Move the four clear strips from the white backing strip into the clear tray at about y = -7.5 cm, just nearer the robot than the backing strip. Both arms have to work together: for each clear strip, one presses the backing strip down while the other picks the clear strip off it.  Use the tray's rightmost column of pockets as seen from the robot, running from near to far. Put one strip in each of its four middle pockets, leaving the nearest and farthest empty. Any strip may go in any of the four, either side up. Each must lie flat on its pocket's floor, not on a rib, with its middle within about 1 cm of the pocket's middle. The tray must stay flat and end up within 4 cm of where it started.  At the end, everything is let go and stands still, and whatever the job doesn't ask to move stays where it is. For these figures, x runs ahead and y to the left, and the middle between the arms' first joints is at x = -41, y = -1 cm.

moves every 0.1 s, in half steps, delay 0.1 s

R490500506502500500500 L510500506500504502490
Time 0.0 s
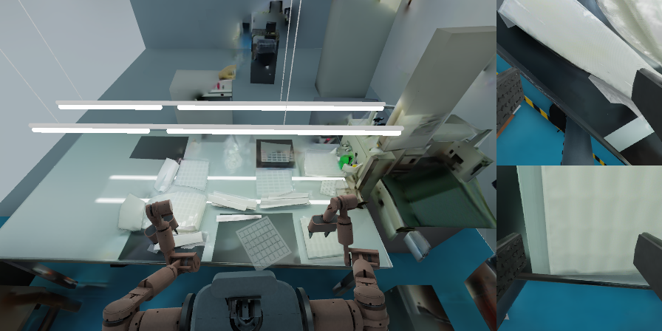C547 R590792384498600501600501507082e611760341 L381791379498600506570497572082e408760334

R483504511504500498500 L519498515502508506490
R477504513 L523498519502510508495
R479504511504500496500e508490504 L523498517502510506500
R479504511504500498491e516488503 L521498517502510504489
R483506511504498498491 L521498517504510502489
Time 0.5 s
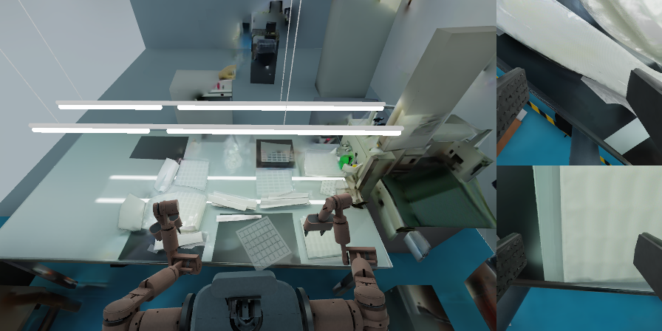C547 R583792387498600505600501507077e609759342 L386792383493600507576501565069e410760334

R481506513504500498500 L521498515504508502495e494508496
R479506513504500498500 L519500515504508502500e490508496
R479506513504500498494e506492504 L517500515504510504489
R479506513504500498495e510490504 L519500515504508502489
R481506513504498498500 L519498515506508502495
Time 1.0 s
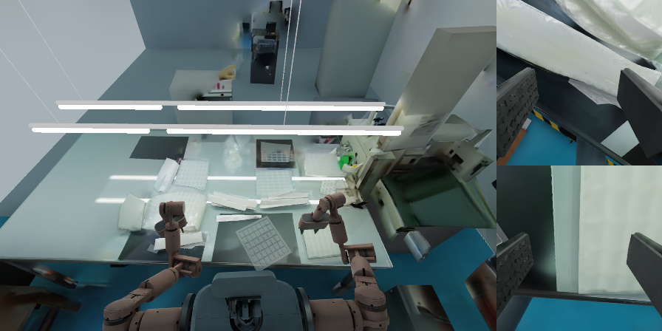C547 R576793391499600509600501507070e608758343 L391792387492599510581501558056e409762333

R481506513504500498500 L519498515506508502500e488508497
R479506513504500500494 L521500515504510502489e482508499
R479506513506500500494e502496502 L517500515504510502489
R479508511e504494502 L517498517506508502495
R481508511504500498500 L519498517506508502500
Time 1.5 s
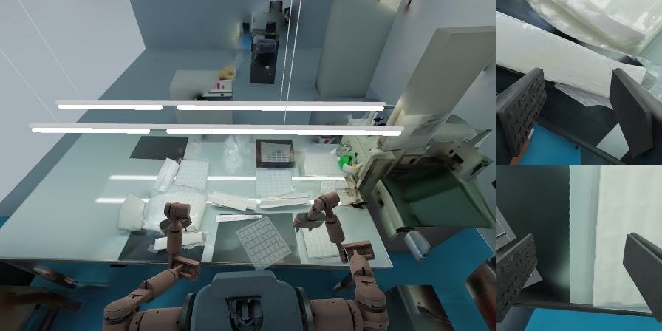C547 R570793394498599514600501507065e606757344 L395793390491599514586501550047e408763332

R481506513504500498495 L519500515504510502489e486504499
R479506513504500498495 L519500515504510502490e480504501
R479508513504500498500 L515498515506510502495
R479508513506500498500 L519498515506508502500
R479508513506500498494e498496504 L519500517506508502489
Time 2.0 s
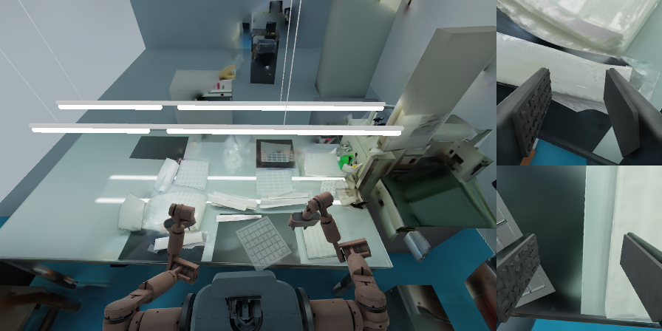C547 R564794397498598518600501506061e603757345 L400794394491598519591501542038e406764331

R479508513504500498494e500494504 L519498517506508502489e480502503
R481508513504500498500 L521498515504508500495e474500505
R481506513 L515498515504510502500
R479508513504500498495 L517498517506510502489
R479508513506500498495 L519498517506510500489
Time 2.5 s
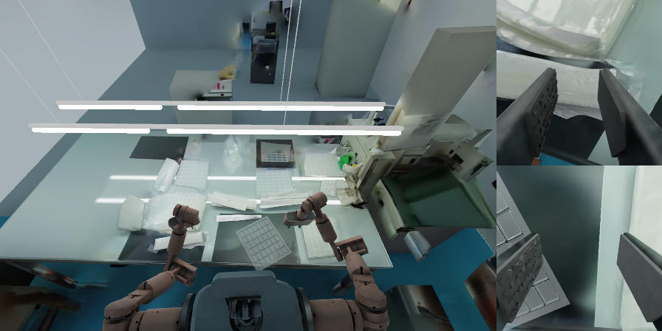C547 R557795401498597522600501506053e600756346 L406794397491597523594501533024e403765331

R479508513 L519500517506508500495e480500503
R479508513504500500500 L519498517506508500500e476498505
R479508513506500500494 L515498515506510502490
R481508513504500498494 L517498515506508502490
R479508513504500498500e494494506 L521498517504508500495
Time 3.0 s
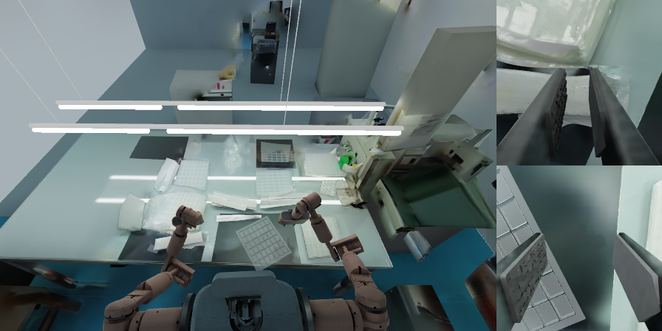C547 R550795404497596526600501506047e596756346 L411795401493596528597500525013e400765332

R479508513e494494504 L521498517504510500500e482496507
R481508513504500498495 L519498517506510500488e476496507
R479508513506502498495 L515498517506510502488
R479508513 L517498517506508500500
R479510513504500498500 L519498517506508500500
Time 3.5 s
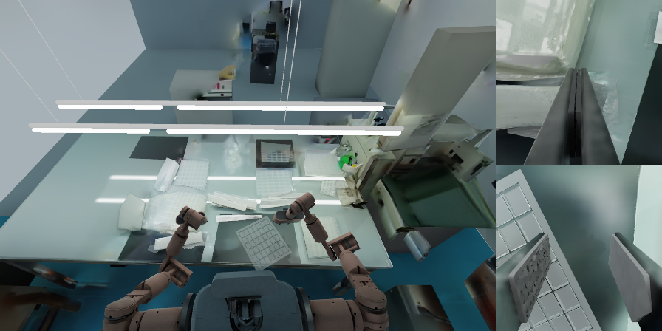C547 R543796407497595530600501506043e592756347 L415796404495595532599500515000e397765332

R481508513506500498500 L519498517506508500500
R481508513 L521498515506510500500e482496505
R479510513504500498500 L521498515506510500500e478494507
R479510513506500498500 L517500517506510500500
R479508513 L517498519506508500500
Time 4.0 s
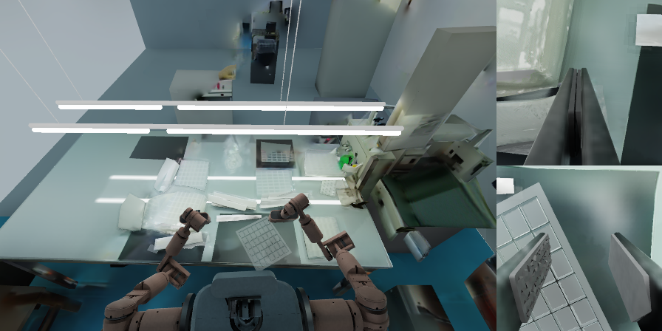C547 R537797411497594535600501505043e587756347 L421797408498593536600500506000e395765332

R481508513504500498500 L519498517506508500500
R479508513506500500500 L519498517506508500500
R481510513 L519498517506510498500
R481510513504500498500 L519498515506510498500e486494505
R481510513506500498500 L519498515506508498500e484494505
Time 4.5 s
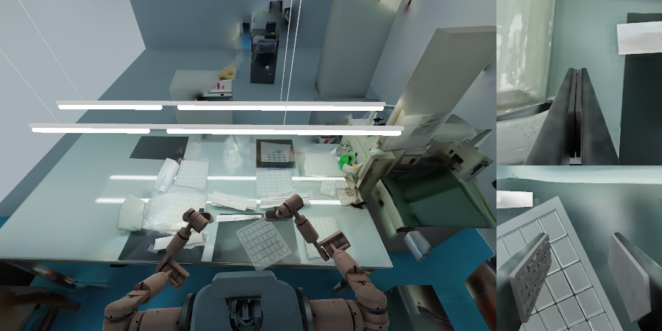C547 R530798414497592539600501505043e582756347 L426798411502592539600500496000e394765332

R479510513 L519498517506508500500
R481510513504500498500 L519498517506510500500
R479510513504500498500 L519498517506510500500
R479510513506500498500 L519498517506508498500
R479510513 L521498517506508498500
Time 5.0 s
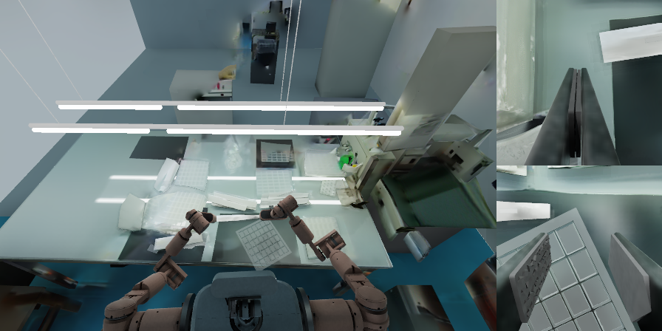C547 R523798417496590543600502505043e578756346 L430799415505590543599500488000e392765333

R481510513504500498500 L519498517506510498500
R481510513506500498500 L519500517504510498500
R481510513506500498500 L519500517504508498500
R479510513 L519500517506508498500
R481510515504500498500 L521498517506510498500e488496503
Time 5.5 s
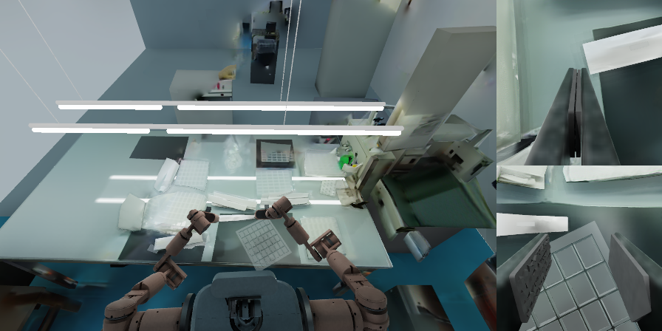C547 R517800420496589546600501505043e573755346 L435801418510588546598500478000e391764333

R481510515506500498500 L519500515506510498500e488494505
R481512513506500498500 L517500515506510498500
R479512513 L519500517506508498500
R479512513504500498500 L519500517506508498500
R481510513506500498500 L519502515506510498500
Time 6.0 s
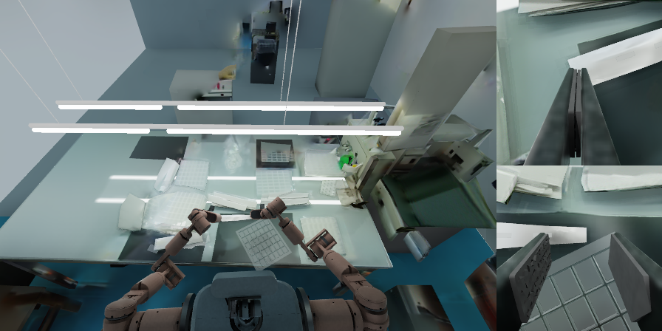C547 R510801424496586550600502505043e568754345 L440802422516586548595500469000e389764333

R481512513506500498500 L519504515504510498500
R481514513 L517506515504510498500
R481514513504500498500e490488506 L517506515506508498500
R485512513506500498500e494488506 L515504513506508498500
R489512512504500496500 L516504511504508498500
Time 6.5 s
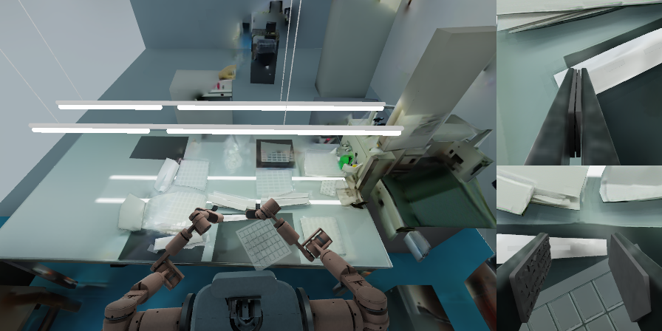C547 R504803427496584554600502505043e563752345 L444805425521584550592500460000e388765332

R492512510502500496500 L512502511502506498500
R492512508504500498500 L510502510504504496500
R494512508 L508502508504504496500
R496512508 L508504506504504498500
R498512506502500498500 L508502506502504500500
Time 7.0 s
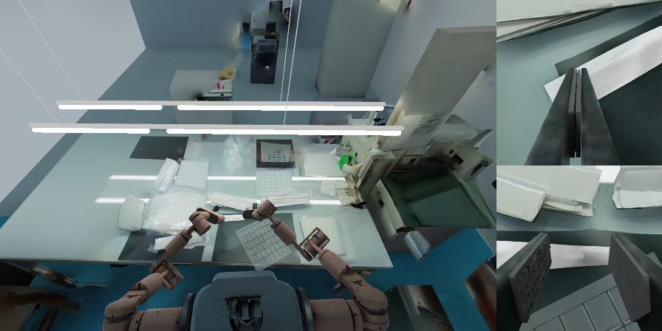C547 R500805429496583556600501504043e561751345 L447807426525583550589500455000e387765332

R500514504 L504504506
R504516504e508494506 L502504506
R504516504e510492508 L504502504
R506512506 L504502504
R506512504 L504502504
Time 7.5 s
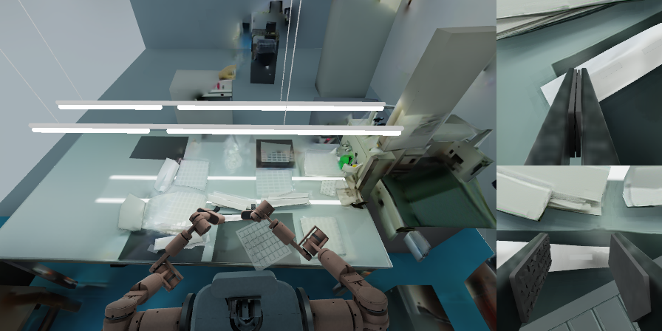C547 R499807429496582557600502504043e560750345 L447810426526583549589500454000e387766331

R506514502 L504500504
R506514502 L504500504
R506512504 L502500504
R506510504502500498500 L504498504
R506510502 L504496504
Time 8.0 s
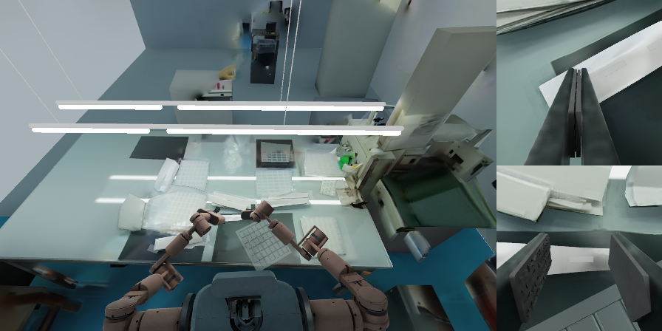C547 R498808430496582557600502504043e560749345 L447812426525583549589500454000e387766331

R508510502e510494506 L502496504
R508510502e512492509 L504496504
R508508504 L504498504
R510510502 L502498504
R510512502 L502498504
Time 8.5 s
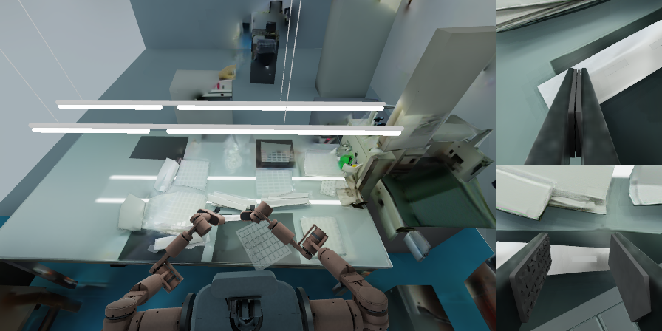C547 R497809430496582557600502504043e560749346 L447813427525583549589500454000e387766331

R510512502 L502498504
R510512502 L502498504
R510512502 L502498504
R510512502 L504498504
R508510500 L504496504
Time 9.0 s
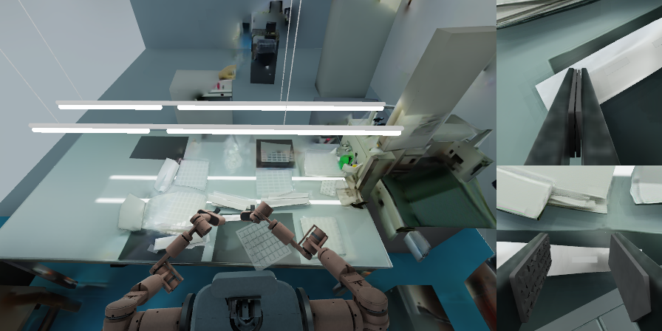C547 R497810430496582557600502505043e560749346 L447814427525583549589500454000e387767330

R508508500 L502494504
R510506502e508496506 L502492504
R510506502e508496506 L502492502
R510504504 L502496502
R506504500 L502496502
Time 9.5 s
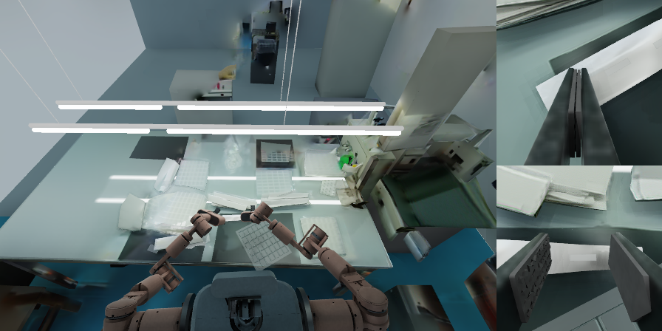C547 R498811430496582557600501504043e561749346 L447814427525583550589500454000e387767330

R504504500
hold
hold
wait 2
R500502502 L500502502
hold
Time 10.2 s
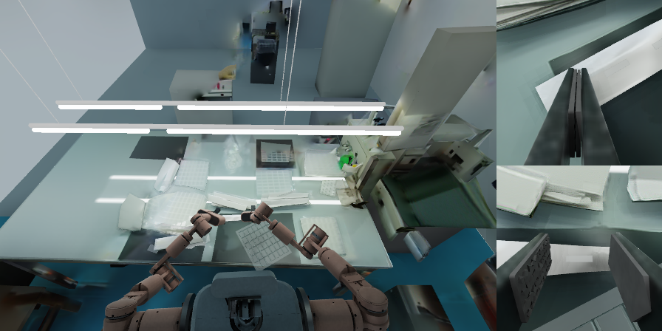C547 R499811430497582557600501504043e561749346 L447814427525583550589500454000e387767330

R500504502 L500502502
R498504502 L500502502
R500504502 L498502504
R500506504 L498504504
R500504502
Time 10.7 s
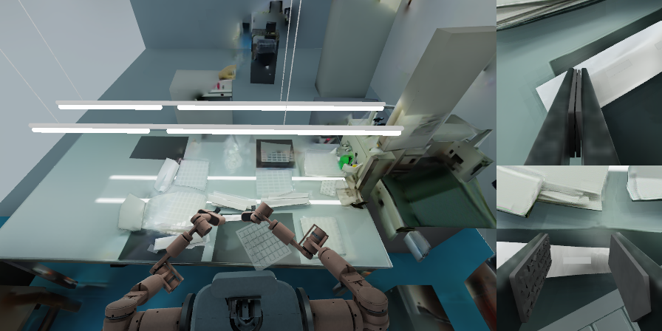C547 R499813431497582557600501504043e561749346 L447815427525583550589500454000e387766330

R500504502
R500504502 L500502502
R500504502 L500504504
R500504504e502490506 L500504504
R498506504e502490508 L500502504
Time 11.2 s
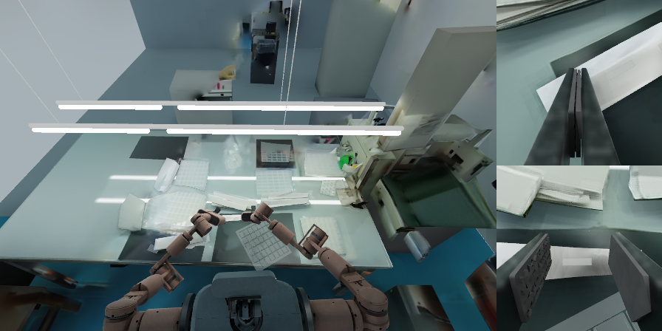C547 R499814431497582557600501504043e561749346 L447815428525583550589500454000e388766331

R500504504 L500502504
hold
R500502502
R500504500 L500502500
R500506500
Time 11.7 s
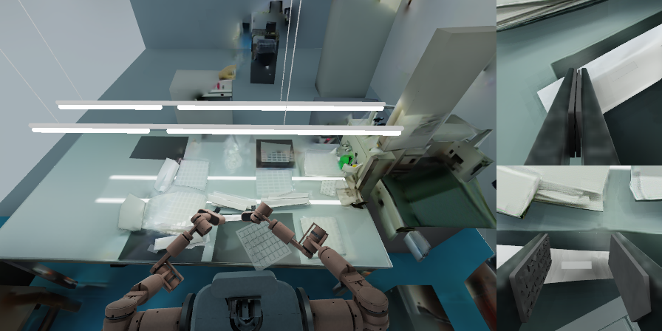C547 R499814432497582557600500504043e561748347 L447815428525583550589500454000e388766331

R500506500 L500504500
R500504500 L500504500
R498504500
L500504500
L498506500
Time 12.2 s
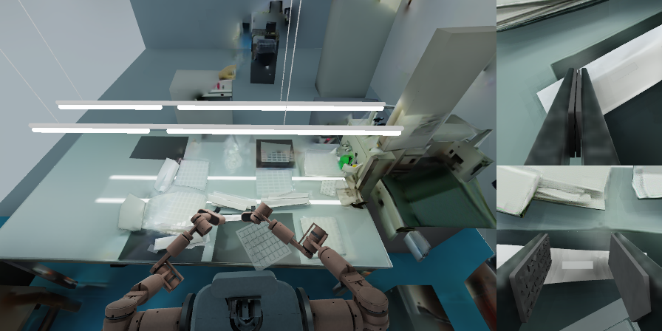C547 R499815432497582557600501504043e561748347 L447816429525583550589500454000e388766331

L500506500
L500506500
L500506500
Re504492506 L500506500
Re504490506 L500506498
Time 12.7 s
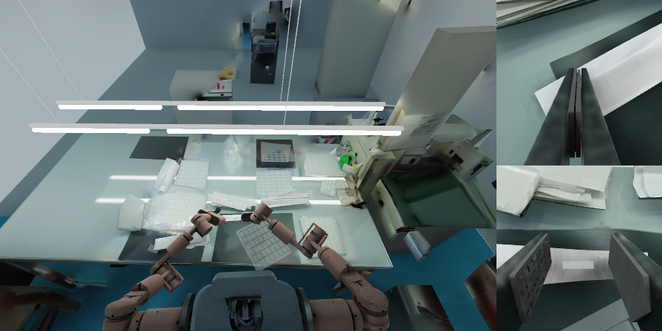C547 R498816431497582557600501504043e561747347 L447817429525583550589500454000e388767330

L500506498
L500506498
L500504498
L498506498
L498506498
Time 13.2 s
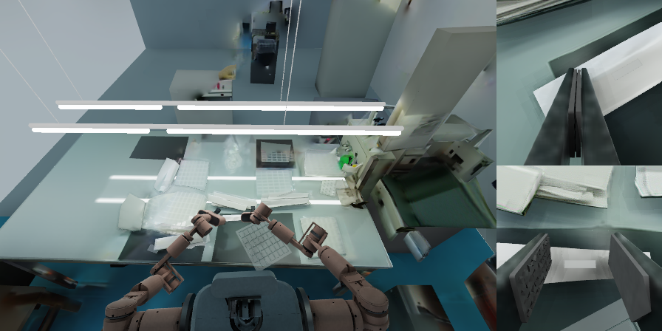C547 R498815431497582557600501505043e561747347 L447818429526583550589500454000e388767330

L500500500
L500500500
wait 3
L500504500
hold
hold
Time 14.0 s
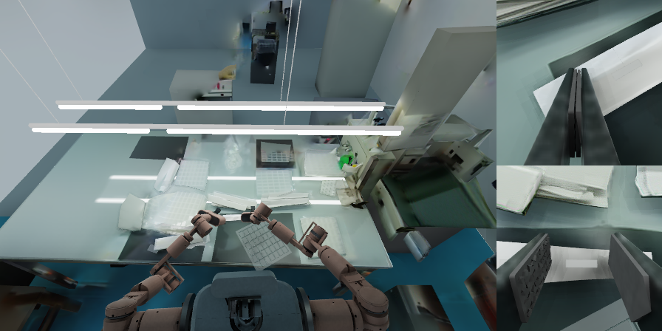C547 R498815431497582557600501505043e561747348 L447818429526582551589500454000e388767330

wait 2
R500502500
R502504498
R502504498
R502504498
R502504498
R500504498
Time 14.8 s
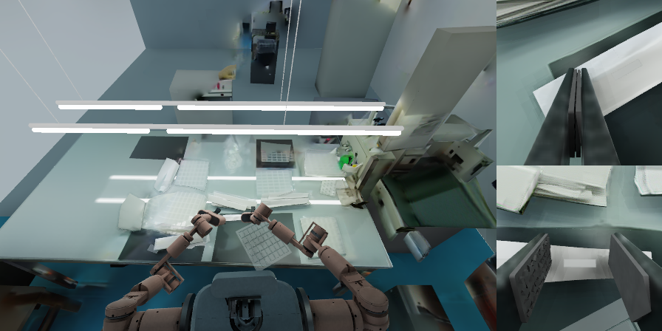C547 R499816431497582557600501504043e561747347 L447818429526582551589500454000e388767330

R500504500
R500506500
R500506500
R500506500
R500504500
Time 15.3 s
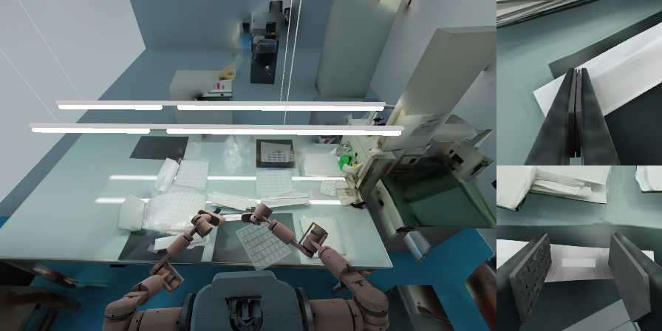C547 R499817431497582557600501504043e561747347 L447818429526582551589500454000e388767330

R500504498
R500506498
R500506500
R500500500
R500500500
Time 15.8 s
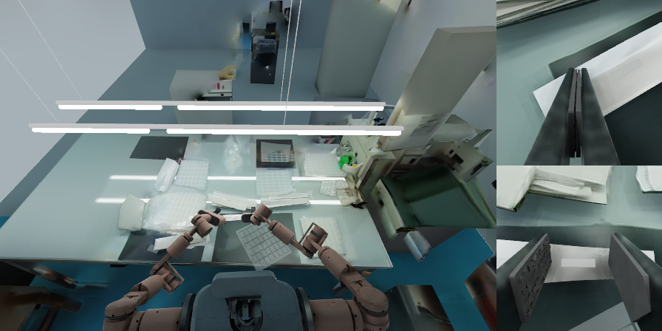C547 R499817432497581558600500504043e561748347 L447818429526582551589500454000e388767330

hold
hold
R500502500500500500476
R500502500500500500476
R500502498500500500489
R500502498500500500495
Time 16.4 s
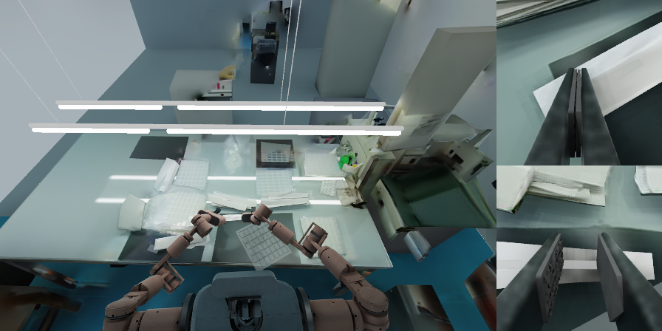C547 R499817432497581558600500504024e561747347 L447818429526582551589500454000e388767330

R500502498500500500495
R500500498500500500495
R500500500500500500505
hold
hold
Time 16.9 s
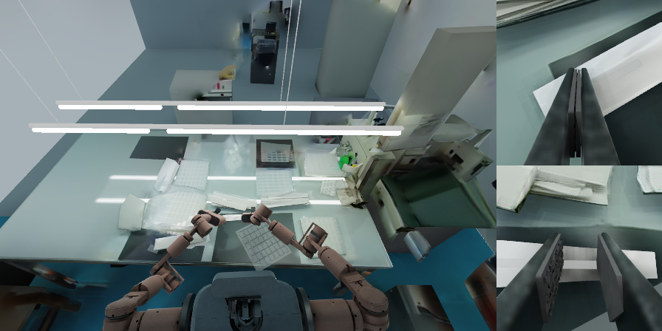C547 R499817432497581558600501505024e562748347 L447818429526582551589500454000e388767330

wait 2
R500494500
R500488498
R502480496500484500500
R506474496500468500500
R518480495500464500500
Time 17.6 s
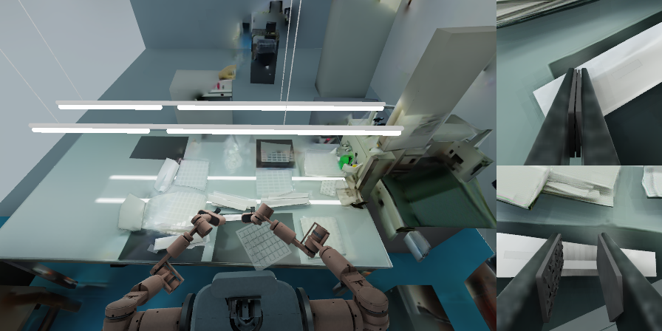C547 R498814430490582557599501517024e568748348 L447818429526582551589500454000e388767330

R522486493500464500500
R524490491500464500500
R526492491500464500500
R527494489500464500500
R527496489500464500500
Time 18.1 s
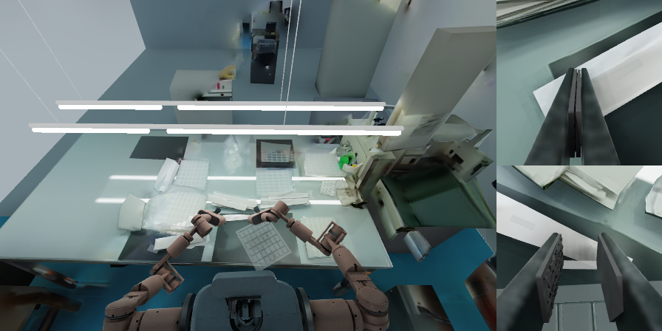C547 R502812427471582550587500550024e586750351 L447818429526582551589500454000e388767330

R525496489500466500500
R527496489500466500500
R525496489500464502500
R525496489500464502500
R525498487500466500500
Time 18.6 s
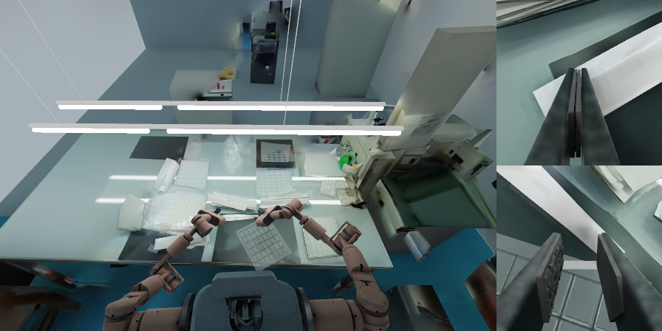C547 R507811423455582537563500577024e600748351 L447818429526582551589500454000e388767330

R525496487500466500500
R525496487498464502500
R525498487498466502500
R523498487498466500500
R523498487500464500500
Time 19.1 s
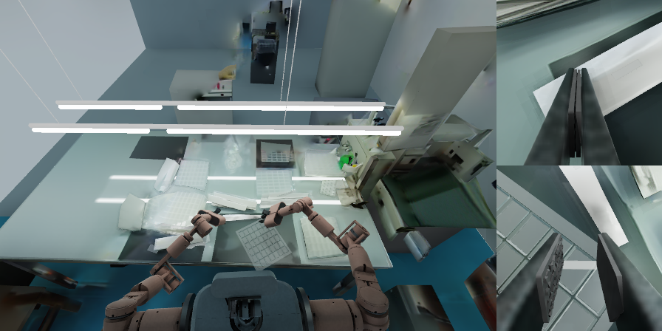C547 R513811419446582520533499594024e605746351 L447818429526582551589500454000e388767330

R521496487500464500500e490494506
R521496485498466500500
R510496492498482502500
R508496492498482502500
R513498489500472500500
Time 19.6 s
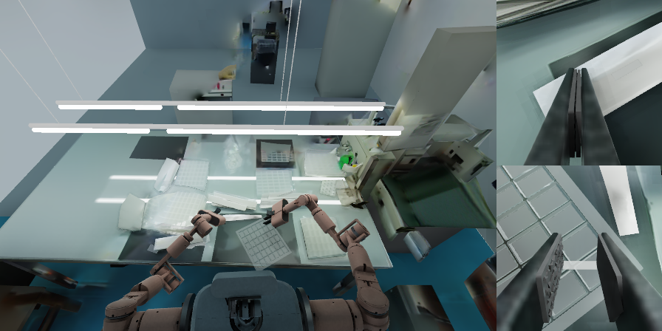C547 R517811416442581505506499600024e603743353 L447818429526582551589500454000e388767330

R512498493498480500500
R508496492500482500500
R510498490500478500500
R510498492500478500500
R506498494500486500500
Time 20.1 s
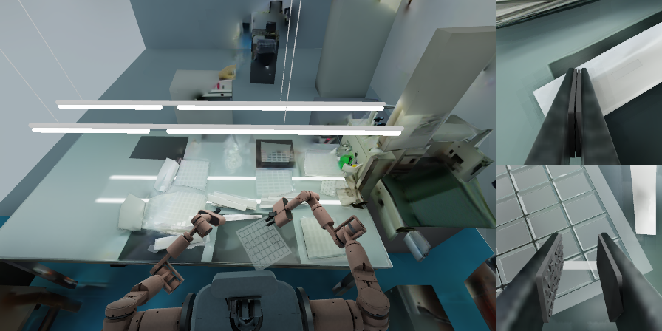C547 R521811413443582493486499599024e598739356 L447818429526582551589500454000e388767330

R506498496500488500500
R508500494500484500500
R506500494500484500500
R506500496498488500500
R504500496498490500500
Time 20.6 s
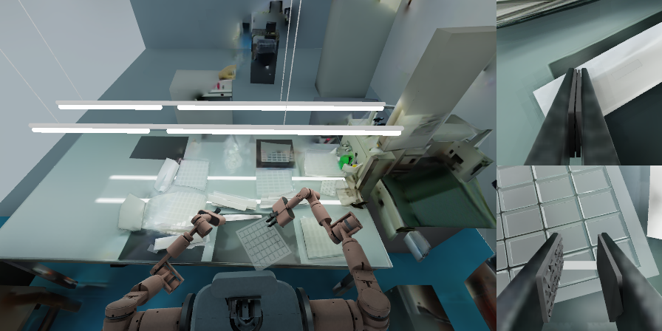C547 R523811412444581485473499596024e593735359 L447818429526582551589500454000e388767330

R502498498500492500500
R502500498
R502502498500496500500
R502504498
R500504500
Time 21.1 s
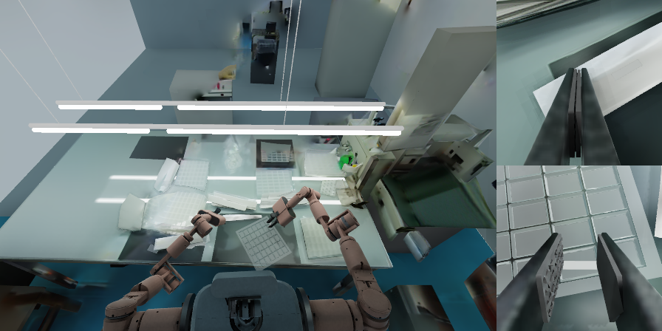C547 R523812411444581482469500595024e589732360 L447818429526582551589500454000e388767330

hold
R500504500
R500504500
R500504500
R500504502
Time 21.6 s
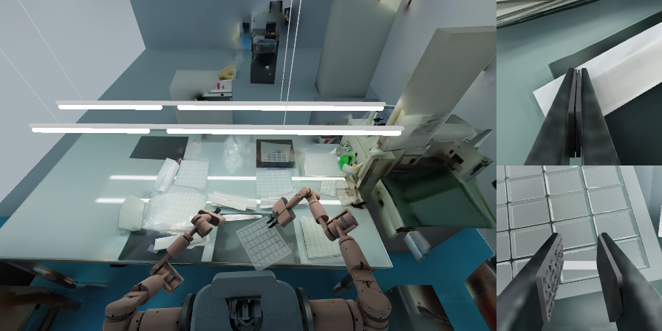C547 R523813411444581482469500595024e588731360 L447818429526582551589500454000e388767330

R500504502
R500504500e502506498
R500504500e504508498
R500506500
hold
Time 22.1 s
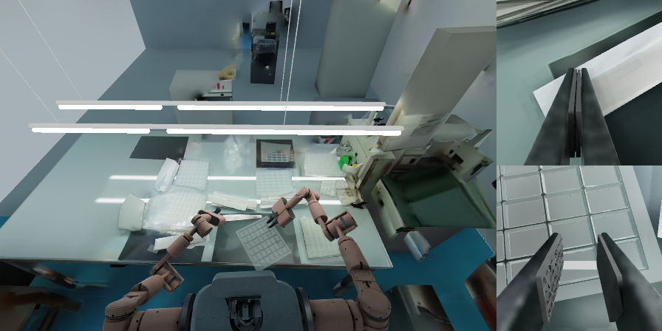C547 R523814411444581482469499595024e586732360 L447818429526582551589500454000e388767330

hold
hold
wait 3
R498502498
R498504498
R498506498
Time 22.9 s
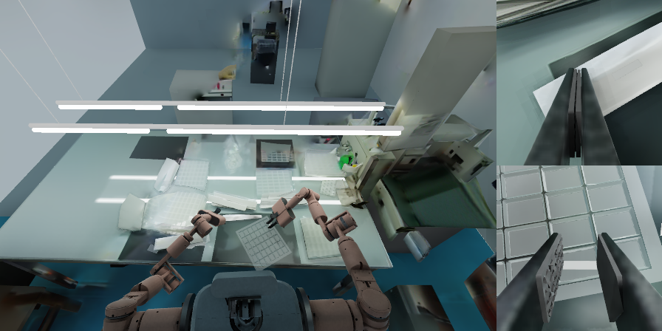C547 R523814411444581482468499595024e586732360 L447818429526582551589500454000e388767330

hold
R500504498
R500504500
R500504500
R500502500500500498518e504506498
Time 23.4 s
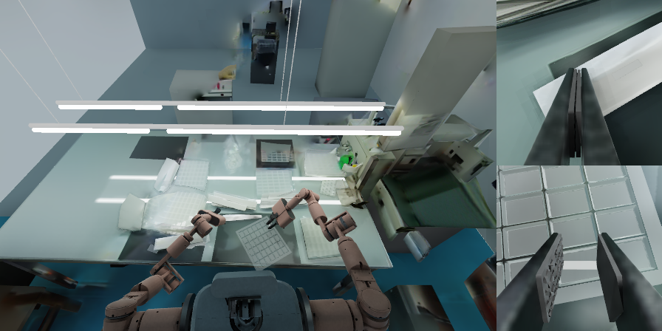C547 R523816411445581482468499595029e586732360 L447818429526582551589500454000e388767330

R500502500500500500518
R500502500500500500508
hold
hold
hold
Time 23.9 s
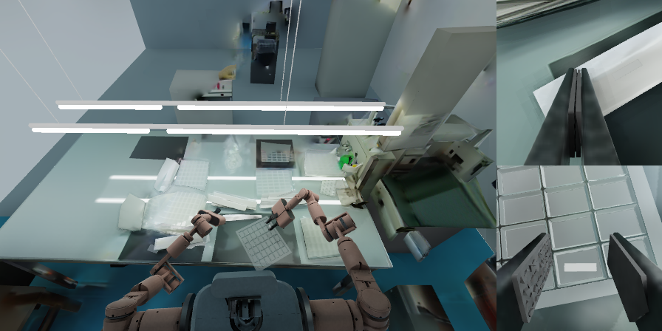C547 R523816411445581482468499595041e585733360 L447818429526582551589500454000e388767330

hold
hold
hold
hold
hold
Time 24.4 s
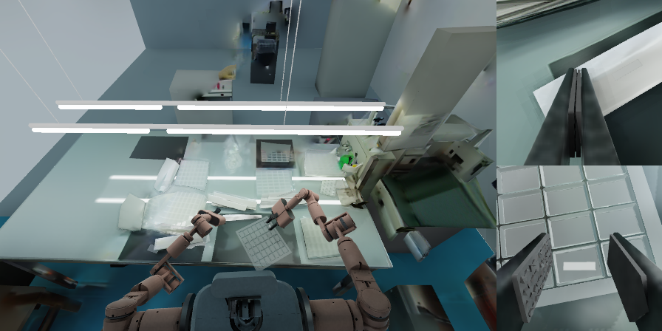C547 R523816411445582482468499595041e587734359 L447818429526582551589500454000e388767330

R500494500
R498488500
R492482506502514502500e543538484
R486482509500526502500e563558473
R488492505502528502500
R484496509500530502500
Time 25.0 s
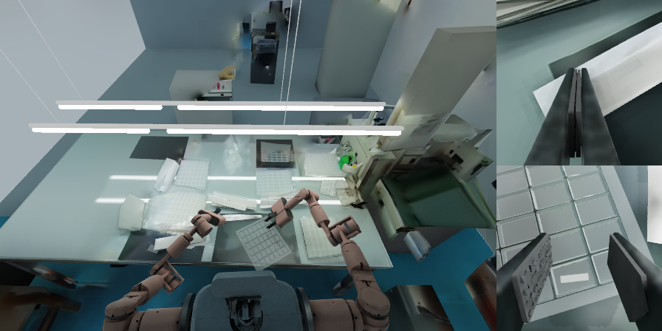C547 R519811413442581491484499599041e594741356 L447818429526582551589500454000e388767330

R480498509502530502500
R477498511502530502500
R477500511502530502500
R477500513500530502500
R477500513502530502500
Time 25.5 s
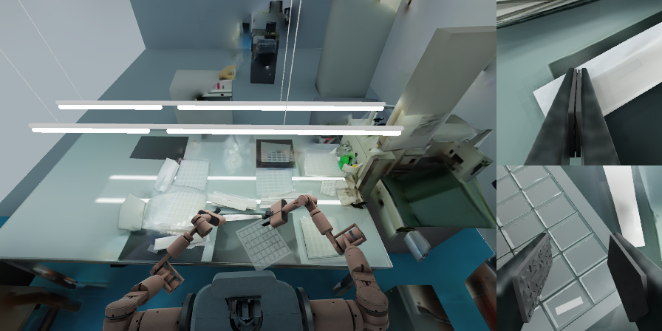C547 R513810416440579508514500599041e600750350 L447818429526582551589500454000e388767330

R475500513502530502500
R475502511502530502500
R475500511502532502500
R475500511502530500500
R475500513504530500500
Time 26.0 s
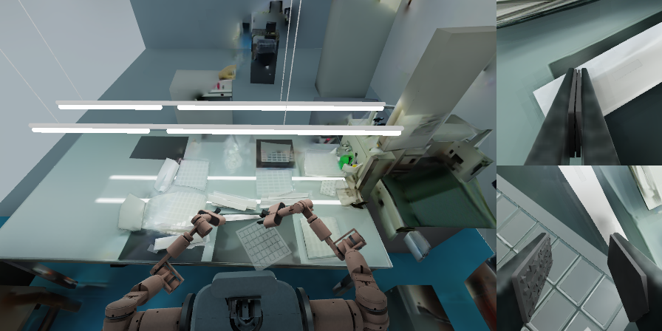C547 R508810420444579527543501590041e600755346 L447818429526582551589500454000e388767330

R473500513504530502500
R473500511502530502500
R473500511502530500500
R471498511504530500500e455522486
R469500511504530500500e449524484
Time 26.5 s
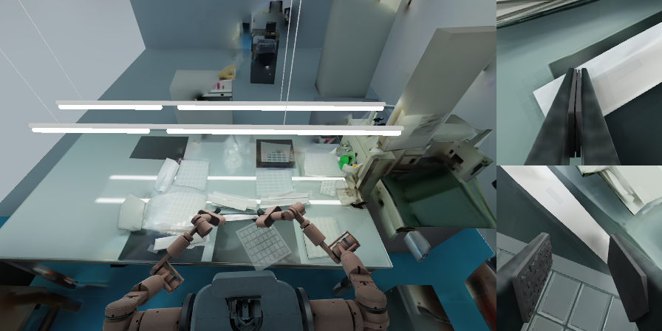C547 R502810423454577544568500573041e593759344 L447818429526582551589500454000e388767330

R470500509502532502500
R471498511502532502500
R471500511502530500500
R470500509502530500500
R470498509504530500500
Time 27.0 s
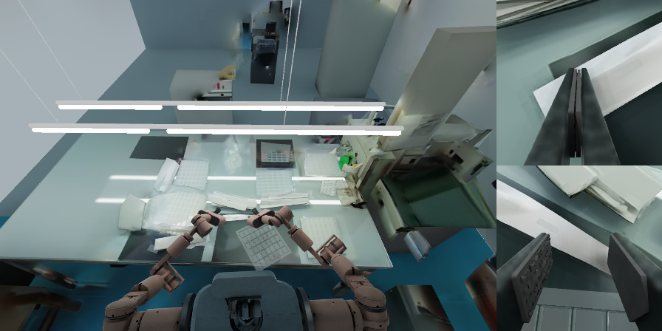C547 R496810427468576557587500549041e579762341 L447818429526582551589500454000e388767330

R480498503502518500500
R480500503502516500500
R482502509502524500500
R478498505502518500500
R480498503500516500500
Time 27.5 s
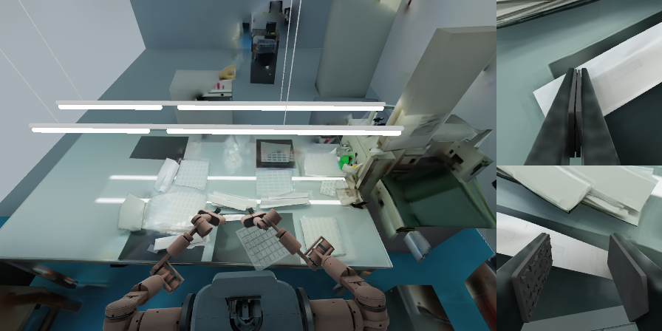C547 R491810428479575563595500531041e566761338 L447818429526582551589500454000e388767330

R484500505500520500500
R480498505502518500500
R484498503502512500500
R488500503500510500500e478478509
R488500505500512500500e475474511
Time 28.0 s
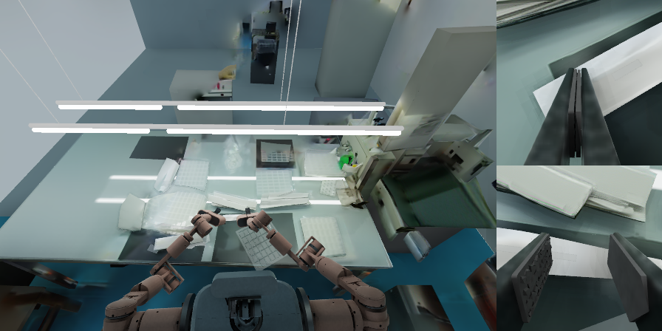C547 R489812430489575565599501515041e555758337 L447818429526582551589500454000e388767330

R488498505502512498500
R488498503502512500500
R490498504502510500500
R492498502502506500500
R492500502500504500500e490480510
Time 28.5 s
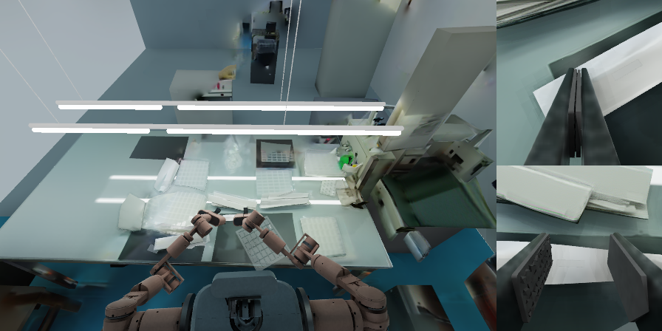C547 R487812430496574567600500506041e549753337 L447818429526582551589500454000e388767330

R494504502500504500500e491478512
R496502504500504498500
R496502502
R496500502
R498502502
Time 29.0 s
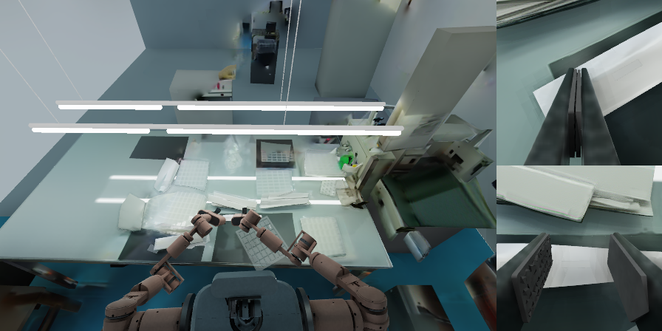C547 R486813431498575567600500503041e547749338 L447818429526582551589500454000e388767330

R500504500
R498504500
R498504500
R500504500e506492508
R500504500e508492510
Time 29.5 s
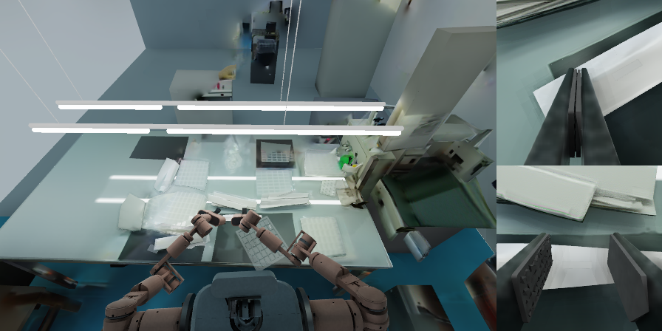C547 R485814430498575566600500503041e546749339 L447818429526582551589500454000e388767330

R502502502
R502504502
R500504500
R500506500
hold
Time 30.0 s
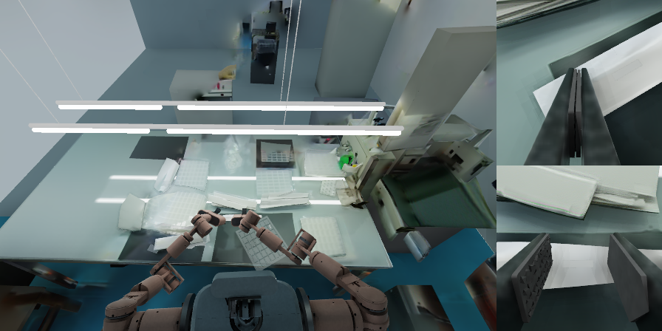C547 R485815431498575567600500503041e547748339 L447818429526582551589500454000e388767330

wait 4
R498500498
R498502498
R498504498
hold
R498502498
R498504498
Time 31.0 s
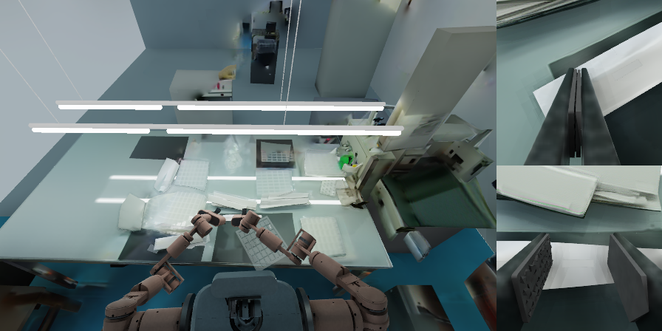C547 R485815431498574567600500503041e547748339 L447818429526582551589500454000e388767330

R498504500
R500504500
R500504500
R500504500
R500504500
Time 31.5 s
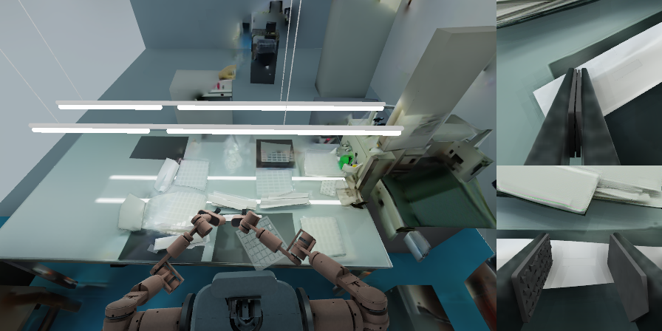C547 R485817431498574567600500503041e546748339 L447818429526582551589500454000e388767330

R500504500
R500504500e504492506
R498506498e504492506
R500500500
hold
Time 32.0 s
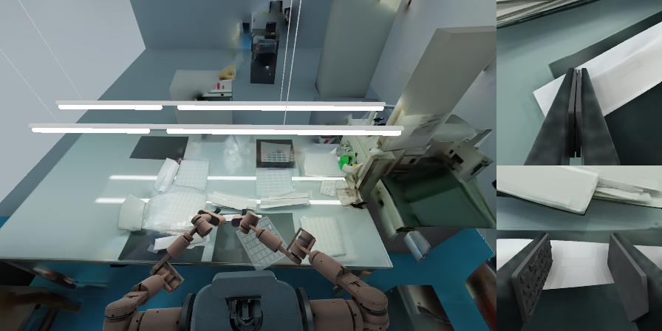C547 R485817431498574567600500503041e546747340 L447818429526582551589500454000e388767330

hold
hold
R500502500500500500478
R500502500500500500478
R500500500500500500489
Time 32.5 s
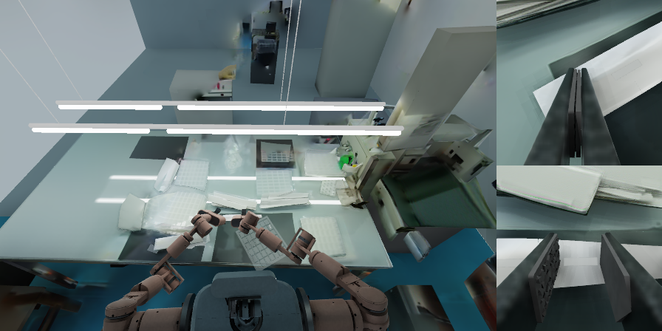C547 R485817431498574567600500503024e546747340 L447818429526582551589500454000e388767330

R500500500500500500495
R498500500500500500495
R500500500500500500495
R500500500500500500505
hold
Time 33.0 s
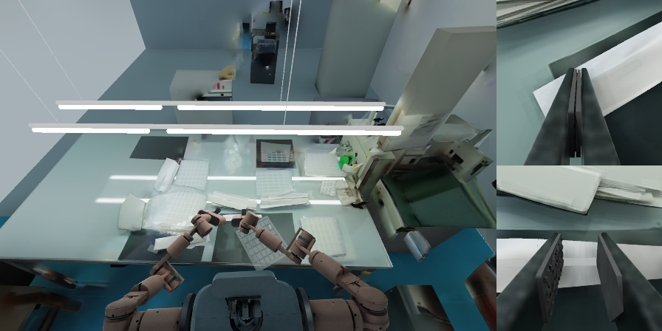C547 R485817431498574567600500503024e547747340 L447818429526582551589500454000e388767330

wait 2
R502494500
R502488500
R506482496500490500500
R510478494500478500500
R522486491500474500500
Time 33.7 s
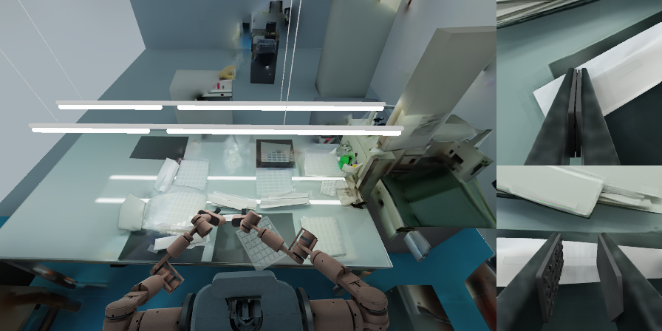C547 R485813430492574567599500511024e553750341 L447818429526582551589500454000e388767330

R526490491500472500500
R529494489500470500500
R531494489500472502500
R531496487500472502500
R531496487500470500500
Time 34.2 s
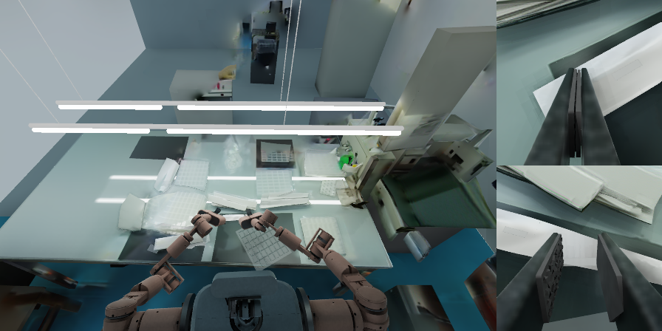C547 R490811426474574562593501538024e575756345 L447818429526582551589500454000e388767330

R531498487500470500500
R531498489500472500500
R529496489500472500500
R529496489500472500500
R529498489500472500500
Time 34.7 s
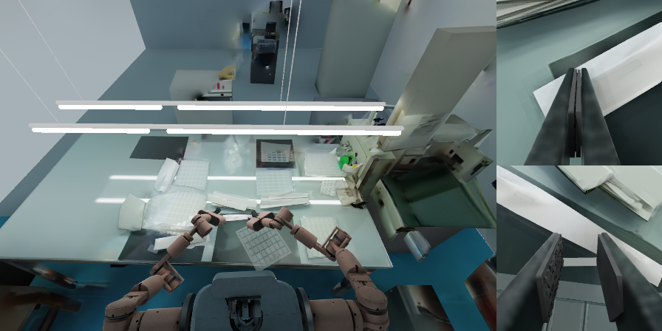C547 R497811422457574551576500565024e594754347 L447818429526582551589500454000e388767330

R529498489500472500500
R529498487500472500500
R529496487500474502500
R527498487500474502500
R529498489500472500500
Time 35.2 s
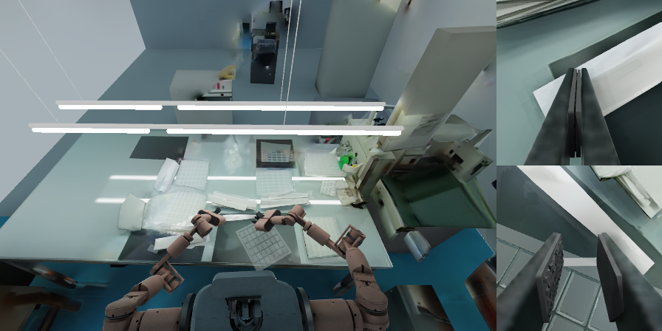C547 R502810418445574540558499582024e606751347 L447818429526582551589500454000e388767330

R527498487498472500500
R527498487498474502500
R525498487498474502500
R527498487498474500500
R525498487498472500500
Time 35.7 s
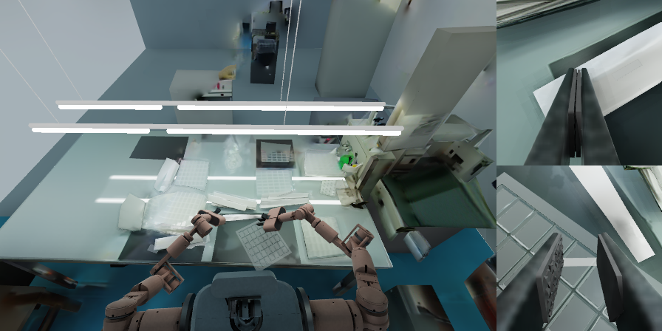C547 R509810413436574521531499595024e612749347 L447818429526582551589500454000e388767330

R525498487498472500500
R525498487498474502500
R523496485500474502500
R525498485498472500500
R525498487498472500500
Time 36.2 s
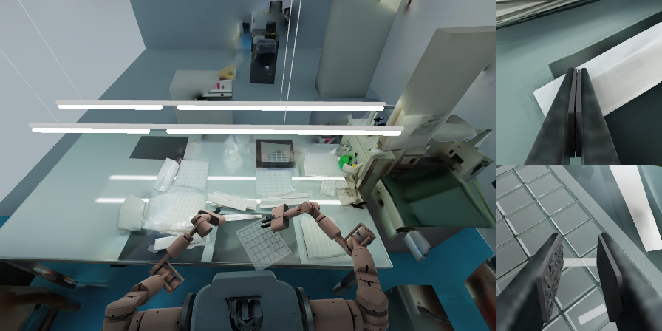C547 R515810410433574505507499600024e611747349 L447818429526582551589500454000e388767330

R521496487500472500500
R521496485500472500500
R521496485498474500500
R519496487498476500500
R510496492500484502500
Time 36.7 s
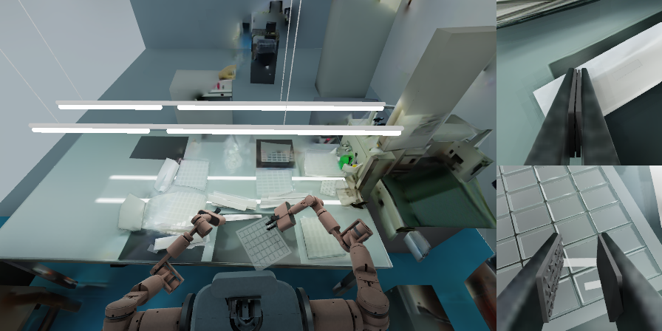C547 R521810406434574488481499598024e606742353 L447818429526582551589500454000e388767330

R510496494500486502500
R514500491500482500500
R512498491498482500500
R510498492498484500500
R508498492500484500500
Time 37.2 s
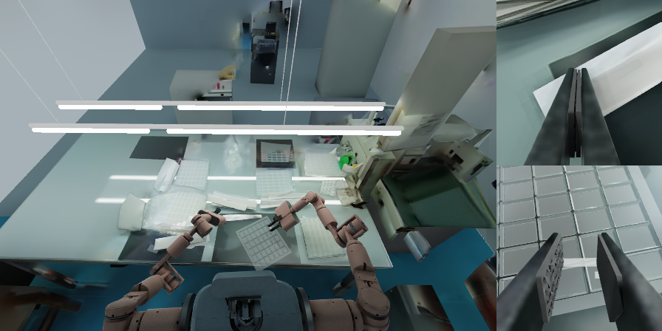C547 R525810404436574478467499594024e600738356 L447818429526582551589500454000e388767330

R508498494500486500500
R508498494500488500500
R504498496500492500500
R504500498500494498500
R504502496500494498500
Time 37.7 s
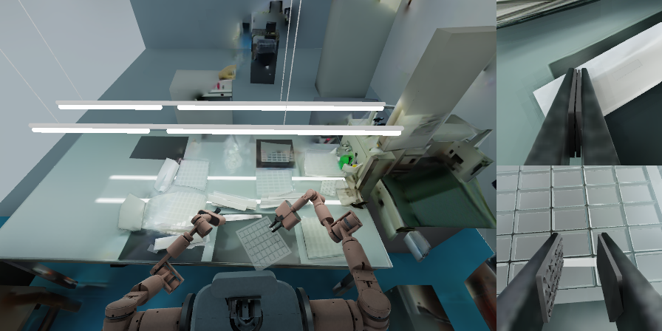C547 R527811402439574472457499590024e592732360 L447818429526582551589500454000e388767330

R504502496500494500500
R504502496500494500500
R502500498500494500500
R500500498
R500500498498496500500
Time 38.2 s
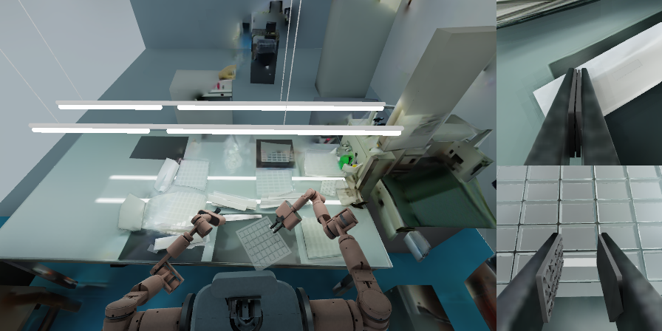C547 R528812402440574470453498588024e587728361 L447818429526582551589500454000e388767330

hold
R498502502
R498504502
R498504502
R500506502
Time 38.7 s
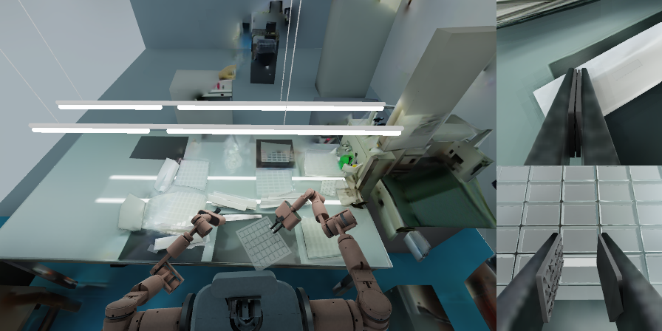C547 R528812401441574469452499588024e585727362 L447818429526582551589500454000e388767330

R500504502
R500504502
R500504502
R500506502
R500506502
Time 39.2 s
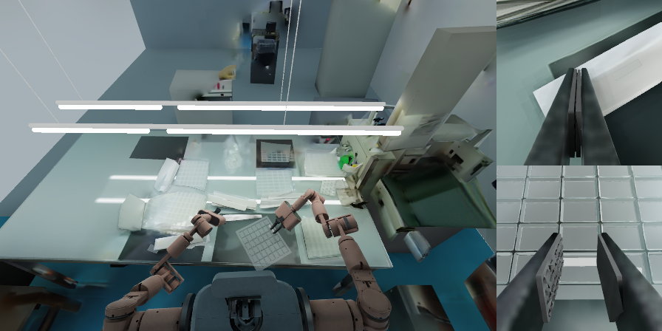C547 R528813401441574469452499588024e585729362 L447818429526582551589500454000e388767330

hold
hold
hold
hold
hold
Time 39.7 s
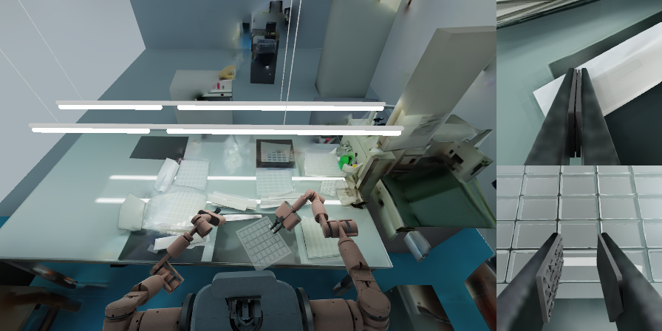C547 R528814402441574469452499588024e584730362 L447818429526582551589500454000e388767330

hold
hold
hold
hold
hold
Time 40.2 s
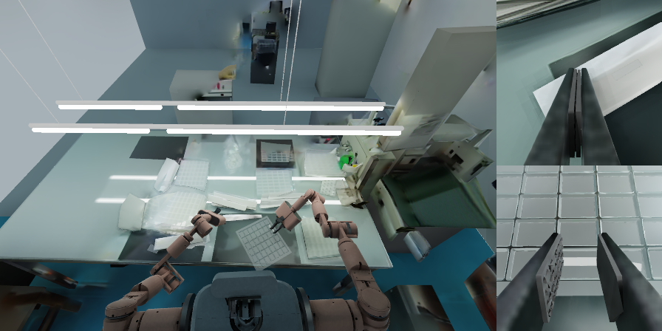C547 R529814402441574469453499588024e584730362 L447818429526582551589500454000e388767330

hold
hold
Re506494498
Re506492498
Re506492498
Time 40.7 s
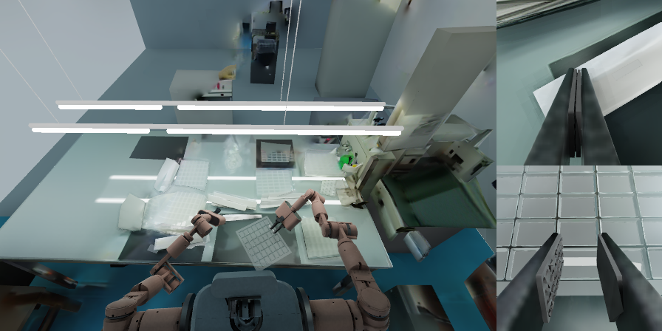C547 R529814402441574469453499588024e584730362 L447818429526582551589500454000e388767330

Re506492498
R500502500
R500504498
R500504498
R502504500
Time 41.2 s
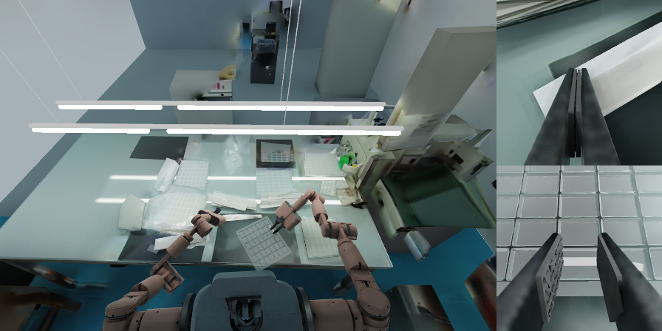C547 R529814402441574469452499588024e584730362 L447818429526582551589500454000e388767330

R502504500
R500506500
R500506500
R500504500500500500518
R500504500500500500518
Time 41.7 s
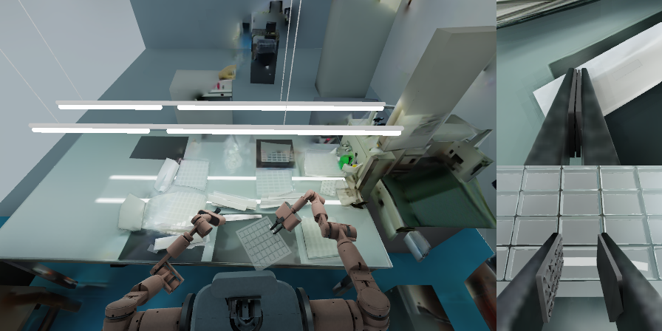C547 R529815401441574468452499588034e584731362 L447818429526582551589500454000e388767330

R500502502500500500508
hold
hold
hold
hold
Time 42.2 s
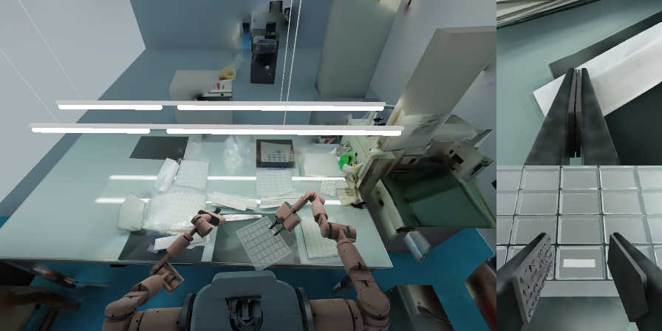C547 R529815402441574469452499588041e584731362 L447818429526582551589500454000e388767330

hold
hold
R500498500 L498500498
R500498500 L500498498
R500496500 L500496498
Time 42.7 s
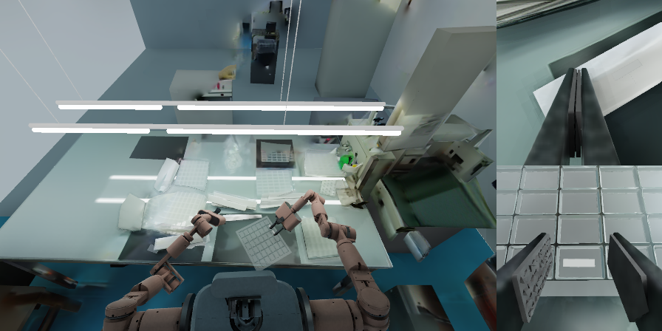C547 R529815402441574469452499588041e584731362 L447818429526582551589500454000e388767330

R500494500 L500494500
R500494500 L500494500
R500492500 L500494500
R496486504500504500500 L500484500502494498514
R492480510500508500500 L502474500504486498509
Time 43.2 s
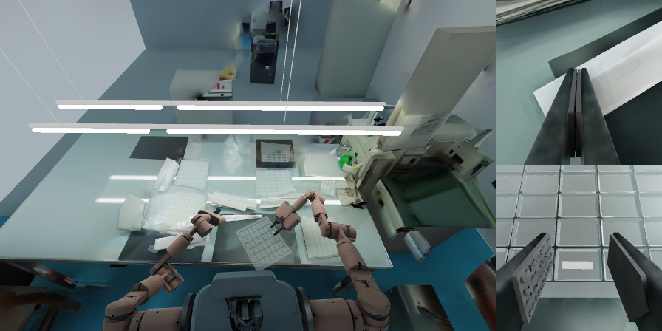C547 R528814402440573468453499588041e584732361 L447816429525582551590500456007e389767329

R487486515502512498481e506574468 L506478500506486498519
R485490523502516498481e504604458 L512488501506488498515
R476504505502512500492e500582466 L510494500504488498506
R478504509500514500500 L512492501504488498500
R481498517500514500500 L510492500504488498500
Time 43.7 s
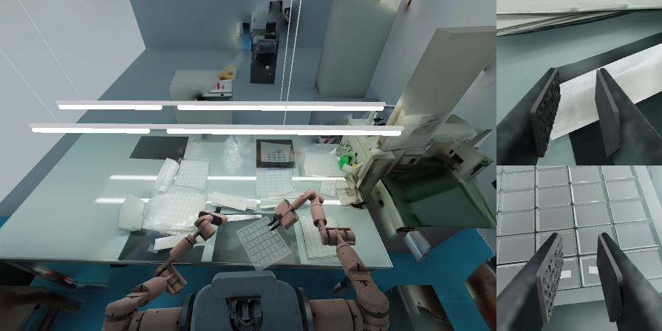C547 R524811407437574477465499594024e584741357 L448813429519580557595500468025e393770328

R481498519502512500485 L508494498504490498507
R479500521502514500485 L508496498502494500507
R479500521500514500493 L506498500502496500500e496496506
R479500519500514500500 L506498500502494500500e492494508
R479498521500514498500 L502498500502494500500
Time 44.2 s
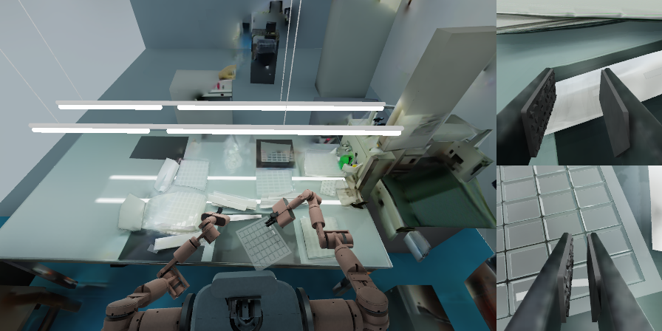C547 R519811412435575485477499597009e582745355 L451812428516578560597499475032e396770327

R479502519500514498491 L504496502502496500508
R479500521500514500492 L506498502502496500507
R481502521500514500500 L506498500502494500500
R479500521500514500500 L506498500502494500500
R479500519500514500500 L506498500502496498500e494496506
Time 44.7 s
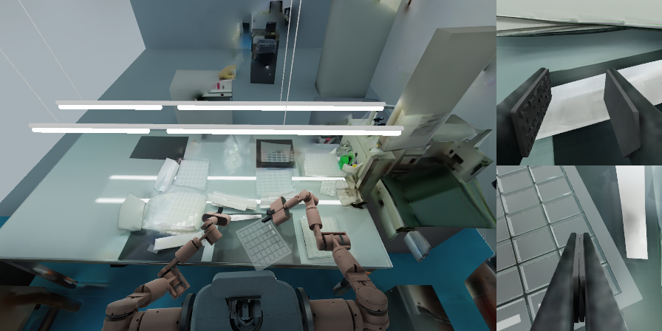C547 R514811418434575494490500600000e579747353 L451811429513577562598500480039e397770327

R479500519500514500500 L506498500502496498500e492494508
R479502521500514498500 L502498500502496502500
R479502521502516498500 L504498502504494500500
R481500521502514500500 L504498500502494500500
R483504517500512500500 L504498500502496500500
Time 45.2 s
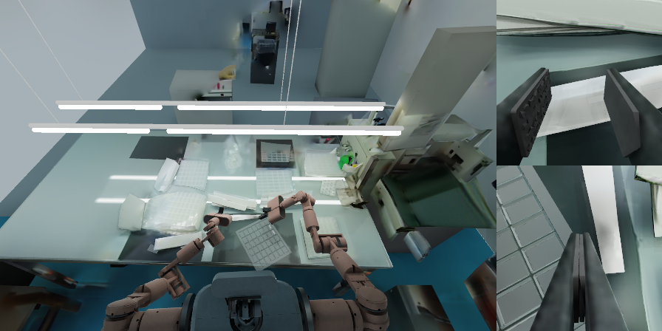C547 R508811423434575503504499600000e576749352 L452811429510576564599500484039e397770327

R487502511500508500500 L506498500
R487500511500508500500 L504498500502496500500
R489502514500510500500 L504500500e500496506
R487500513500510500500 L506498500502496500500e498494506
R489500512500508498500 L504498500
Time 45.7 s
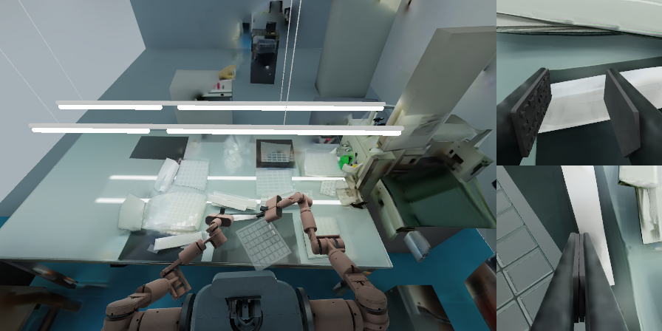C547 R505811426435575509513499599000e574750351 L454811429508575565599500488039e400770327

R490502510500506498500 L506498502502492500500
R492502510500506500500 L510498502504486498500
R492500510500506500500 L514496501506488498500
R494502508500506500500 L512500499504490500500
R494502508 L510502498504490500500
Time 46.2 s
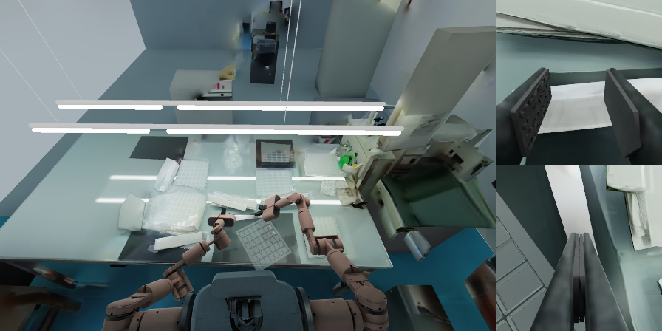C547 R503812429436576512518499598000e572750350 L455811429502573568600500497039e404770326

R494502506500504500500 L512502501504490500500
R494502506500506500500 L510502498502492500500
R496502506 L506502500502494500500
R498506502 L504504500
R498504502498502500500 L502506500
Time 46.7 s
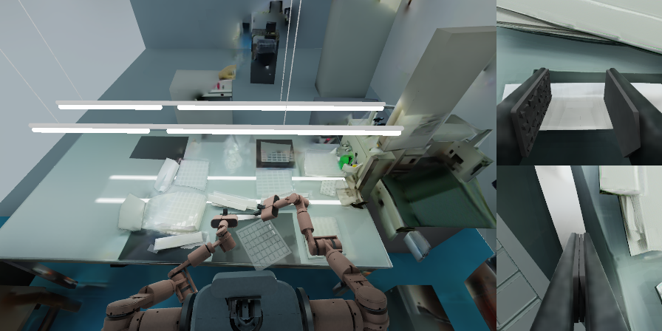C547 R501813430436576514521499598000e571750350 L457812429497572570600500504039e408770326

R498504504 L502504500500498500500
R500502502
R502502502 L502502500
R500506500 L502504500
R500506500 L500504500e492498506
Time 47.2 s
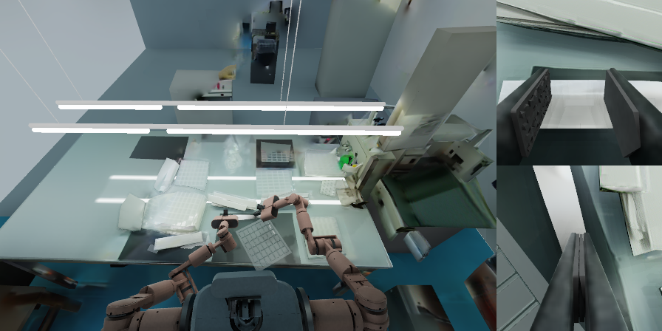C547 R501814430436576514522500598000e571750350 L457813429496572570600500505039e409770325

R500504500 L500504500e492498506
R502504502 L498504502
R502504500 L500504502
R500504500 L500504500
R500506500 L500504500
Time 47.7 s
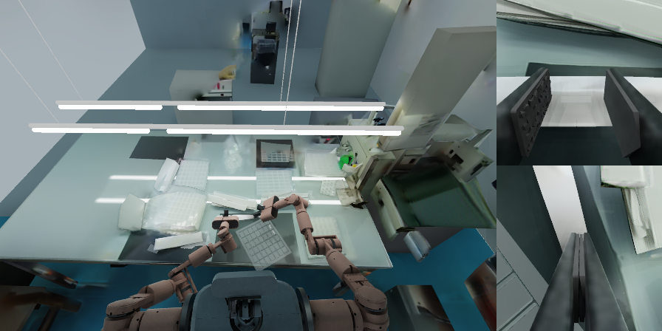C547 R501815430436576514522500598000e571750350 L457815429496572570600500505039e409770326

R502506500 L500504500
R502502502
hold
hold
hold
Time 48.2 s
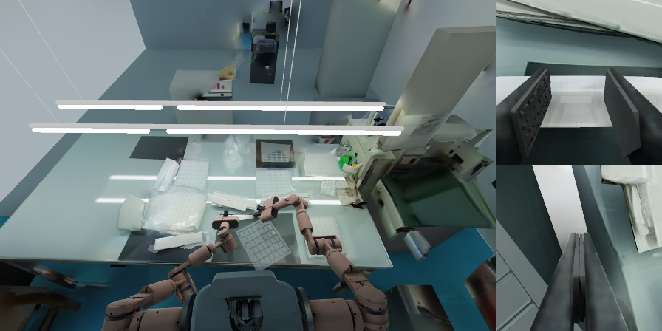C547 R501816430436576514522500598000e571750350 L457815429496572570600500505039e409770326

hold
hold
hold
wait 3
R500502500
R500504498
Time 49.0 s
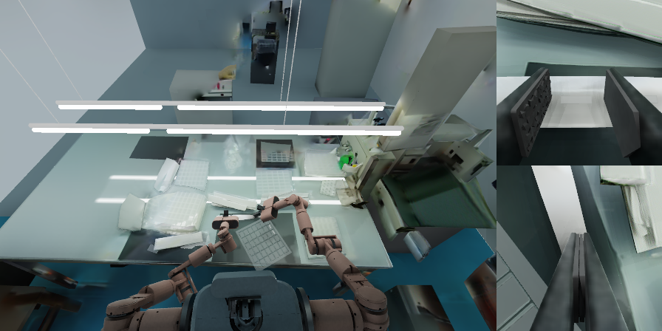C547 R501816430436576514522500598000e571750350 L457815429496572570600500505039e409770326

R500504500
R500506500
R500504500
R500504500
R500506500
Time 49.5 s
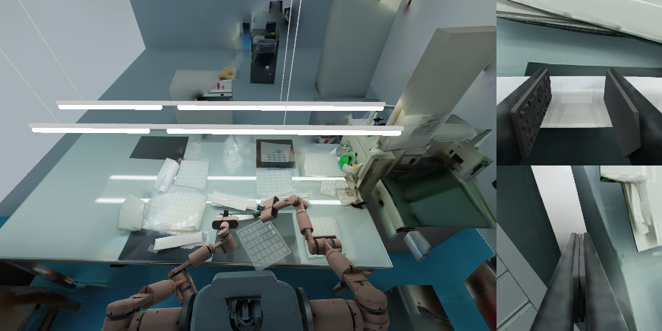C547 R501817430436576514522500598000e571749350 L457815429496572570600500505039e409770326

R500506500
R500504500
R500504498
R502504498
R502504500
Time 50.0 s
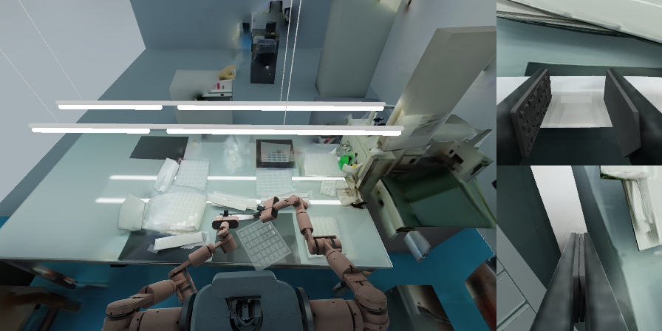C547 R501817431436576515522500598000e571749350 L457815429496572570600500505039e409770326

R502504500
R500500500
hold
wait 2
R502504500
R502504500
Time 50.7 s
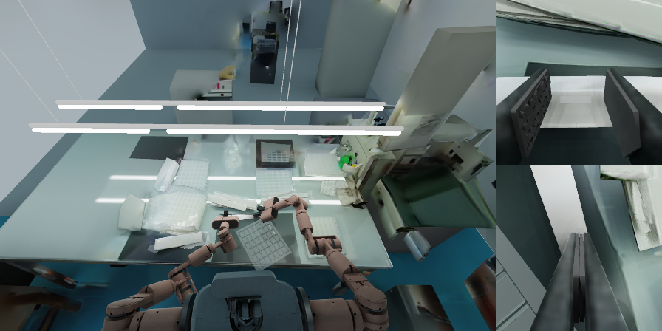C547 R501817431436575514522500598000e571749350 L457815429496572570600500505039e408770326

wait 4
L500502500
L498504500
L498504498
L498502498
L498502500
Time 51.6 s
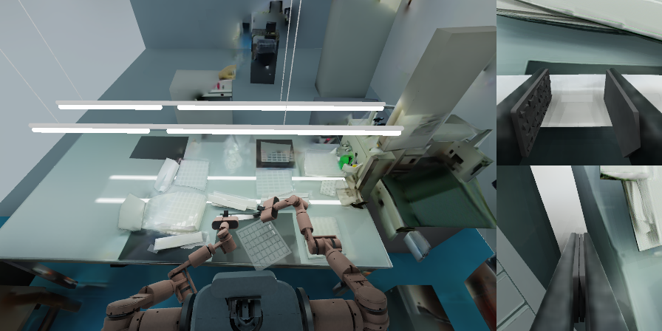C547 R501817431436575514522500598000e571749351 L457816429496572570600500505039e408771325

L500504500
L500506500
L500506500
L500504500
L500504500
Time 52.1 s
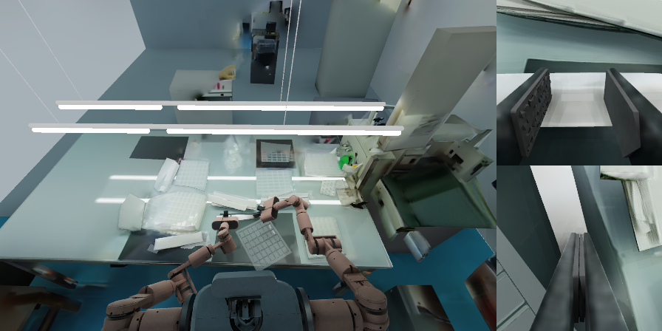C547 R501817431436575514522500598000e571749351 L457817429496572570600500505039e408771325

L500506500
L500506500
L500504500
L500506500
L500506500
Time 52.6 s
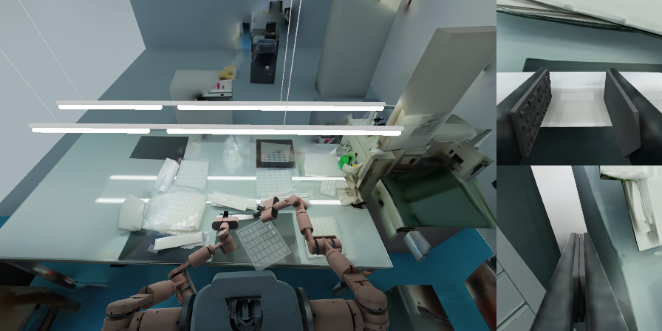C547 R501817431436575514522500598000e571749351 L457817429496571570600500505039e408771325

L500500500
hold
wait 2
L500502500500500500480
L500502500500500500480
L500502500500500500491
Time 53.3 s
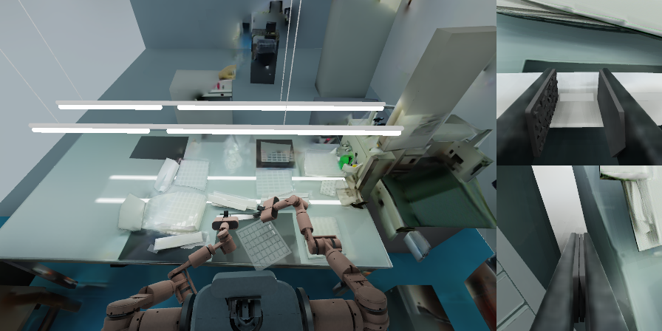C547 R501817431436575514522500598000e571749351 L457817429497571570600500505024e408771325

hold
hold
hold
L500500500500500500506
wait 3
L502494498
L502488498
L508484496500504500500
L516480495502508500500
L522484493502510500500
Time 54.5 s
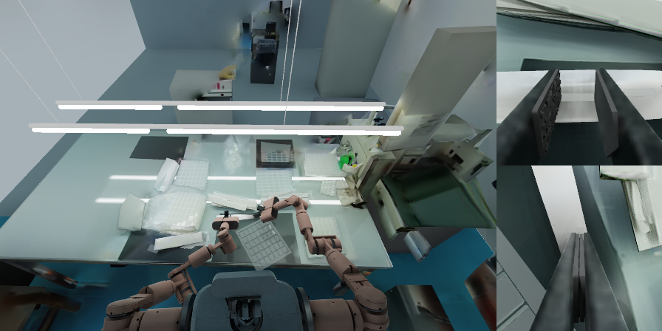C547 R501817431436575514522500598000e571749351 L459815428499571570600500502024e408771325

L524488491502510500500
L524490491500510500500
L524492491500510500500
L526492491502510500500
L527494489502510500500
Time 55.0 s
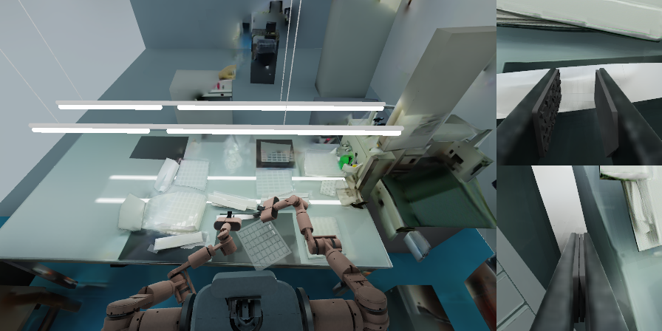C547 R501817431436575514522500598000e571749351 L465813426505571570600500493024e408771325

L527496489502510500500e509508486
L527496489502510500500e511510486
L527498487500510498500
L529494489500512498500
L526494491500510500500
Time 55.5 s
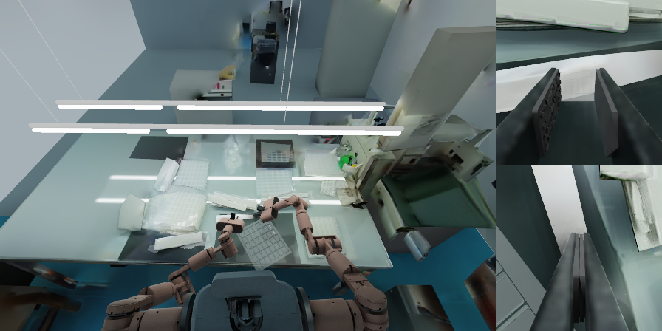C547 R501817431436575515522500598000e571749351 L472812423512570570599500483024e409773323

L527496489502510500500
L529496489502510500500e509508488
L529498489502510500500e511508486
L529498489500510498500
L527496489500512500500
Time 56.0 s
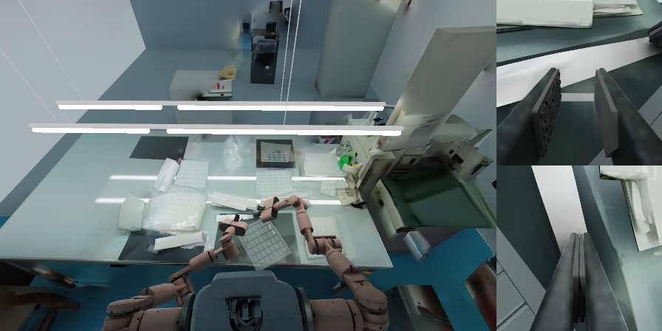C547 R501817431436575515522500598000e571749351 L479812419519570569596500473024e410774321

L527496489502510500500
L527496489502510500500e508506490
L529498489502510500500
L529498489500510498500
L529496489500510498500
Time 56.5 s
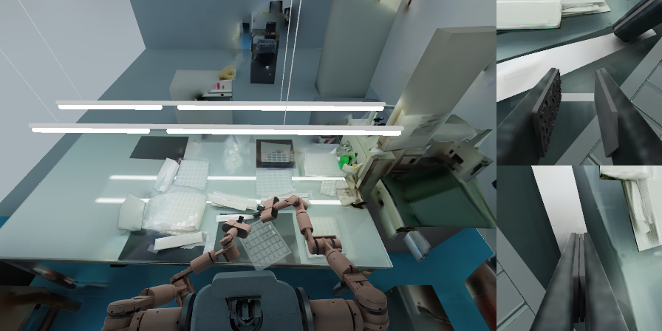C547 R501817431436575515522500598000e571749351 L486812417525570567594500465024e411774320

L527496489502510498500
L527498489502512500500
L527498489502512500500
L524498491500510500500e512504491
L526498491500510500500e517504489
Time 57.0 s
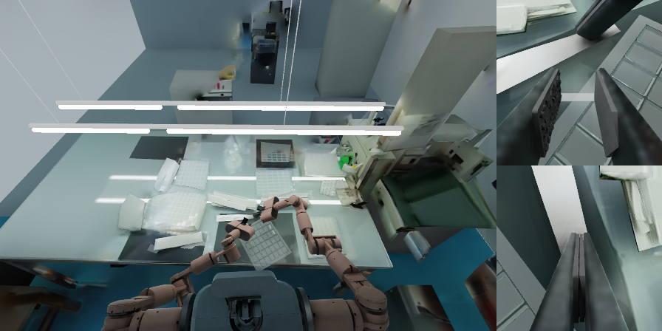C547 R501817431436575515522500598000e571749351 L492811414532569565590501456024e411774320

L531496489500508498500
L529498487502510498500
L527498489502510500500
L527498489500510500500
L529496489500512500500
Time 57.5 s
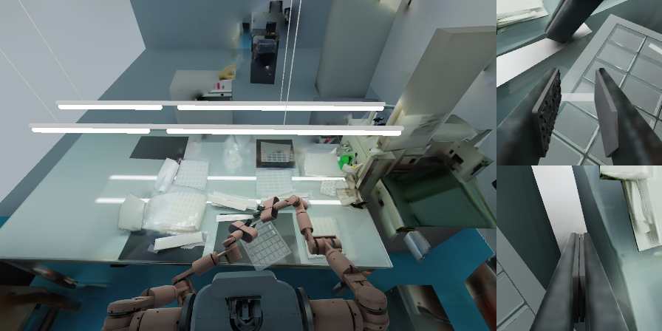C547 R501817431436575515522500598000e571749351 L499811411537569562586500448024e413774319

L529496489502512498500
L526496491502510498500e510502492
L527498489502510500500e514502491
L529498487500510498500
L529498489500510498500
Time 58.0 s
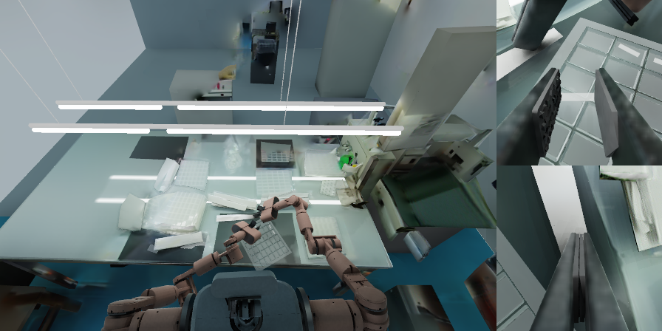C547 R501817431436575515522500598000e571749351 L507811408544568559580500440024e415774319

L526498491500510500500
L527498489502510500500
L527496489502510500500
L527498489502510500500
L528496491502510498500e514498497
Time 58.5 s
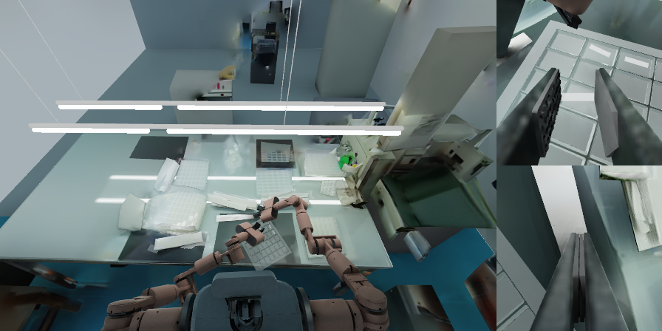C547 R501817431436575515522500598000e571749351 L513811405550567555574500433024e416773320

L529498489500510498500e514500495
L529498489500510498500
L529498489500512500500
L527498489500510500500
L527496489502510498500
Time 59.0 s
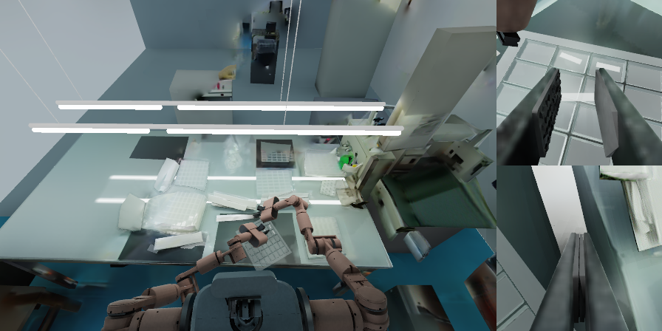C547 R501817431436575515522500598000e571749351 L521811401556567549566500425024e418772321

L529498489502510498500
L527498489500510500500e514496499
L527498489500510500500
L529498489500510498500
L526500491502510498500
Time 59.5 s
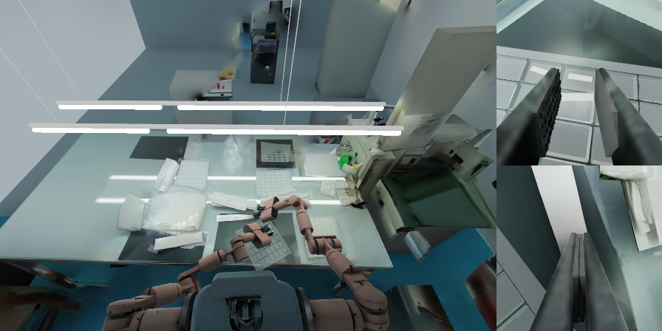C547 R501817431436575515522500598000e571749351 L527811398560566544560499420024e420770322

L524498493502508498500
L520498491500508500500
L518496493500508500500
L518496495500506500500
L516500495500506500500e512498497
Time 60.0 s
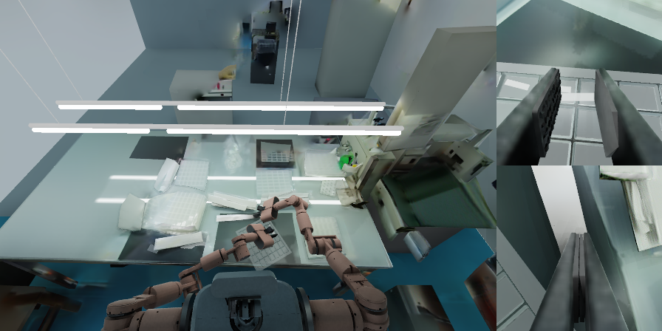C547 R501817431436575515522500598000e571749351 L532811396563566540554499416024e422768323

L514498495502506498500e512500495
L514498497
L512500497500504500500
L512498497
L508498498500504500500
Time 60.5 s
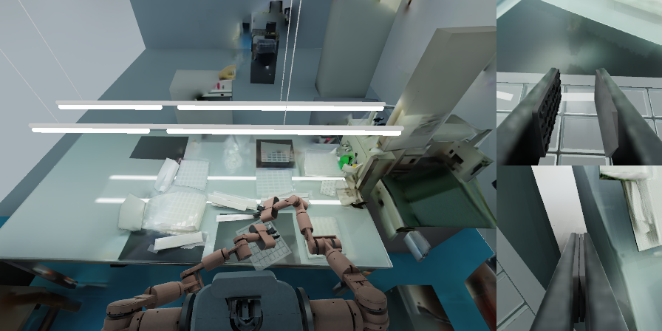C547 R501817431436575515522500598000e571749351 L536811395565566538550499414024e424768323

L508500498
L506502498
L506502498
L506502498502502498500
L506502500
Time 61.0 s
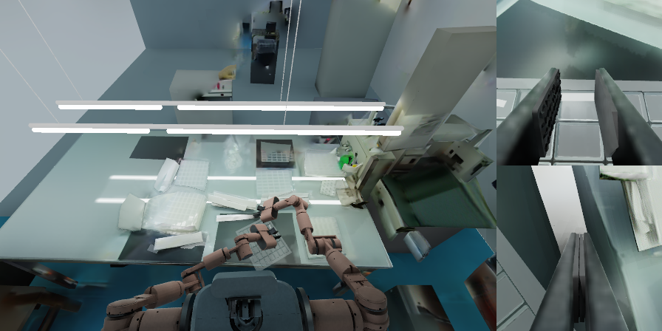C547 R501817431436575515522500598000e571749351 L538811394567565537549500413024e424767324

L502504500
L500504500
L500504502
L500504502
L500504500
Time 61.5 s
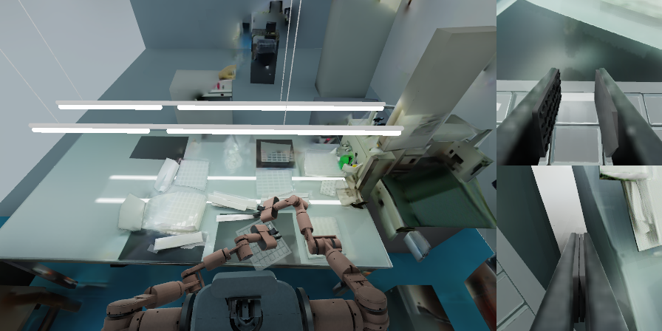C547 R501817431436575515522500598000e571749351 L538812394567565537549500413024e425767324

L500504500
L500504502
L500504502
L500504500
L500504500
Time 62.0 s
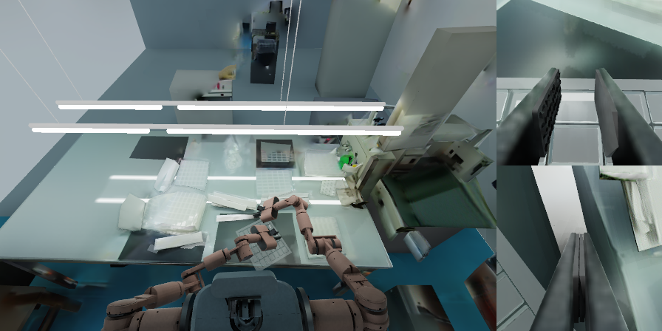C547 R501817431436575515522500598000e571749351 L538814394567565537549499413024e425767323

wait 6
L498502500
L496504500
L498504500
L496506500
L498504500
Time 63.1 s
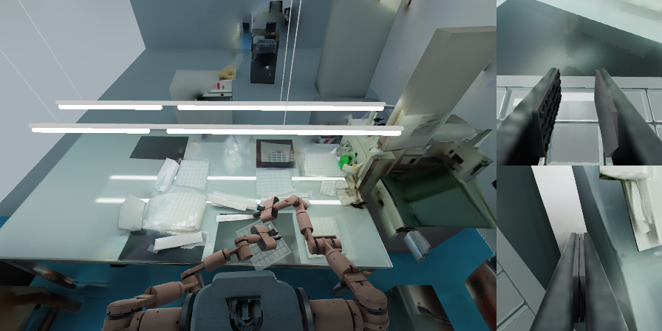C547 R501817431436575515522500598000e571749351 L538815394567564537548500413024e424768323

L498506500
L500504500
L500504500500500500519
L500504500500500502519
L500502500500500502508
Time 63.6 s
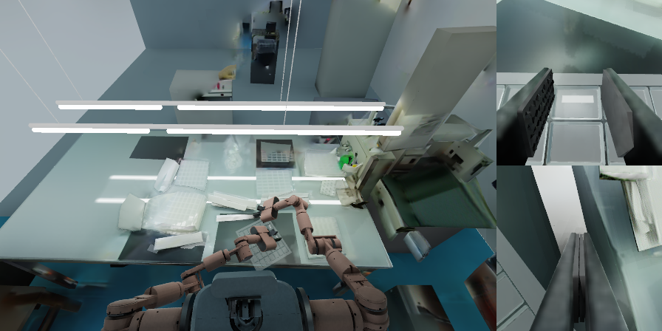C547 R501817431436575515522500598000e571749351 L537816394567565537549500413042e424768323

hold
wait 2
L498494500498500498500
L498488502
L490486506500496500500
L482484509500490502500
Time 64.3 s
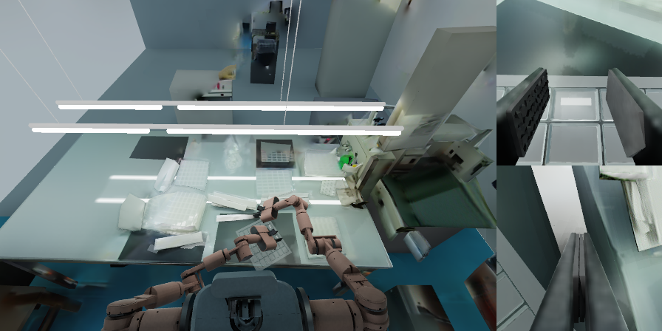C547 R501817431436575515522500598000e571749351 L537813394567564537549499413042e424768323

L477488513500488502500
L475494513500488500500
L475496515500488500500
L473498515500488502500
L475496513498488502500
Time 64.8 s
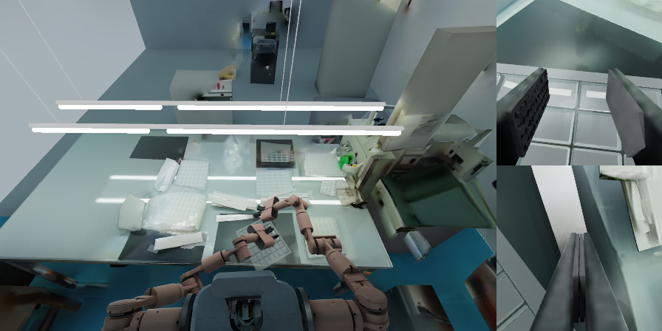C547 R501817431436575515522500598000e571749351 L531811398562565544558499419042e423770321

L473498513498488500500
L473498515500488500500
L473500513500488502500
L473500513500488502500
L473500515500488502500
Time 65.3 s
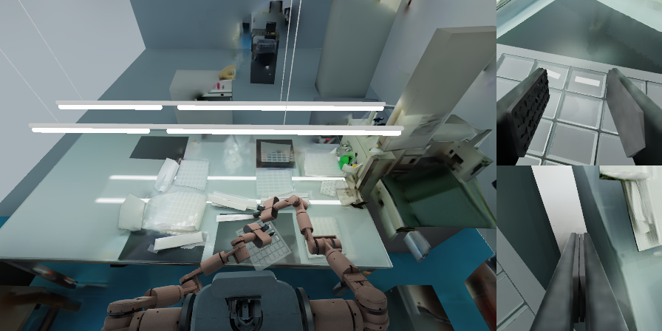C547 R501817431436575515522500598000e571749351 L524811402556566550567499426042e423772319

L475500513500488500500
L475500513498488500500e490502504
L473500513498488500500e488500507
L471498517500488502500
L471500515500488502500
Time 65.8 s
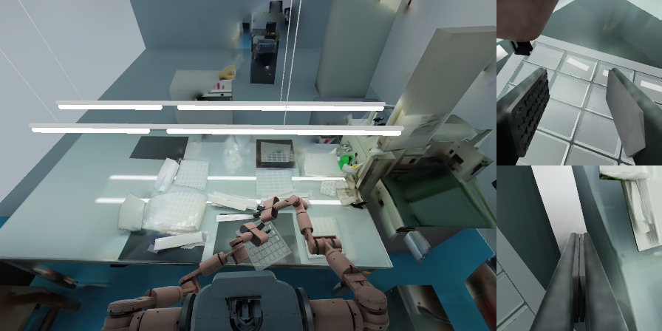C547 R501817431436575515522500598000e571749351 L518810405550567555575499434042e422773318

L473500515500488502500
L475500513500488502500
L473500513500488500500
L475500513500488500500e492498508
L473502515498486500500e490496510
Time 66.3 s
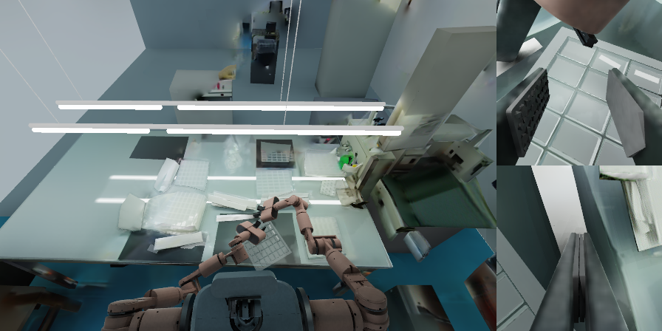C547 R501817431436575515522500598000e571749351 L511810408543567560582498443042e422773317

L471500517500488502500
L473500515500488502500
L475500513500488502500
L475500513500488500500
L473500515498488500500e494496508
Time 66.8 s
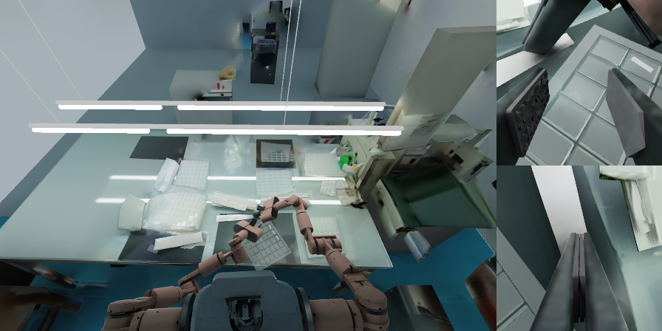C547 R501817431436575515522500598000e571749351 L504810413535568565588500452042e421773318

L473500515498488500500e491494512
L473498517500488502500
L473502515500488502500
L473500513500488502500
L473500513500488500500
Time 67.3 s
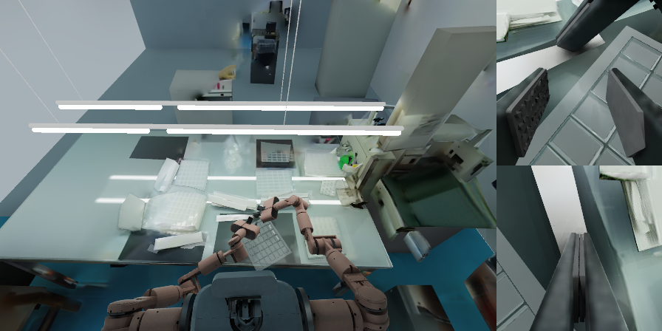C547 R501817431436575515522500598000e571749351 L497811416527569567593500463042e421772319

L475500515498488500500e493494512
L473502515498488500500e493492516
L473498515500488502500
L471500515500488502500
L473500515500488500500
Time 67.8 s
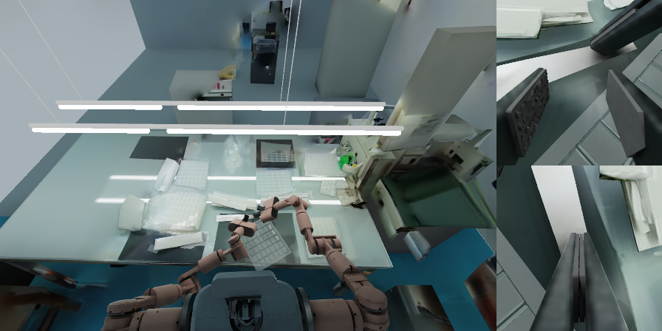C547 R501817431436575515522500598000e571749351 L490811420520570569596500473042e420771321

L475500515500488500500
L475500513498488500500e495490516
L475500513498488500500e493488518
L473498515500488502500
L471502515500488502500
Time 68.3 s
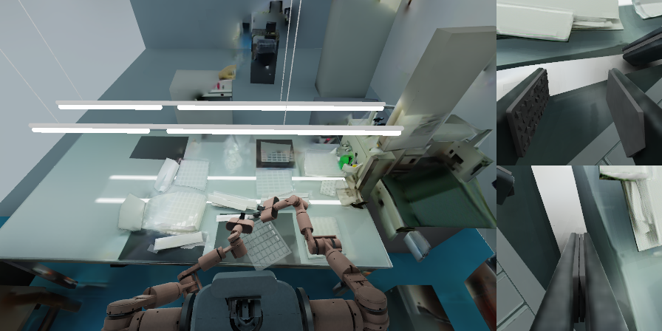C547 R501817431436575515522500598000e571749351 L484811423512570570599499484042e420769323

L473502515500488500500
L475500513500488500500
L477500511498488500500e497488516
L479500511498490500500e495486518
L483498513500492502500
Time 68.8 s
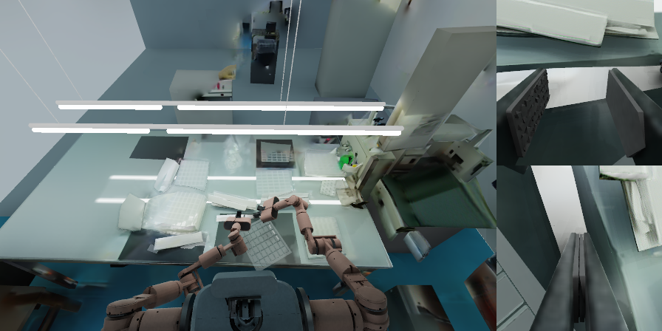C547 R501817431436575515522500598000e571749351 L478811426505571571600499495042e421768324

L481502511500492502500
L486502507500494500500
L486500507500494500500
L486500507500494500500
L490500506500494500500e493490514
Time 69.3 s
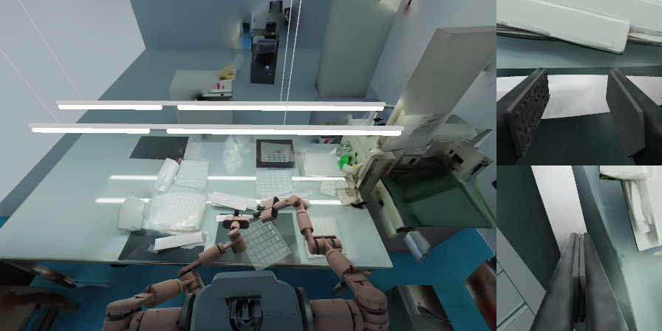C547 R501817431436575515522500598000e571749351 L474812429500571571600500501042e420766326

L490500506e493490514
L490502506500496502500
L490504504
L492504504
L494504504500498498500
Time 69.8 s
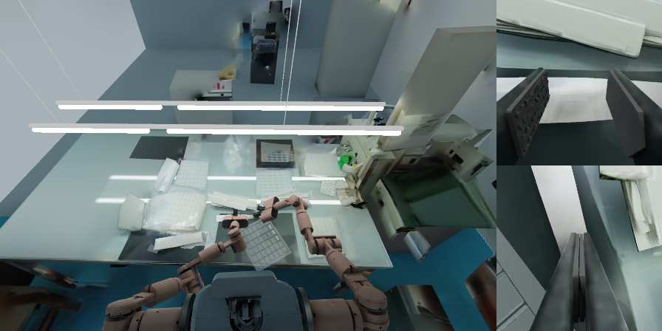C547 R501817431436575515522500598000e571749351 L472812429497571570600500504042e420765328

L494504504
L496504502500498500500
L496502502
L498502500e498494508
L500504500e496494508
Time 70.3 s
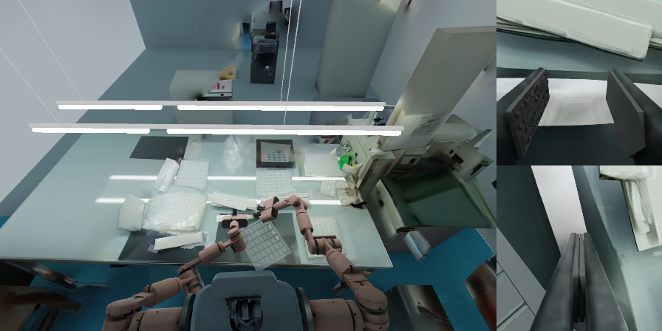C547 R501817431436575515522500598000e571749351 L471813430496571570600499506042e420765328

L500504502
L498506500
L498504500
L498506500
L500506500
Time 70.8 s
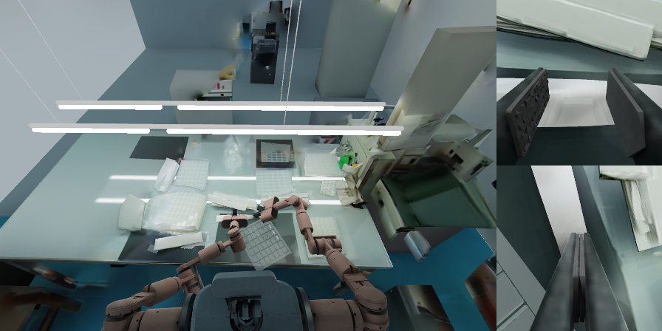C547 R501817431436575515522500598000e571749351 L471814430496571570600499506042e419765328

L500506500
L500506500
L498506500
hold
hold
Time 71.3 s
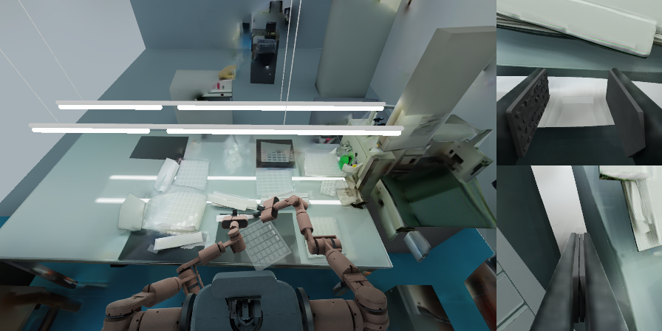C547 R501817431436575515522500598000e571749351 L470815430496571570600499506042e419765328

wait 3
L500502500
L502504500
L502504498
hold
L500504500
L500504500
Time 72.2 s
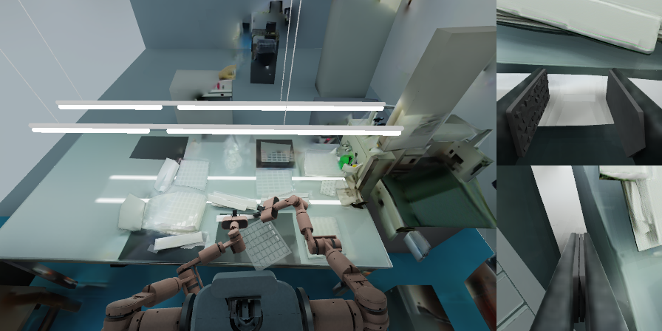C547 R501817431436575515522500598000e571749351 L470816430496571570600500506042e419765328

L502504500
L502506500
L500506500
L500504500
L500504500
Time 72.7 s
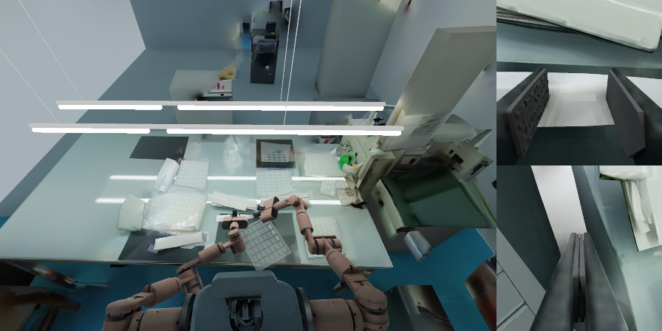C547 R501817431436575515522500598000e571749351 L470817430496571570600500506042e419765328

L502504500
L500500500
hold
hold
hold
L502500500500500500477
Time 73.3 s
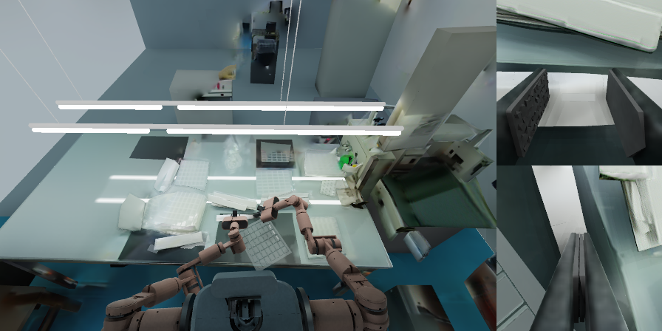C547 R501817431436575515522500598000e571749351 L470817430496571571600500506042e419765328

L500500500500500500477
L500500500500500500489
L500500500500500500495
hold
hold
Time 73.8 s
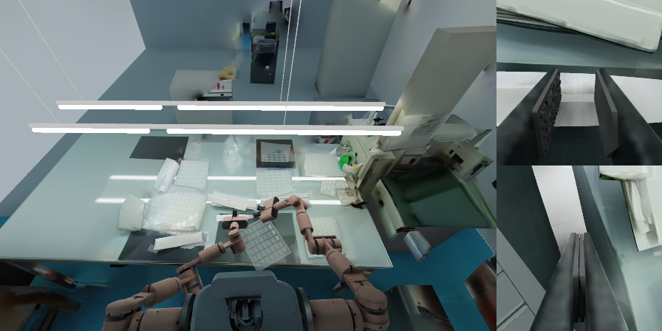C547 R501817431436575515522500598000e571749351 L470817430496571570600500506024e419765328

L500500500500500500506
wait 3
L502494500
L502488500
L508484496500504502500
L514482491500508502500
L521482489502510500500
L523488487502510500500
L523492485500512500500
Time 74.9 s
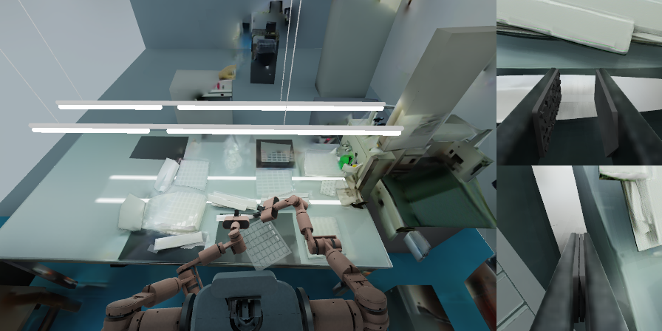C547 R501817431436575515522500598000e571749351 L476813428501570571600500498024e419766327

L523492485500512500500
L521494487502510500500e501512486
L523496485502510500500e505514482
L525498483500510498500
L527496483500512498500
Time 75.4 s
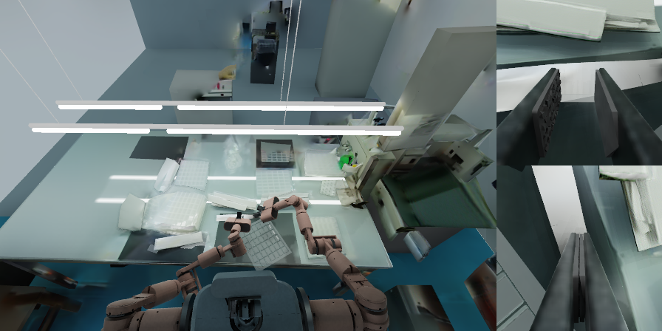C547 R501817431436575515522500598000e571749351 L480812424507570571599500490024e418768325

L525496485502512500500
L523496485502510500500
L523498485500510500500
L525498485500512500500
L525498485502512500500e509510482
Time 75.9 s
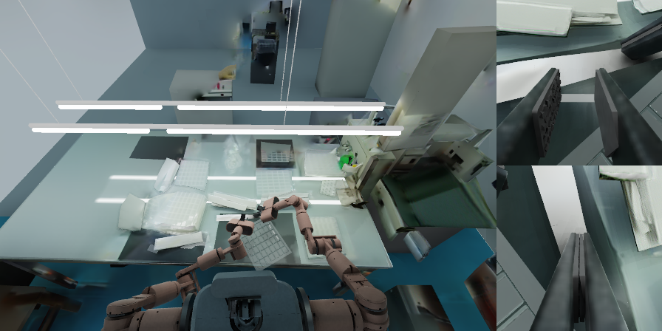C547 R501817431436575515522500598000e571749351 L487811420515570570598500479024e418770324

L525498485502510500500e511512481
L525500483500510498500
L525496485500510500500
L525498485500510500500
L525498485502512500500
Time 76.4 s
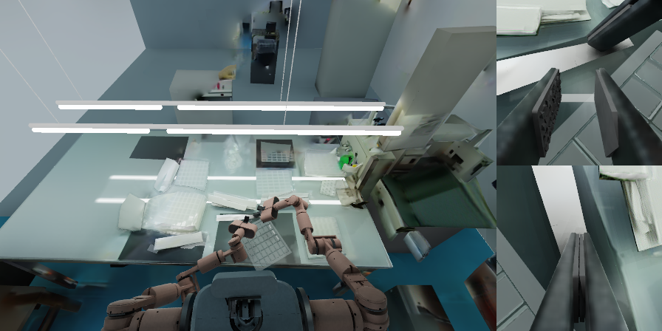C547 R501817431436575515522500598000e571749351 L493811416522569569595500470024e418771321

L525498485502512500500e505510486
L523498485500510500500e509510484
L525500483500510498500
L527498485502512498500
L525498485500510500500
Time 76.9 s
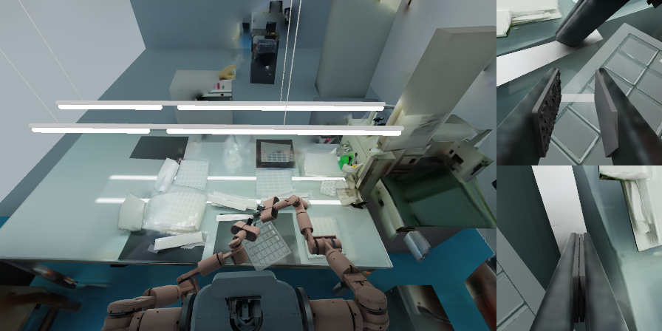C547 R501817431436575515522500598000e571749351 L500810412530568567592500460024e419773319

L523498485500510500500
L525498485502512500500e507506488
L525498485502512500500e509508486
L525500483500510498500
L525498483500510498500
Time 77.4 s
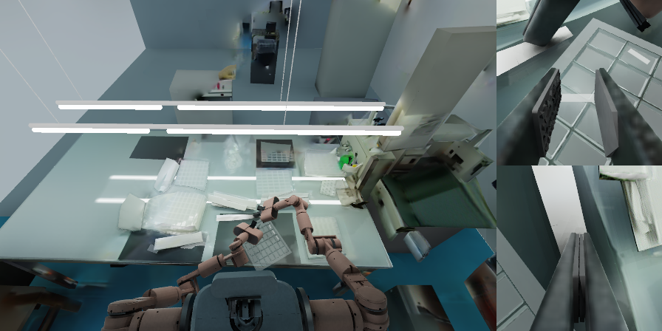C547 R501817431436575515522500598000e571749351 L506810408536568564587500451024e420773318

L525500483500510500500
L525500485500512500500
L525498485502512500500
L525496485502510500500e511504488
L525498485500510500500e511504488
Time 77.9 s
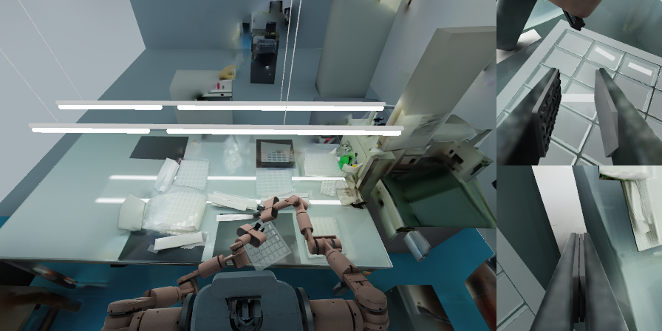C547 R501817431436575515522500598000e571749351 L513810404542567561581501442024e420773318

L527500483500510498500
L525498485500512498500
L523498485500512500500
L525498485502510500500e508502494
L525498485502510500500e510502490
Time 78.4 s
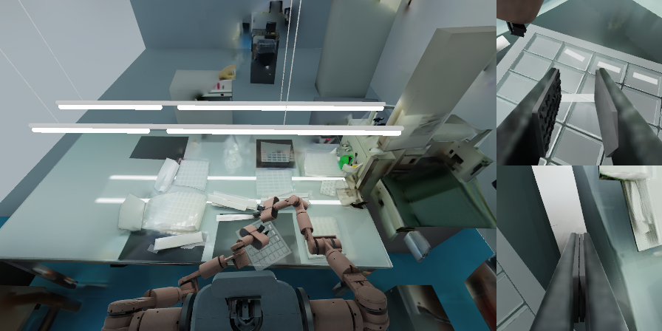C547 R501817431436575515522500598000e571749351 L519810400549567556575500434024e421773317

L527500483500510498500
L525500485500510498500
L525500485500512500500
L525498485500512500500
L525498485502510498500e508500494
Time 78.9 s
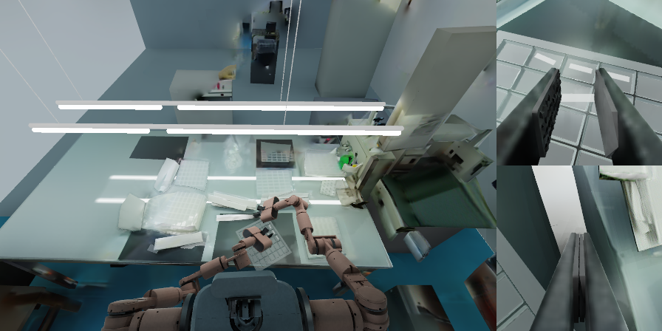C547 R501817431436575515522500598000e571749351 L525810396555567551569500427024e422773317

L525498485502512498500e510502492
L525500483500512500500
L525500485500510500500
L525498485500510498500
L525498485500510498500
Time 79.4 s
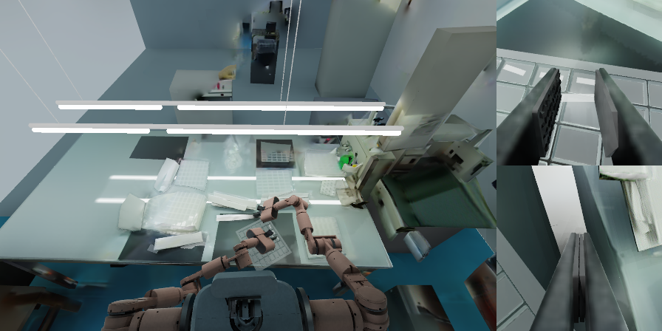C547 R501817431436575515522500598000e571749351 L532810392560566546561499421024e424773317

L523500487500510500500
L521500489502510500500
L519498489502508500500e510498494
L517498489500508500500e510498496
L516498491498506498500
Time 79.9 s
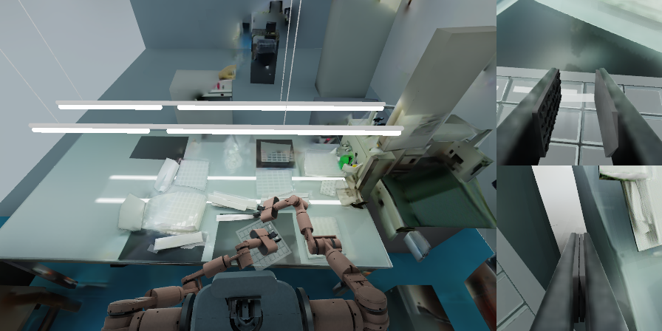C547 R501817431436575515522500598000e571749351 L537810388564565541554500416024e425771318

L514500493500506498500
L512500493
L510500494500504500500
L510500494500506500500
L510500494
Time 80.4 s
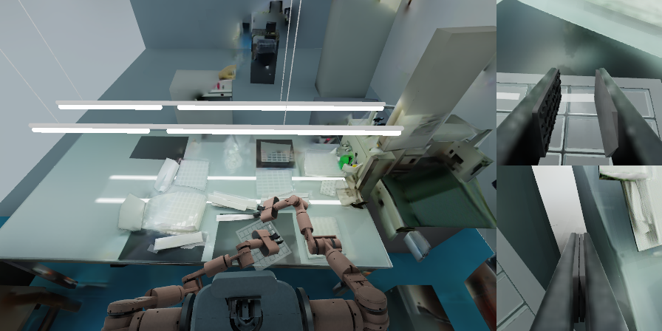C547 R501817431436575515522500598000e571749351 L540811386566565538550499413024e425770319

L508500496502504500500
L504500498
L504500498
L504502498
L504504498
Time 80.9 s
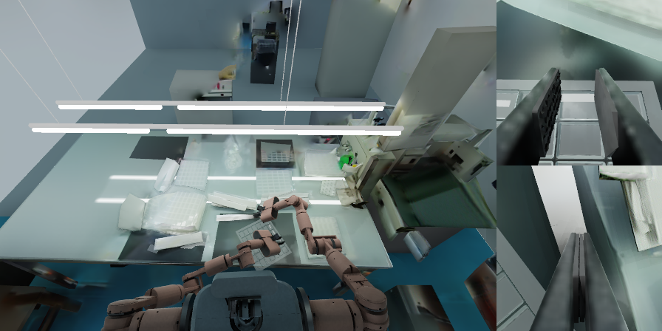C547 R501817431436575515522500598000e571749351 L542811385567565537548500412024e426770320

L504504498500502500500
hold
L502500500
L500502500
L500504500
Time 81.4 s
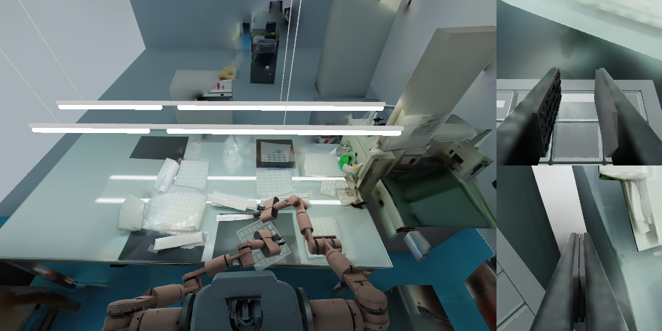C547 R501817431436575515522500598000e571749351 L542812385567565536548499412024e426769320

L500504500
L500504502
L500504502
L500506500
L500506500
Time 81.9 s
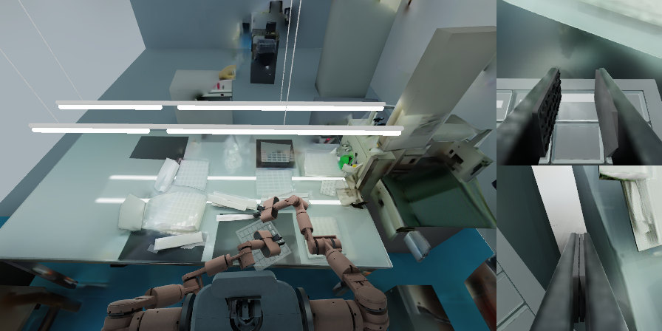C547 R501817431436575515522500597000e571749351 L542813385567564536548499412024e426770320

L500504500
L500504502
hold
hold
hold
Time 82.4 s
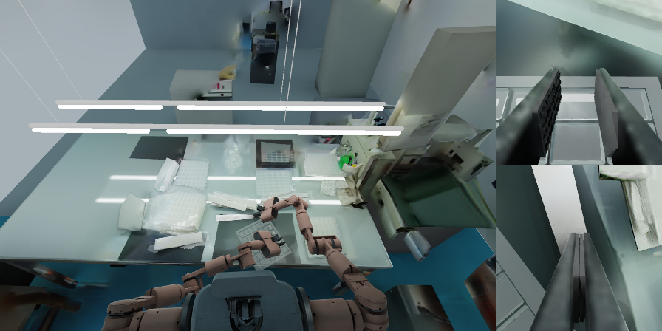C547 R501817431436575515522500597000e571749351 L542814385567564536548500412024e426770320

hold
L500500500
L498502500
L498504500
L500506498
L500504498
L498506500
L500504500
L500504500500500500519
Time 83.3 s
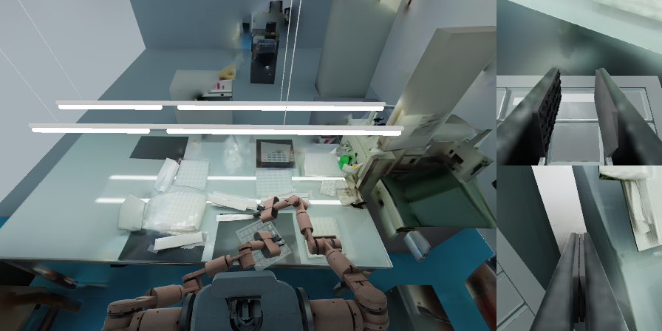C547 R501817431436575515522500597000e571749351 L543815385568564536547500412024e426770319

L500504500500500500519
L500502500500500500508
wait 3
R500498500 L500498500
R500496500 L500496500
R500496500 L500496500
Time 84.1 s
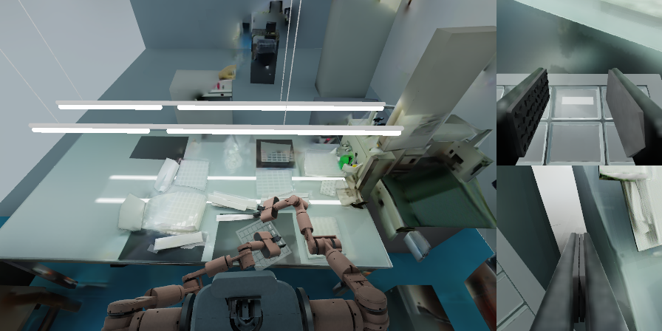C547 R501817431436575515522500598000e571749350 L543815385568564536547499412042e426770319

R500494500 L500494500
R500492500 L500494500
R500492500 L500494500
R502488500 L498488500
R502484498 L498482500
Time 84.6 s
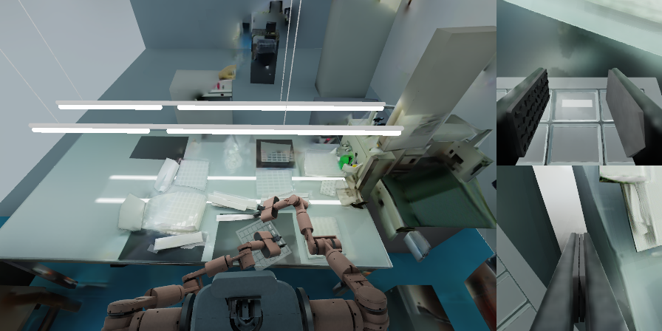C547 R502815430436575515522500598000e571751350 L543813385568564536547500412042e425770320

R504466496502500500540 L494466500
R508452494502500500540 L490452500
R516444491502500500522 L482444499e498502498
R521442485 L476442499e498504496
R521452485 L476452499
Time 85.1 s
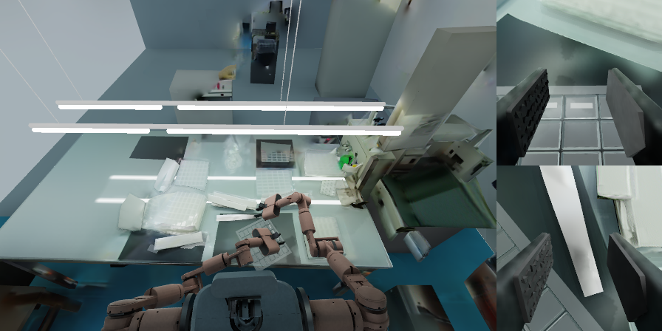C547 R505804428436576515523499597041e573753348 L539802385567564536547500412042e424769321

R521462487 L478460501
R516474491 L482476501
R510482492 L488482499
R504490496 L492492500
R502496500 L498496500
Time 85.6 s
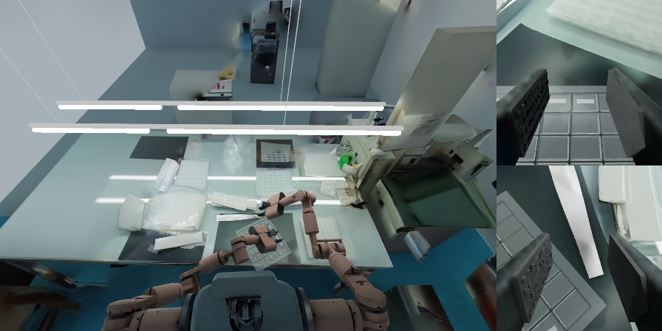C547 R508798426436576516522499597041e576755348 L536795384568564536547500412042e423769322

hold
hold
hold
hold
hold
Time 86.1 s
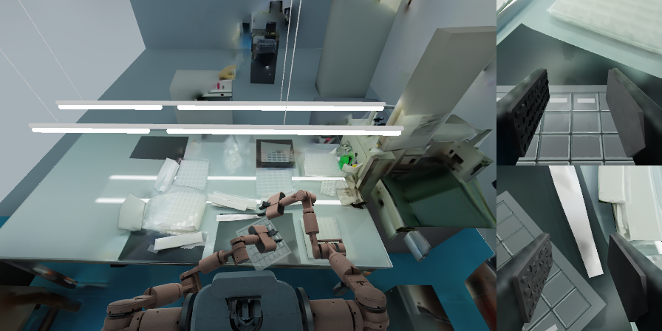C547 R508798426436576516522499597041e576755347 L535795384568564536547500412042e422770322

hold
hold
hold
hold
hold
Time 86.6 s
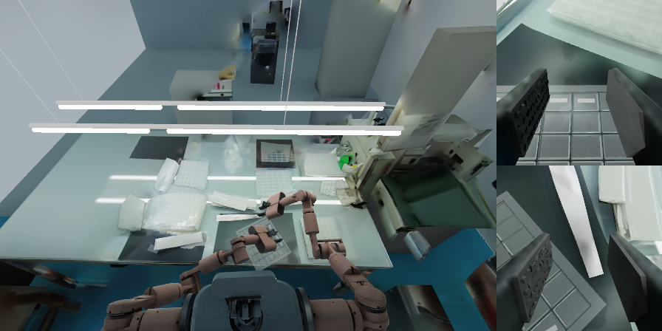C547 R508798426436576516522499597041e576755348 L535795384568564536547500412042e422769322

hold
hold
hold
hold
hold
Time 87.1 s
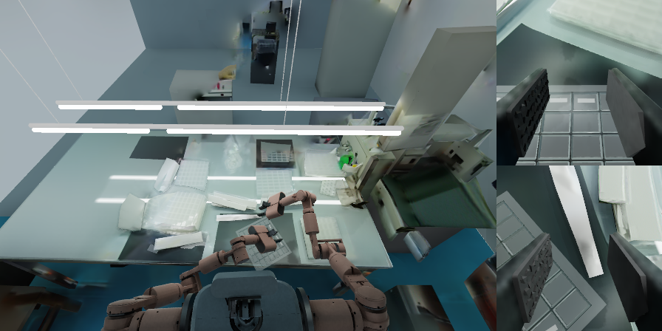C547 R508798426436576516522499597041e576755348 L535795384568564536547500412042e422769322

done
